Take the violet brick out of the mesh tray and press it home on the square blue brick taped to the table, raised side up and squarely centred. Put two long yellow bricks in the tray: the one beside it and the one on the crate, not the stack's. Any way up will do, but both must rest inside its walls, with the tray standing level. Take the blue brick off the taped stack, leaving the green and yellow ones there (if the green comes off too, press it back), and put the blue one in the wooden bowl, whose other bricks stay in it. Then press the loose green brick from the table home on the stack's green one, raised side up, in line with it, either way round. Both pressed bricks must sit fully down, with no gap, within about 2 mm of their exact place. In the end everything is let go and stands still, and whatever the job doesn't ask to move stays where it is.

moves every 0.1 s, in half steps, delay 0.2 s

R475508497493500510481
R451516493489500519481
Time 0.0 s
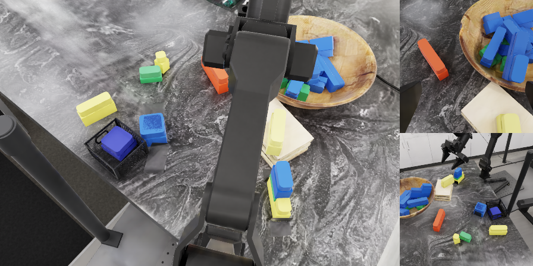C557 R535611365516566573598500479086

R419528488480500530492
R396538485471500536508
R380546484464502536500
R379548482460504533500
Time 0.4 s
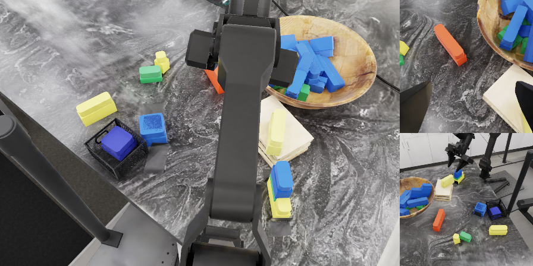C557 R523615364506575566597511478067

R380554481459506525500
R383556480459508521500
R382562482459510513500
R388562484461512507500
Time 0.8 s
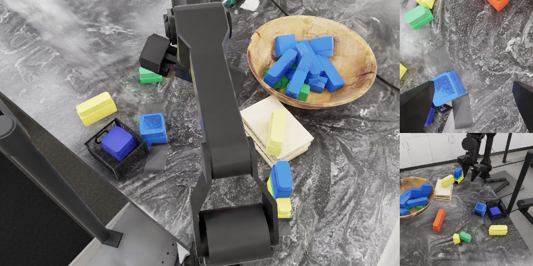C557 R499625359492590542592523469064

R388566484461512500500
R389568482463514497500
R399568484467516492500
R407564487471516490500
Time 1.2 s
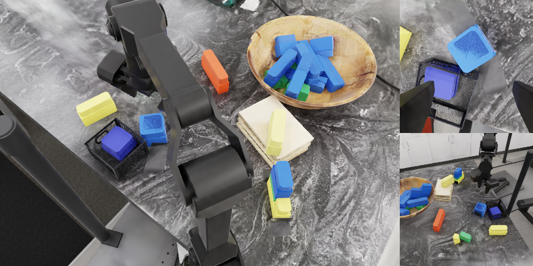C557 R479636356491598520589517458064

R429546490481512489500
R448534491487510491500
R476514496495506497500
R493504500
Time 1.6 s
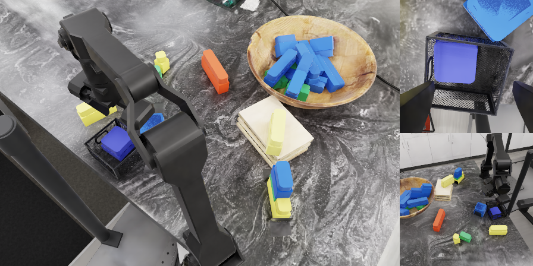C557 R460649353501600500584499446064

hold
hold
hold
R492526502500500500466
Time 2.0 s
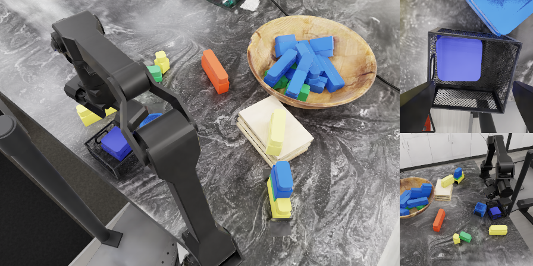C557 R458651352502600498583498444064

R482554505499502502466
R482568505499502502479
R487568505
R493556503500502500505
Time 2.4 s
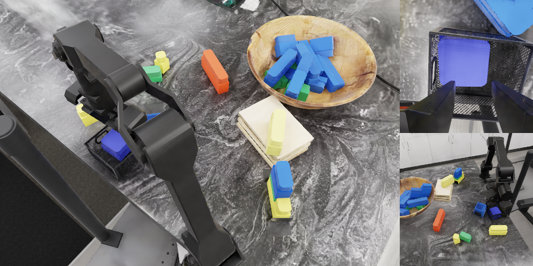C557 R456657353501600498583498444027

R497544501
R499528502
R500522500
R500512500
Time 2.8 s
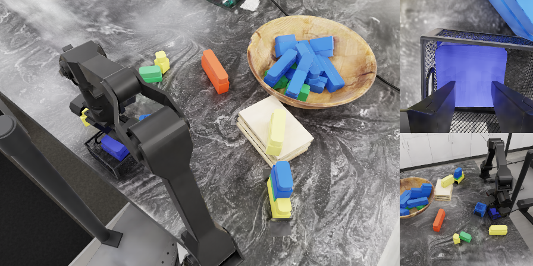C557 R455668353501600498583498444029

hold
R501504491
R501504484
R503504478
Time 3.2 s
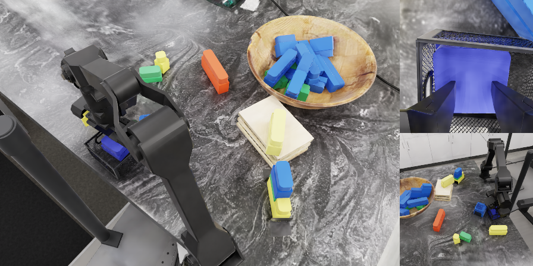C557 R455669353501600499583499444029

R503504475
R504506476
R503506478
R503506485
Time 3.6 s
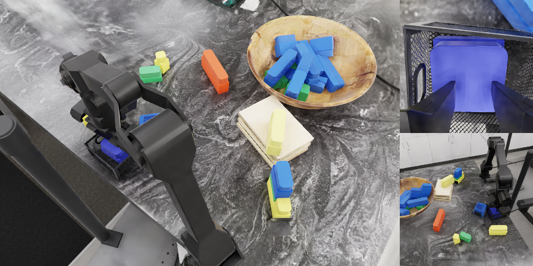C557 R455669350500600500582500443029

R503504492
R502494497
R502486494
R501480503498500499537
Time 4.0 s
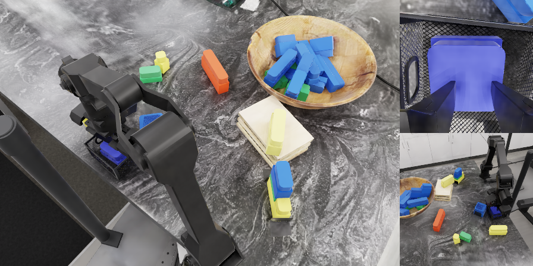C557 R455669348500600500582499443029

R499478509500500500537
R498488506500500500523
hold
hold
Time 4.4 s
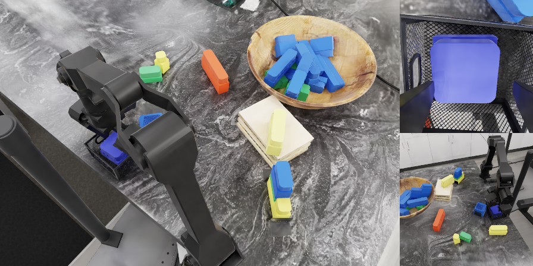C557 R456666348501600498582498443066

hold
hold
R495512507503498499465
R492524512503498499465
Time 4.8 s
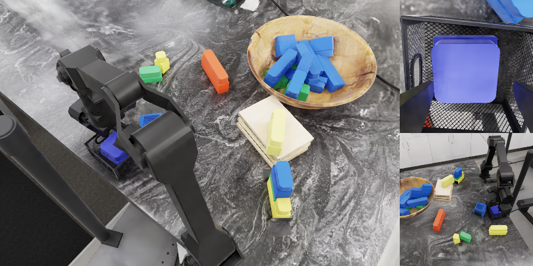C557 R456665349501600498582498443066

R495528507501498498479
R499522502
R500512500500500500505
R501506498
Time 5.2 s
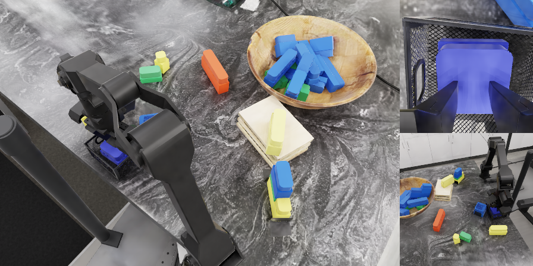C557 R454669350501600499583499444028

R503506492
R506506487
R505508489
R506508492
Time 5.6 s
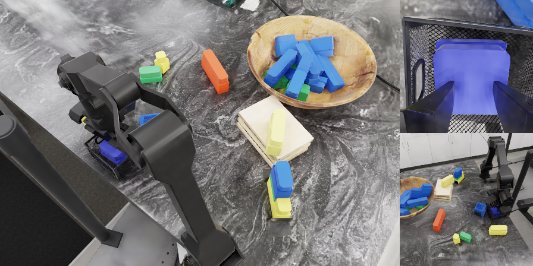C557 R454669350501600501583500444031

R503500492
R503490492
R503482495497500498536
R501474503500500500536
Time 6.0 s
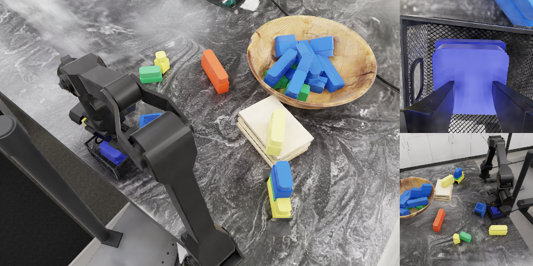C557 R455669349501600501583500444031

R501482503500500500522
R500494500
hold
hold
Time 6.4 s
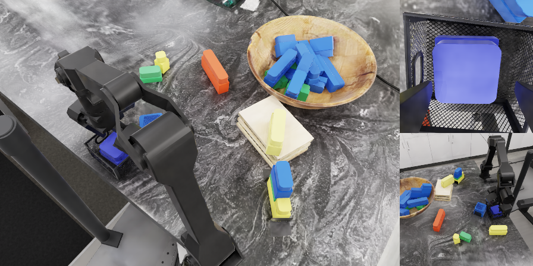C557 R455665348502600499583498444067

hold
R497506505500502500500
R492510512
R493516510
R498522503
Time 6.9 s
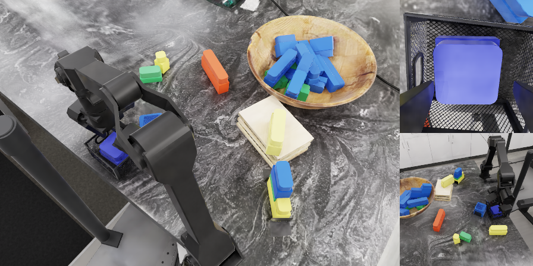C557 R455666349502600499583498444065

R500528500
R500526500
R500514500
R500506500
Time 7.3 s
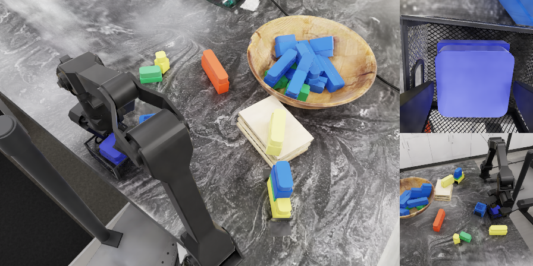C557 R454670350502600499583498444065

hold
hold
R500500500500502500477
R500500500500502500477
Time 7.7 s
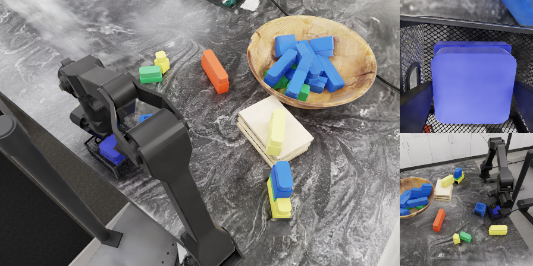C557 R454672350502600499583498444065

R500500500500500500489
R500500500500500500493
R500500500500500500493
R500500500500500500493
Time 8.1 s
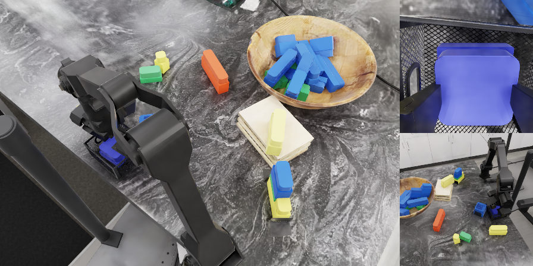C557 R454672350502600499582498443049

R500476500
R501452498
R501422498
R501404498
R521424505503482499490
R539452507501464498490
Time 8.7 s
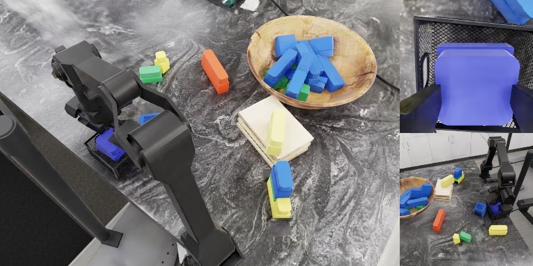C557 R454661350502600499582498443049

R560484515501442498504
R574498516501430498500
R578508517502426497500
R575508515502430497500
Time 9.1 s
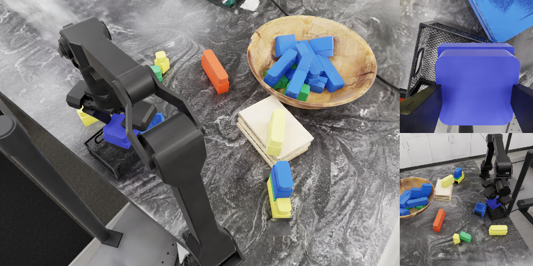C557 R463653352502600499595498469048

R558504511501448498500
R539504507498462499500
R517500504500482500500
R506500502
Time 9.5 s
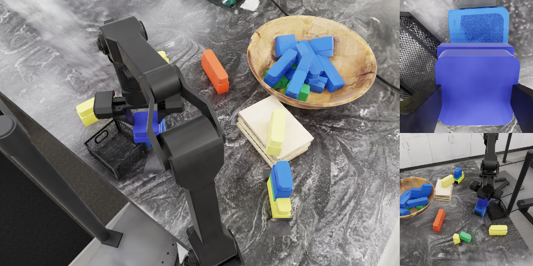C557 R475654354501600500600499509049

hold
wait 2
R498504518
R496506538500504500500
R495508543
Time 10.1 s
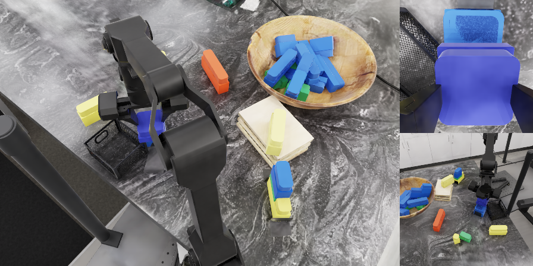C557 R477654355501600500599499516049

R495510535
R498506518
R498502506
hold
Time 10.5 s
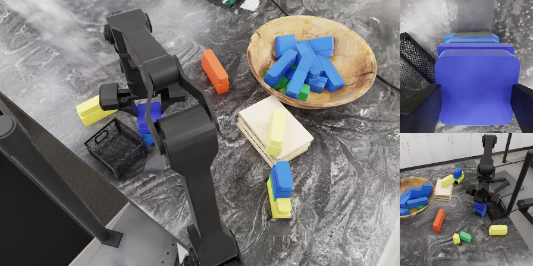C557 R476656362501600500599499514049

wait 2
R500502500
R500506500
R500510500
R502510501
R501508503501498498500
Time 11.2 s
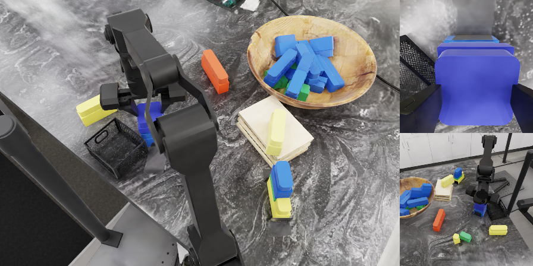C557 R476657363501600500599499514049

R500510500
R500510500
R501510498
R500510500
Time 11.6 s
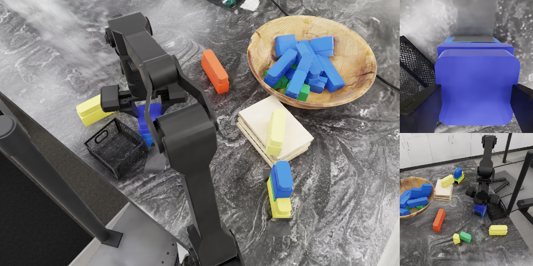C557 R476658363501600500599499515049

R500510500
R500508500
R498510499
R500512500
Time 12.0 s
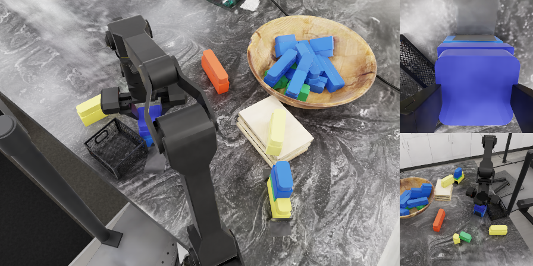C557 R476659363502600500599498516049

R502512501
R500512500
R500512500
R500510500
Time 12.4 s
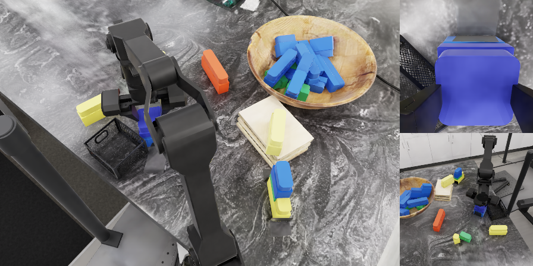C557 R476661362501600500599499516049

R500510500
R500510500
R500510500
R500512500
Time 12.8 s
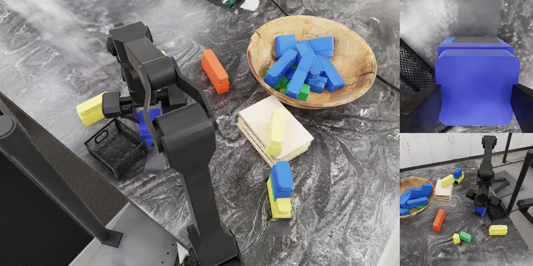C557 R476663362502600500599498516049

R500512500
R500500500
R500500500
hold
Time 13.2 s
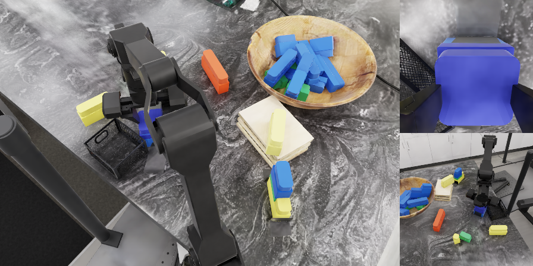C557 R476663362501600501599499516049

R500504500
hold
R500504500500500500523
R500504500502500501523
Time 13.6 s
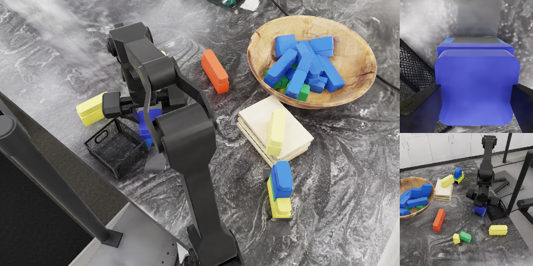C557 R476663362502600500599498516049

R499504502502500501515
hold
hold
hold
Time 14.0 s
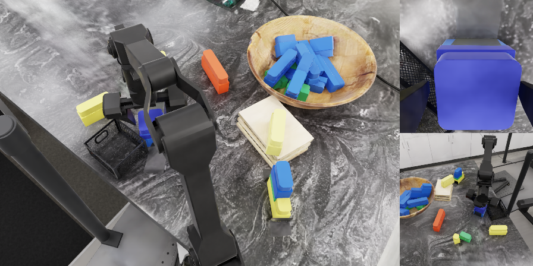C557 R476664363501600501599498516072

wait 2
R500472500
R498446499
R481446506503472499488
R465460512506444499488
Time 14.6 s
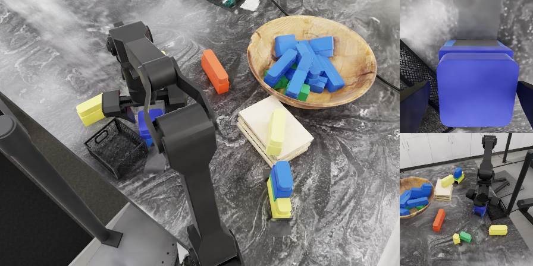C557 R476660363501600501599499516071

R457476517508426498500
R454484517508424498500
R453490519508424498500
R452490521508422498500
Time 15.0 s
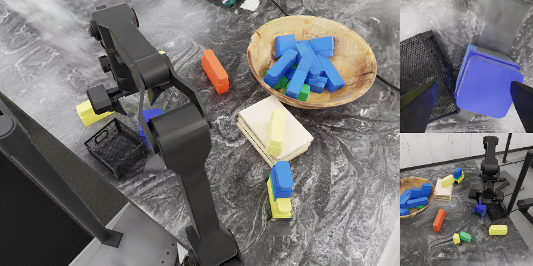C557 R469653365499600505586498551060

R452492518509422497500
R452492518511424495500
R449496518511424495500
R452496521511424495500
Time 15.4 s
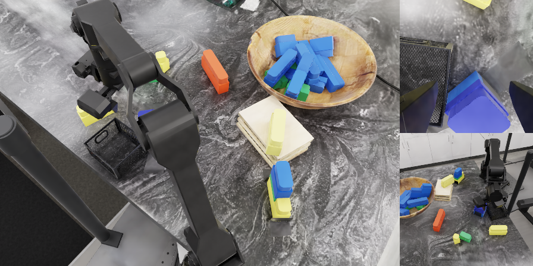C557 R459651369496600509547494588059

R452500521512424493500
R450500519513424495500
R449502518515424493500
R450504519514424490500
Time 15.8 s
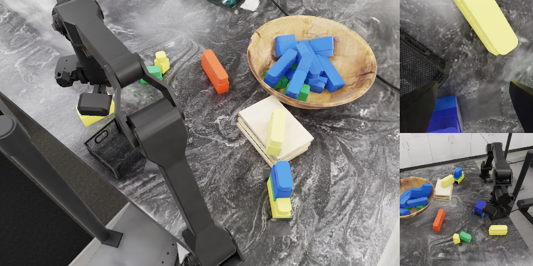C557 R451651372493599512502488599059

R455518520513434492500
R460532519512444493500
R473544515507470497500
R487550513501490498500
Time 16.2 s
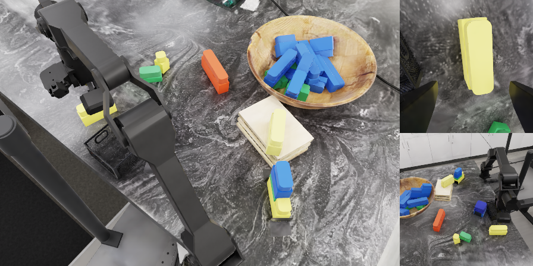C557 R440653377489598516448481583059

R495532507
R499512502
hold
hold
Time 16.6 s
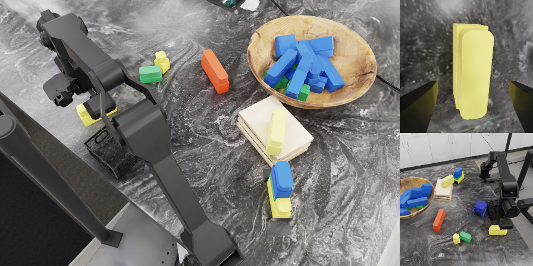C557 R437661378489598516441480578059

hold
hold
R498510506502502501488
R496520509502504504488
R498528511
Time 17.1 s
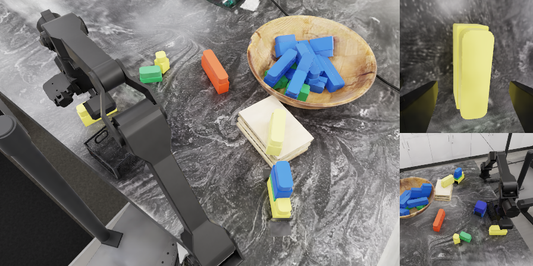C557 R437661379488598516441480578054

R498528506
R497524505
R495524504
R499516502
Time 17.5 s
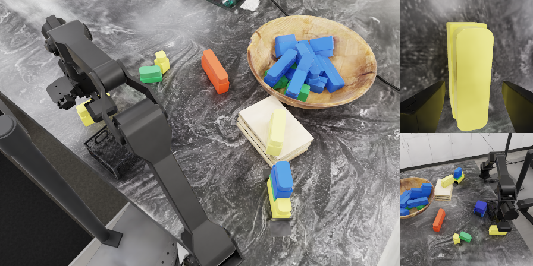C557 R437665380487598518443478579047

R500508500
hold
hold
hold
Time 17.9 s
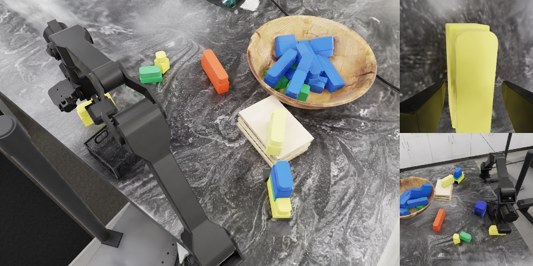C557 R437668381487598517443478579047

R500500500500500500467
R500500500500500500467
R500500500500500500481
R500500500500500500490
R500500500500500500490
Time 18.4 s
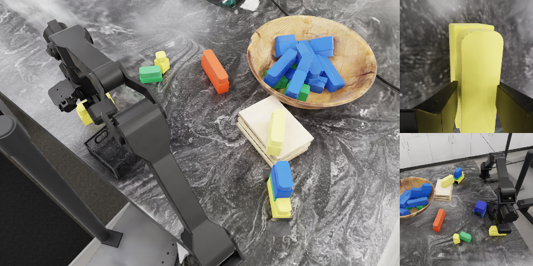C557 R437668381487598517443478579025

R500500500500500500490
R501476498
R501452498
R500422500503500502490
R501406498507500505490
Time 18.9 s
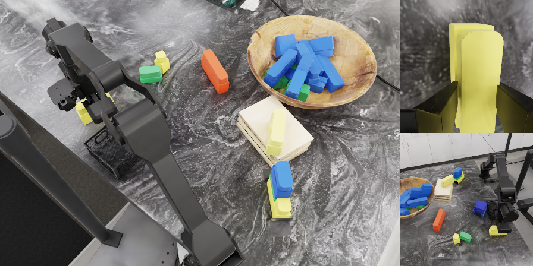C557 R437666380487598517443479579025

R510414482502516504490
R514432466496534502490
R521464449488556499490
R525480439485568497490
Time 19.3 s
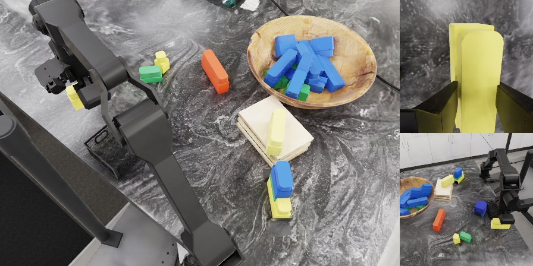C557 R437649378486597520449476583025

R527496432487574498490
R527498432493574500490
R527504432497574501490
R527506432498574499490
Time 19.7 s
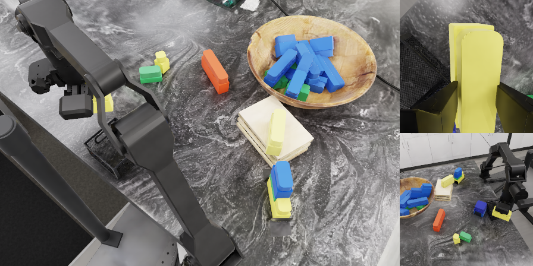C557 R442645366498599516492484598025

R529510433501574498490
R529512433504574498490
R524510444506560499490
R518510456504546501490
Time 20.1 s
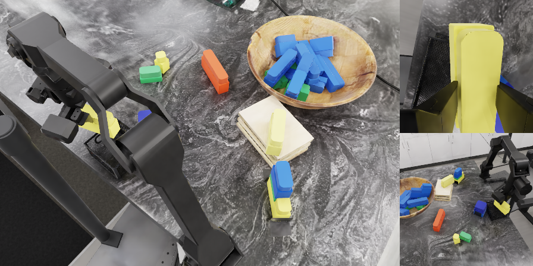C557 R448646352509598516541482589025

R509504480503522499490
R503500495500508500490
hold
hold
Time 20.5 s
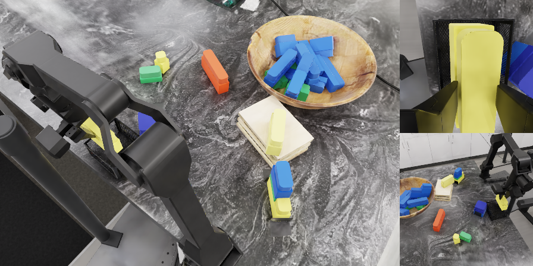C557 R451647345514598517563478574025

hold
hold
R499518497500498500490
R502538494
R501550496
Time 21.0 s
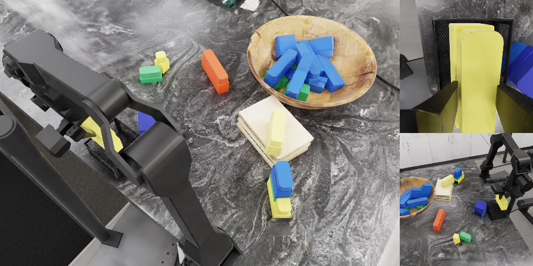C557 R451647345514598516563479575025

R500552500
R499556502
R499560502
R499548502
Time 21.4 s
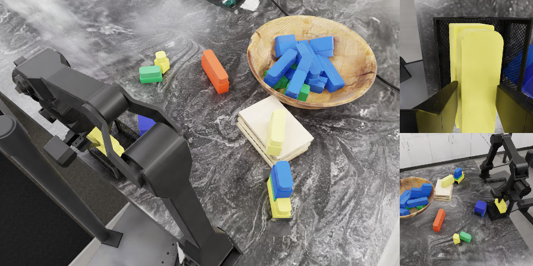C557 R452657345514598516563479575025

R499534502
R500524500
R501524498
R500514500
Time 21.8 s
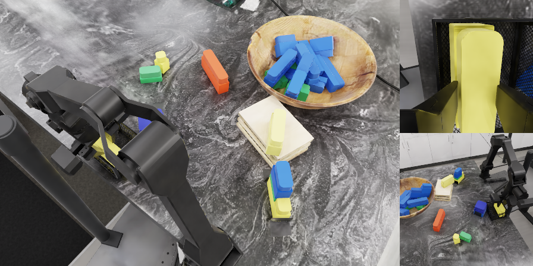C557 R451665345514598516563479575025

R500506500
hold
hold
R500500500500498500514
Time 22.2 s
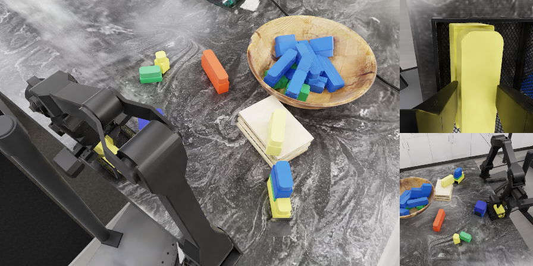C557 R452668345514598516563479575025

R500500500500498500510
R500500500500500500507
hold
hold
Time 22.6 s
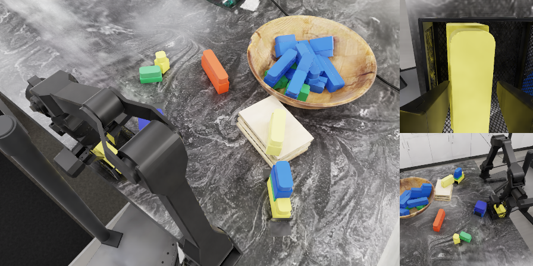C557 R452668345514598517562479575034

hold
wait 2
R501476498
R501450498
R522428500497504501526
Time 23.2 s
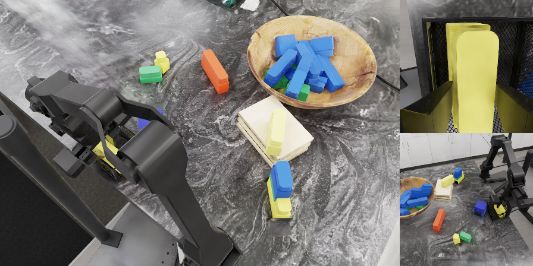C557 R451667345513598517562479575033

R544420503497508501526
R583434506496518502514
R611450508497524505500
R625460508497530505500
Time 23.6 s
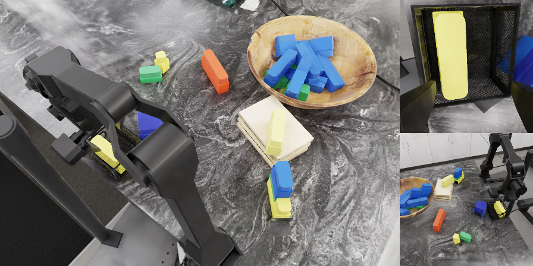C557 R457654345514598514566480573061

R622458506497532505500
R622462506495536507500
R624466507495538507500
R625470508497540505500
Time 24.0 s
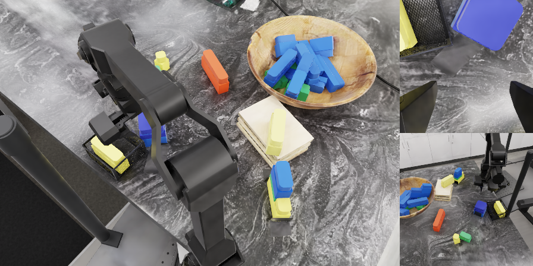C557 R481645347512599510580484557060

R625472508498542506500
R625476508500542507500
R628480508500544507500
R628484508500544507500
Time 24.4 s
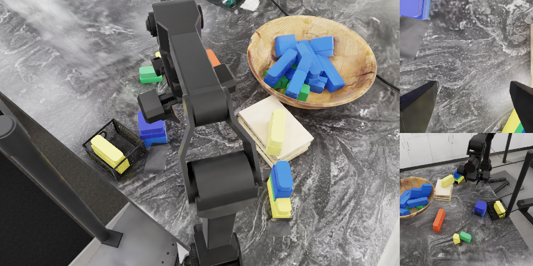C557 R506638349510599504594489532060

R626488507500542507500
R625492508502540508500
R625494508503538507500
R601512508501528506500
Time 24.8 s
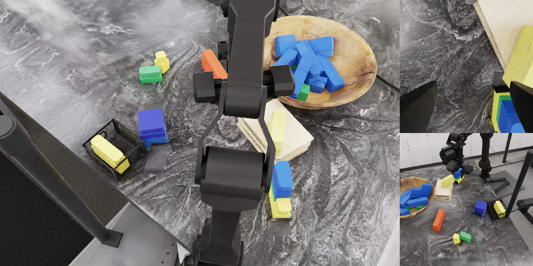C557 R528636351506600503600494506060

R576528506498518506500
R539542503497508505500
R516548501495504504500
R502532501
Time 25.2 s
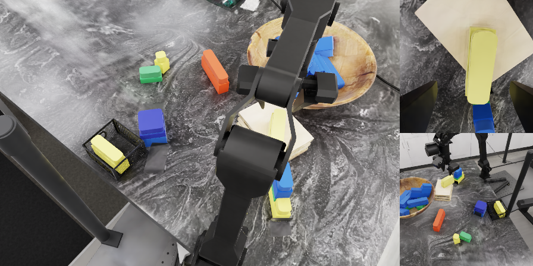C557 R549638353502600502599498485060

R500510500
hold
hold
R503506495500504500484
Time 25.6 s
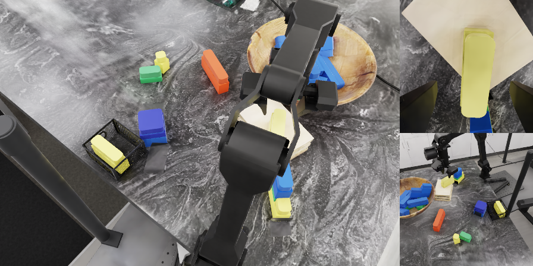C557 R551644353500600500599500484060

R504514491500506500484
R505520489500508500495
R505518489502508501506
R502522494
R501526498
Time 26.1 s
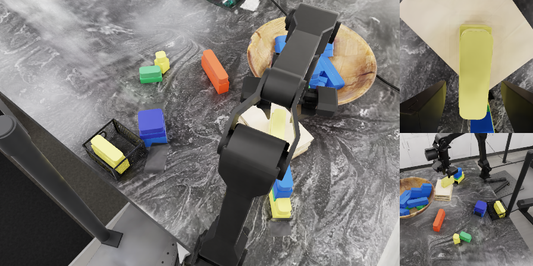C557 R551646351500600500598500480044

R499528502
R500526500
R498516499
R498506499
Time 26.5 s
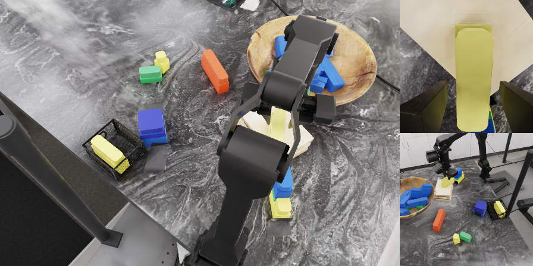C557 R551651351500600501598500479042

hold
hold
R501502498500500500471
R501502498498500499471
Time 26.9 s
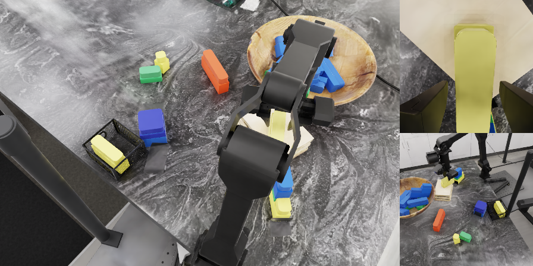C557 R551652351500600501598500479042

R500500500500500500484
R500500500500500500492
R500500500500500500492
R500500500500500500492
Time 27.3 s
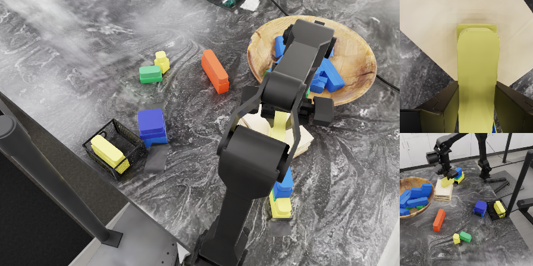C557 R551653351500600501598500479023

R498474499
R496448499
R454446500500484500490
R412456501500472500490
R383470505500460500490
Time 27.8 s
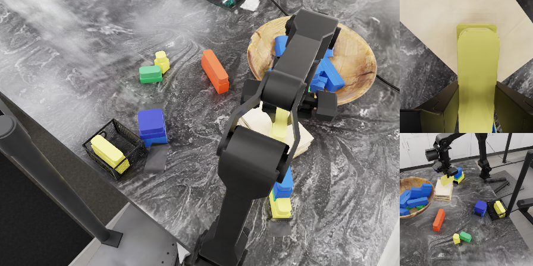C557 R550646351500600501598500480023

R374480503500456500490
R367488503500452500490
R368490502500450500490
R368494502500450500490
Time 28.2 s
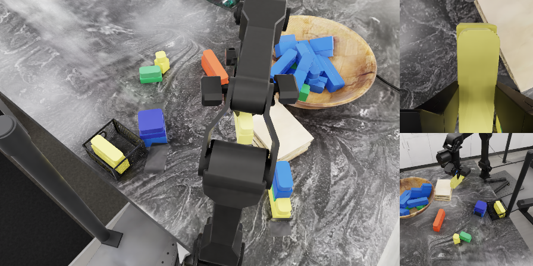C557 R530641351500600500600500504023

R368498502500450500490
R368504502500454500490
R370508503500454500490
R370512503500456500490
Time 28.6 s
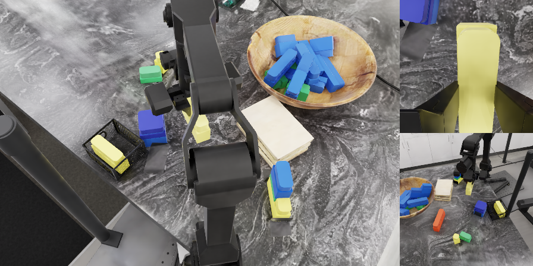C557 R501640352500600500591500542023

R368512505500458500490
R375516502500464500490
R384516503502468501490
R413518503500478500490
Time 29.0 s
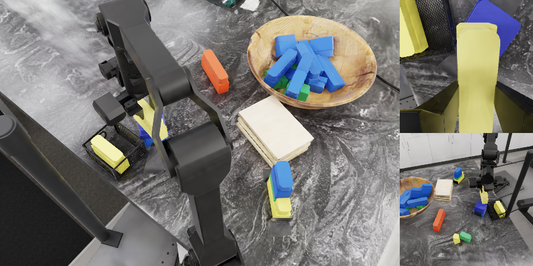C557 R475643352500600500574500567023

R440518503500486500490
R472510502500494500490
R490504500
hold
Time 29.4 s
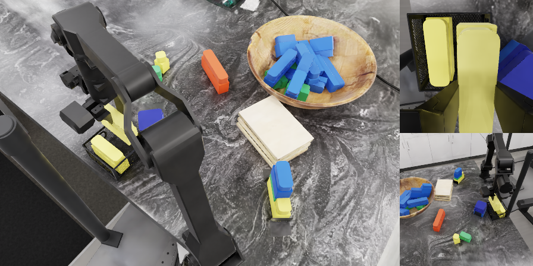C557 R459646352500600500564500577023

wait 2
R498518499500498500490
R496536499502496501490
R497550498
R497552501
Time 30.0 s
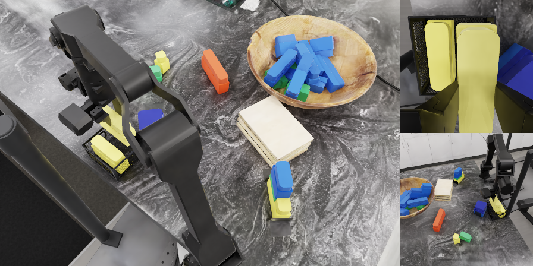C557 R458647352500600500564500577023

R499554502
R499558502
R500548500
R500534500
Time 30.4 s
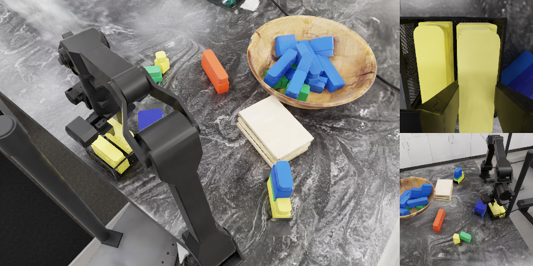C557 R458659352499600501563500578023

R499524502
R499524502
R500514500
R500504500
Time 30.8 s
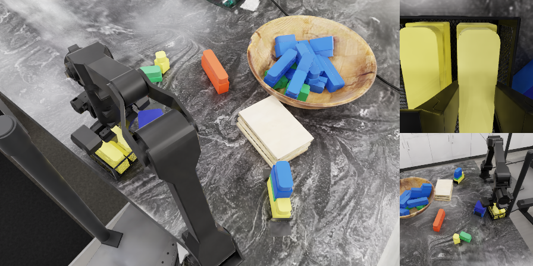C557 R458666352499600501563500578023

R501504498
R501504498
hold
R500502500498500499514
R501504498498500499513
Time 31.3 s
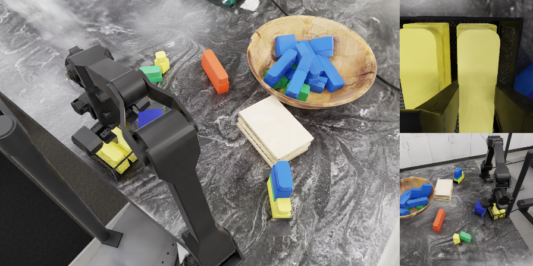C557 R458667352499600501563500578023

R500504500500498500509
hold
hold
hold
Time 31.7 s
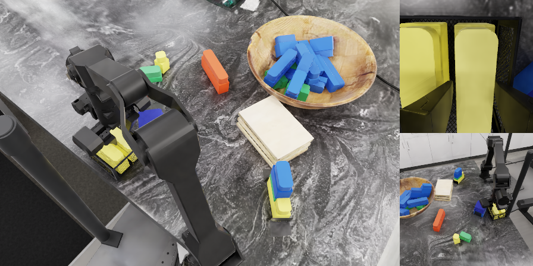C557 R458667352499600501562500578034

hold
R499476497
R499450497
R523428491499500502532
R546420483501502503532
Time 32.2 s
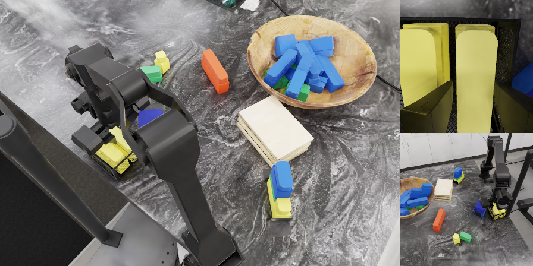C557 R458665352499600501562500578034

R584434470503504507518
R608452460502504508500
R620462456502508508500
R617462456506510509500
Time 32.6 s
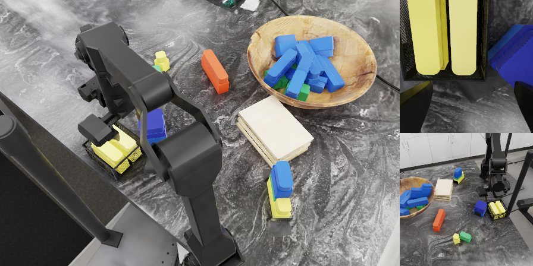C557 R470651348496600501564502577066

R618468455507516507500
R620470456507520507500
R621474457508528506500
R620480456508532506500
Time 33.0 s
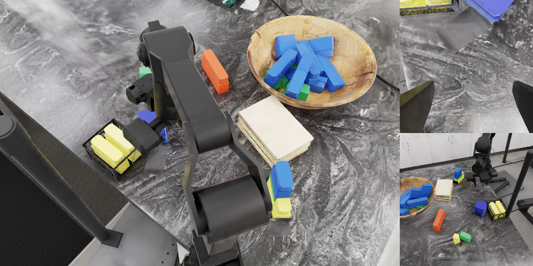C557 R494644340490599505570504571064

R623486455509540504500
R623488455509544504500
R623492455509548501500
R624494454510552500500
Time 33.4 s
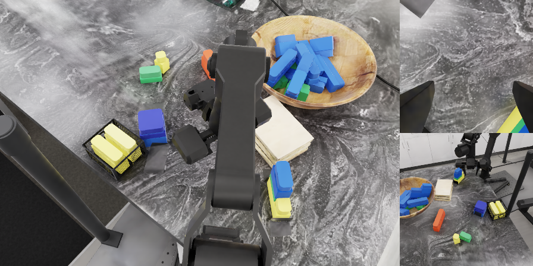C557 R518640331488598514586503551064

R614498457511548498500
R606500461511542498500
R581500470507530497500
R559500477504522498500
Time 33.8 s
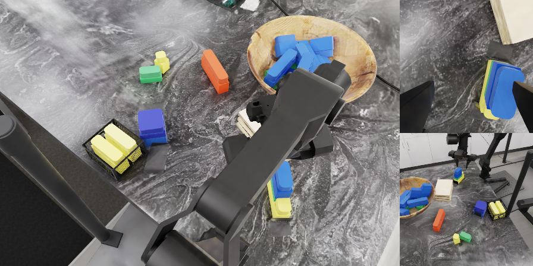C557 R542640323494597524598501520064

R528500490504510498500
R508498498
hold
hold
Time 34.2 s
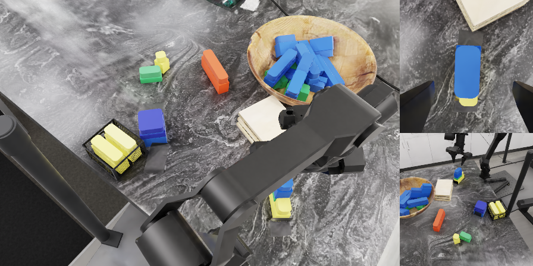C557 R552640319499596527600499507064

hold
hold
R498522499500502500479
R497544498499506502479
R499552502499506502491
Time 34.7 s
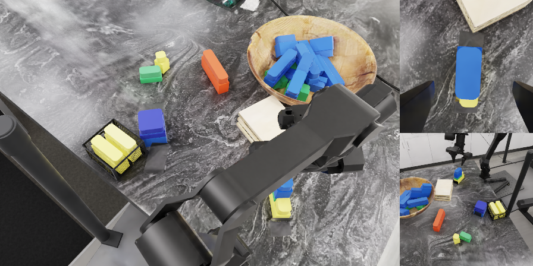C557 R551641319499596528600499507059

R500546510500502500509
R502538511
R500532510
R499518504
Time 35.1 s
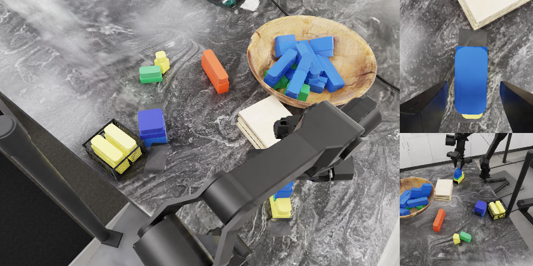C557 R551650320499596528600500505042

R499508502
hold
hold
hold
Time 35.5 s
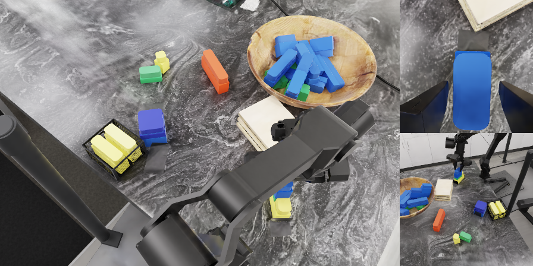C557 R551653321499596528600500505042

R500500500500500500470
R501500498500500500470
R500500500500500500483
R500500500500500500495
R500500500500500500495
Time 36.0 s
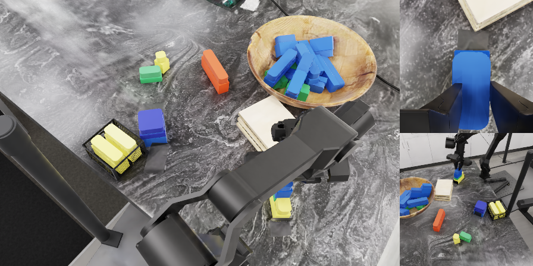C557 R551653321499596528600500505018

R500500500500500500495
R509500501500500500504
R519500501
R517496500
R512492501
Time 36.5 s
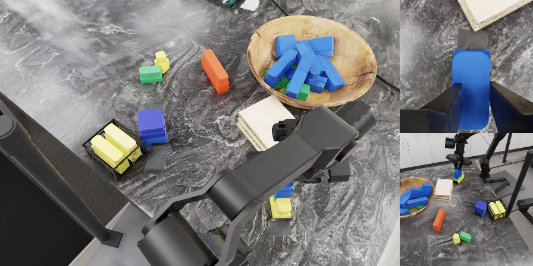C557 R551653321498596528600501505018

R512490501
R509486501
R507482500
R507482500
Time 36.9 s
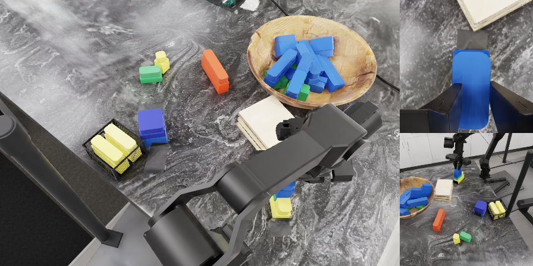C557 R552652321496596527600503505018

R506476502
R506470502
R506458502
R503450502
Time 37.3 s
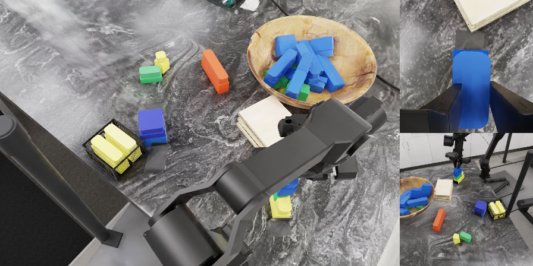C557 R553649321498596527600501505018

R500468500
R500490500
hold
hold
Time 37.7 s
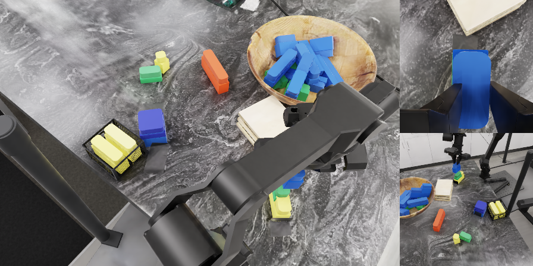C557 R554642321499596528600500504018

R496492524501504498500
R493484549501506498500
R487472586507514497500
R484468605509520497500
R481470623513528499500
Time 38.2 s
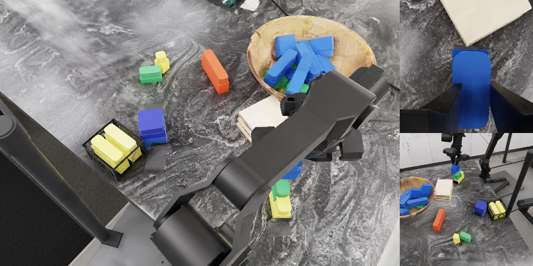C557 R553640326500596528600499503018

R483476627514532500500
R484486622516532501500
R484494615516532501500
R489498587513526502500
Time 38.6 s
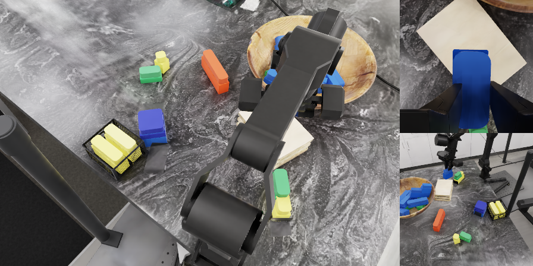C557 R549635352509593535598497482018

R491500562511520502500
R498500528504510501500
R499500509
hold
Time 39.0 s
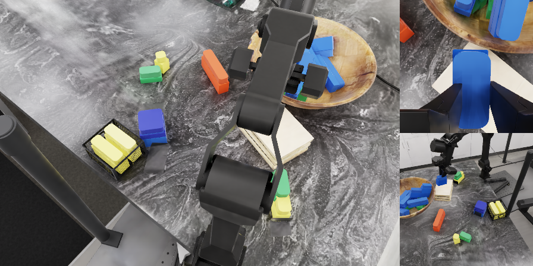C557 R547635368514591540594500467018

hold
hold
R522500507500506500500
R545498516500514500500
R577498529500524500500
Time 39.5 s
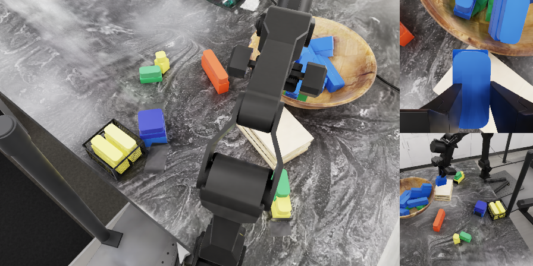C557 R548635369515591540594499465018

R596498537503528499500
R610500541501530498500
R612502542501530498500
R610502544501528498500
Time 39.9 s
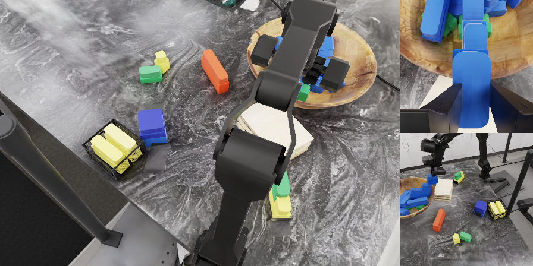C557 R563636375522590537587499451018

R610504541501528498500
R590526535497528501500
R572546530495528504500
R542564519494520505500
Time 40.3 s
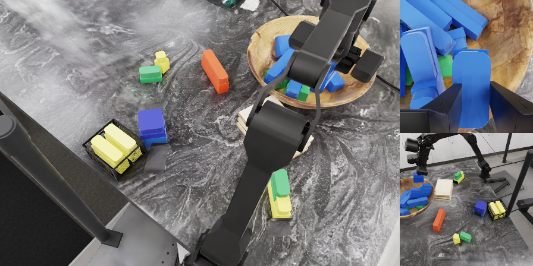C557 R585637384530590532576498435018

R520568506494512505500
R505556503495506504500
R501548503495502504500
R502530501
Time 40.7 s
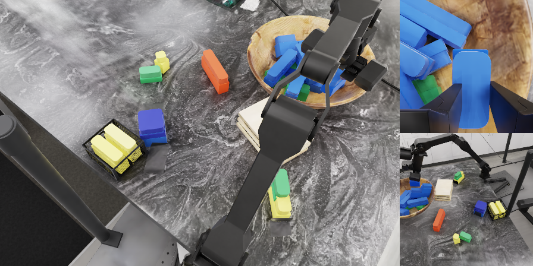C557 R593649387531592524567497426018

R500524500
R500512500
hold
hold
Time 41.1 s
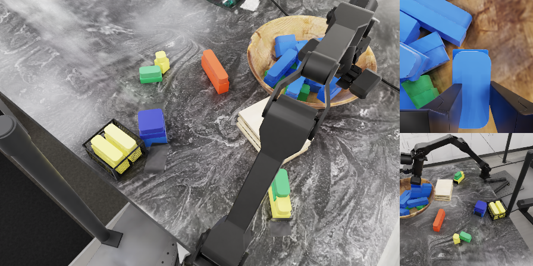C557 R593656387530593522567496426018

hold
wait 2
R500500500500500500518
R500500500500500500518
R500500500500500500512
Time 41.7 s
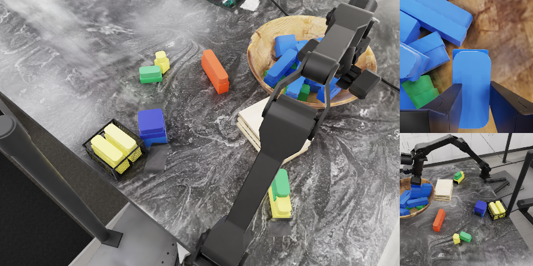C557 R593656387530593522567496426021

hold
hold
hold
hold
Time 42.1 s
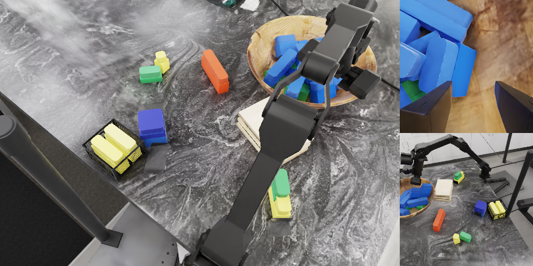C557 R593656387530593522567496426035

R498474499
R498448499
R498414496506500495500
R498398496513500492500
R469408503513494492540
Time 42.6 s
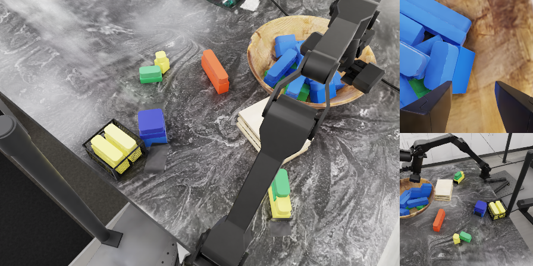C557 R593649387530593523567497426035

R441426508510488492540
R400466519500480500526
R376498522488474507505
R362514524487470508500
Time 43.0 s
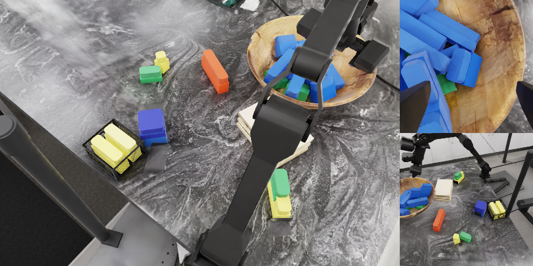C557 R585632388533589531571499429074

R362514524491468506500
R365516524496468502500
R362518524500466500500
R362524524502466501500
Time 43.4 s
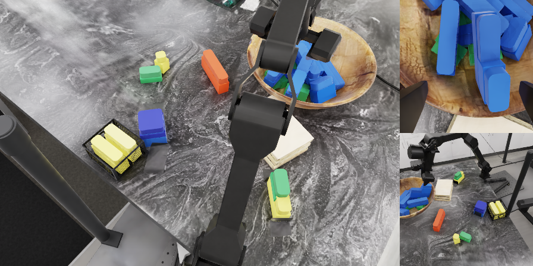C557 R558634392523592531584497446075

R365524524502468501500
R367528525502468501500
R367532525502468501500
R368536523502466501500
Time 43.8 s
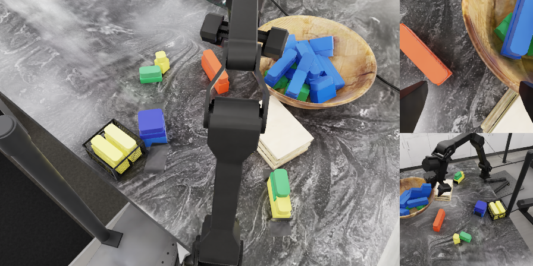C557 R530638397515592536594498467075

R366538522502468501500
R368542523500470500500
R368544523500470500500
R369544524502472501500
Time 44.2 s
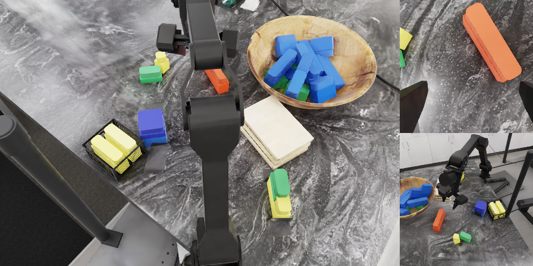C557 R504645401505592539599499489075

R370544523502472501500
R394548524502478501500
R417554526502484501500
R458552527500492500500
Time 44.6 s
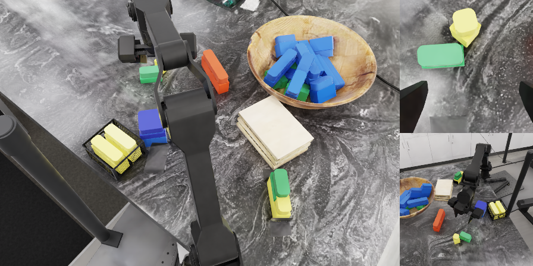C557 R481653405498591540600499506075

R480550525
R497530515
R498510506
hold
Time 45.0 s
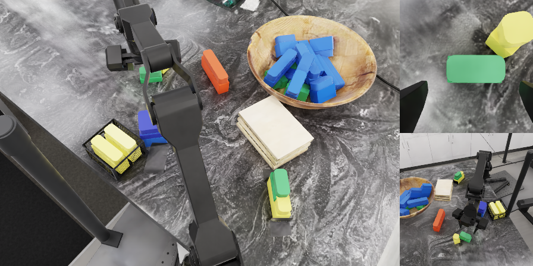C557 R470664410495592540599500514075

hold
hold
hold
hold
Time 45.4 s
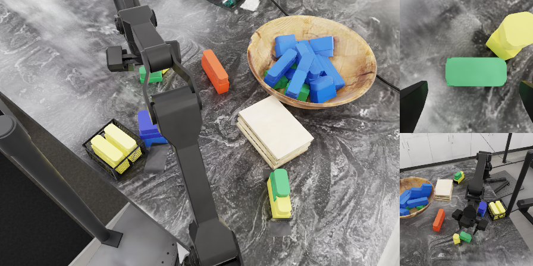C557 R470665410495591540599500514075

hold
R503512507
R505526513502498501500
R503530514
R501530513
R499526512
R498526511
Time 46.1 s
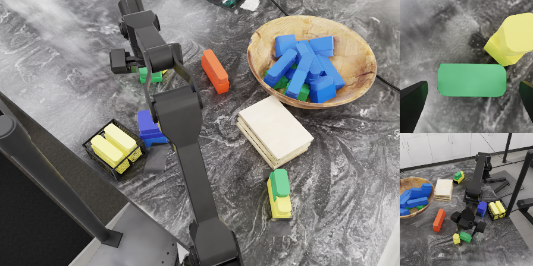C557 R471669412494591541599500515075

R498514506
R501504503
hold
hold
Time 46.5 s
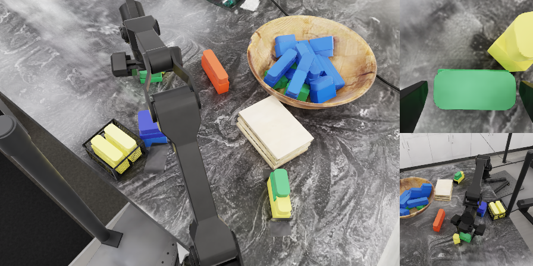C557 R470673414494591541599500515075

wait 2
R500500500500500500466
R500500500500500500466
R500500500500500500480
R500500500500500500488
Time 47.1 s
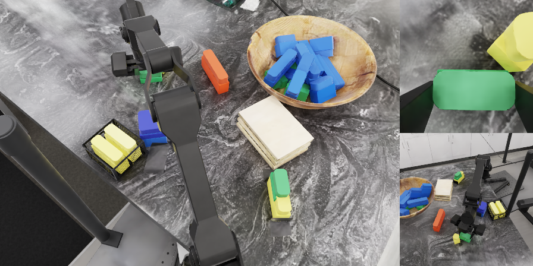C557 R470673414494591541599500515058

R500500500500500500488
R500500500500500500488
R498476499
R499452497
R506422492
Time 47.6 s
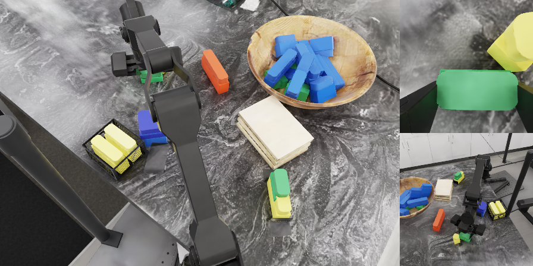C557 R470673414494591541599500515054

R508406488500504500490
R535422456500514500490
R559446424499522502490
R577476405496532502490
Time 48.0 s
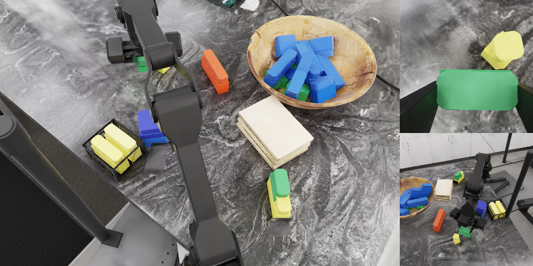C557 R471660413494591540599500515054

R579488399496538502490
R580492397497540501490
R580494397497540501490
R579492399499542502490
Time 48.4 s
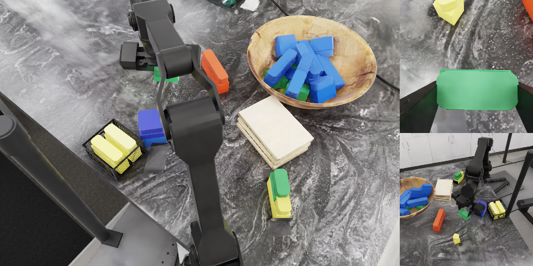C557 R486652393504592539600500491054

R581494400499544502490
R582494398499544502490
R582494398500544500490
R580496397500548500490
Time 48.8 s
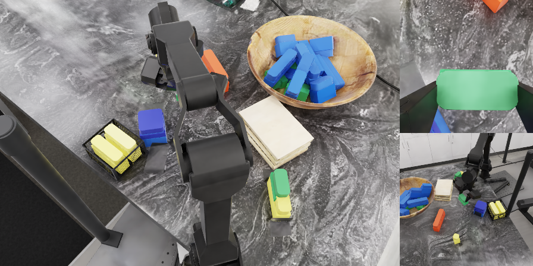C557 R503650372515592535593500462054

R580496397500552500490
R581500396500558500490
R581502396500560500490
R579504399500566500490
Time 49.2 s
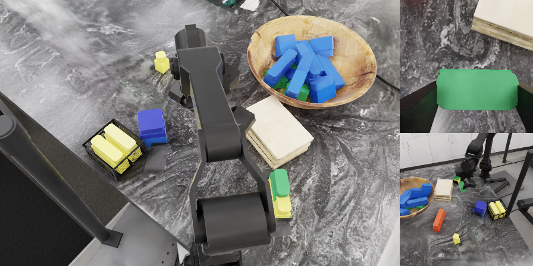C557 R519648352527592528574499433054

R578504401503570499490
R570506408503570499490
R564508418501564498490
R546508440500548500490
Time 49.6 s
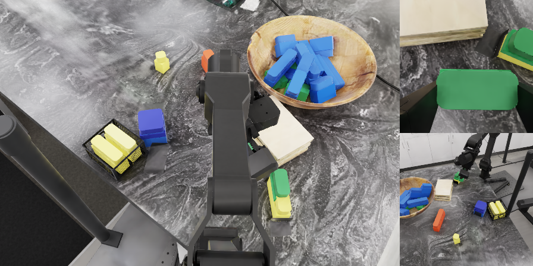C557 R535649332537592514536499407054

R535506456501536498490
R516504480500518500490
R505500493500508500490
hold
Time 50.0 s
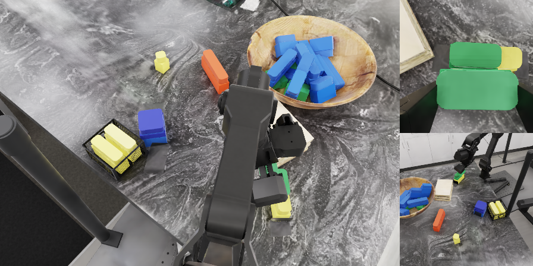C557 R543650321541591502505499400054

hold
hold
hold
R521504502
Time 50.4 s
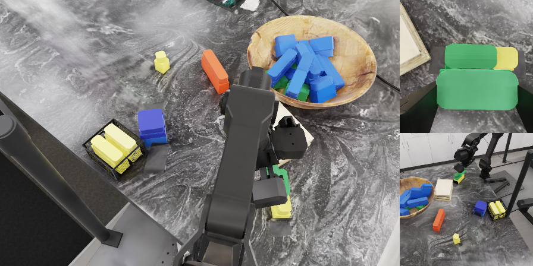C557 R543650320541591501504499400054

R541510504501502498490
R545514504
R538514504
R519508504
R504502501
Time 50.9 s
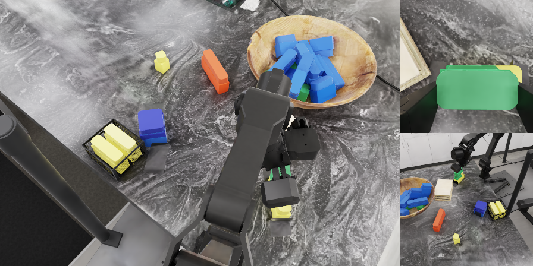C557 R550652321541591501503500400054

hold
hold
hold
R500504500
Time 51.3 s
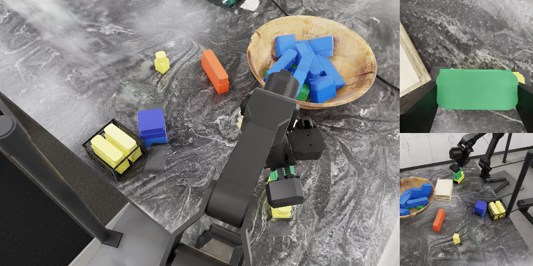C557 R552652321541591501503500400054

R500508500
R500508500
R500510500
R500510500
R498510499
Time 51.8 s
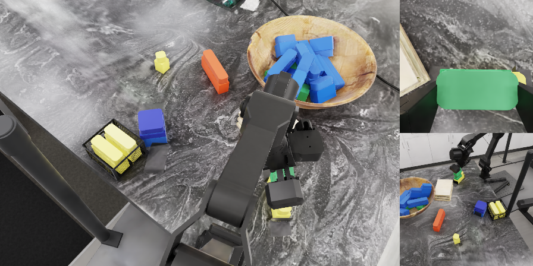C557 R552654321541591501503500400054

R500508500
R500508500
R500510500
R500510500
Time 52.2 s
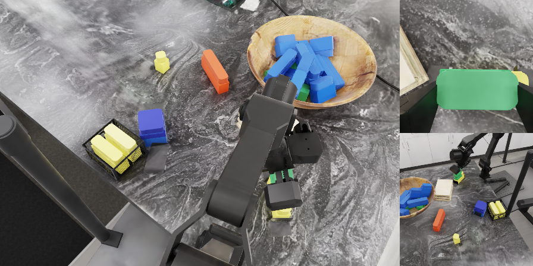C557 R552655321541591501503500400054

R500508500
R500508500
R500508500
R500508500
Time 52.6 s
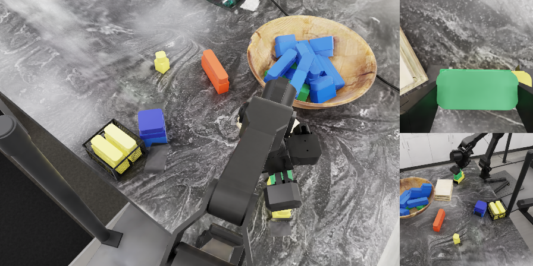C557 R552657321541591501503500400054

R500510500
R500510500
R500508500
R500506500
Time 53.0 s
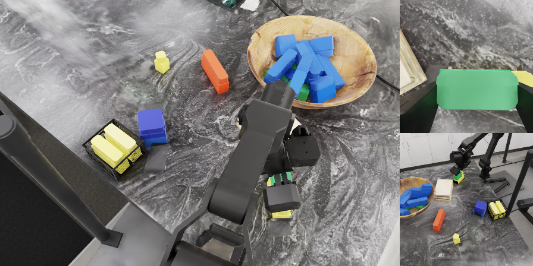C557 R552659321541591501503500400054

R498510499
R500500500
R500500500
hold
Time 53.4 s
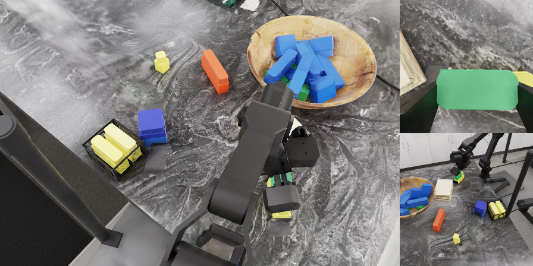C557 R552659321542591501503500400054

hold
hold
R500502500500500500522
R500502500501500498522
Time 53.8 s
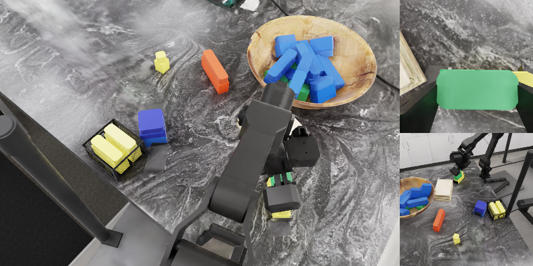C557 R552659321541591501503500400054

R499502502503500499517
hold
hold
hold
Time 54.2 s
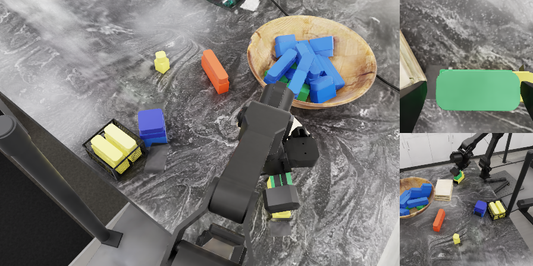C557 R552660321541591501503500400076

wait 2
R498476499
R499452497
R497428493
R491420489
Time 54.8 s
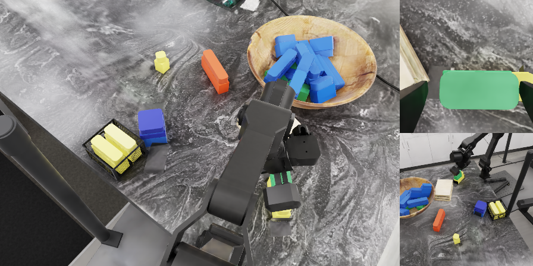C557 R552658322542591502503501400075

R490432490
R492450490
R496476495
R498492499
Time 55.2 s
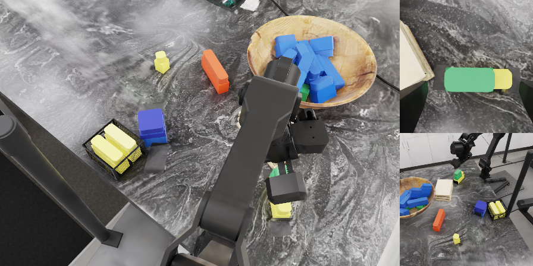C557 R550643320541591502503501400075

hold
hold
hold
hold
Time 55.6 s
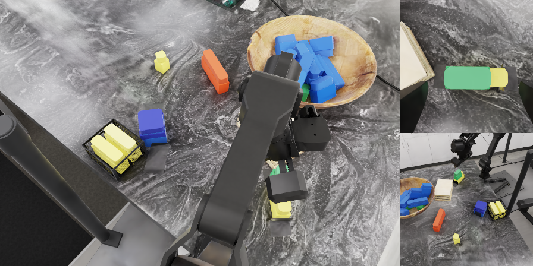C557 R550641320541591502503501400075

hold
hold
hold
hold
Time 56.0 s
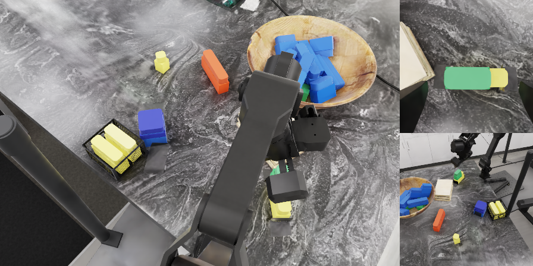C557 R550641320542591502503501400075

hold
hold
hold
hold
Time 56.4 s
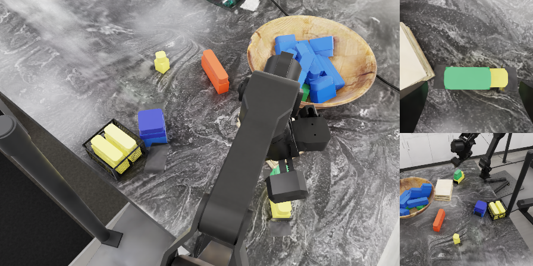C557 R550641320542591502503501400075

hold
hold
hold
hold
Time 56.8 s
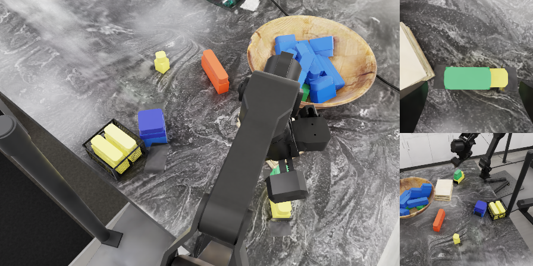C557 R550641320542591502503501400075

done
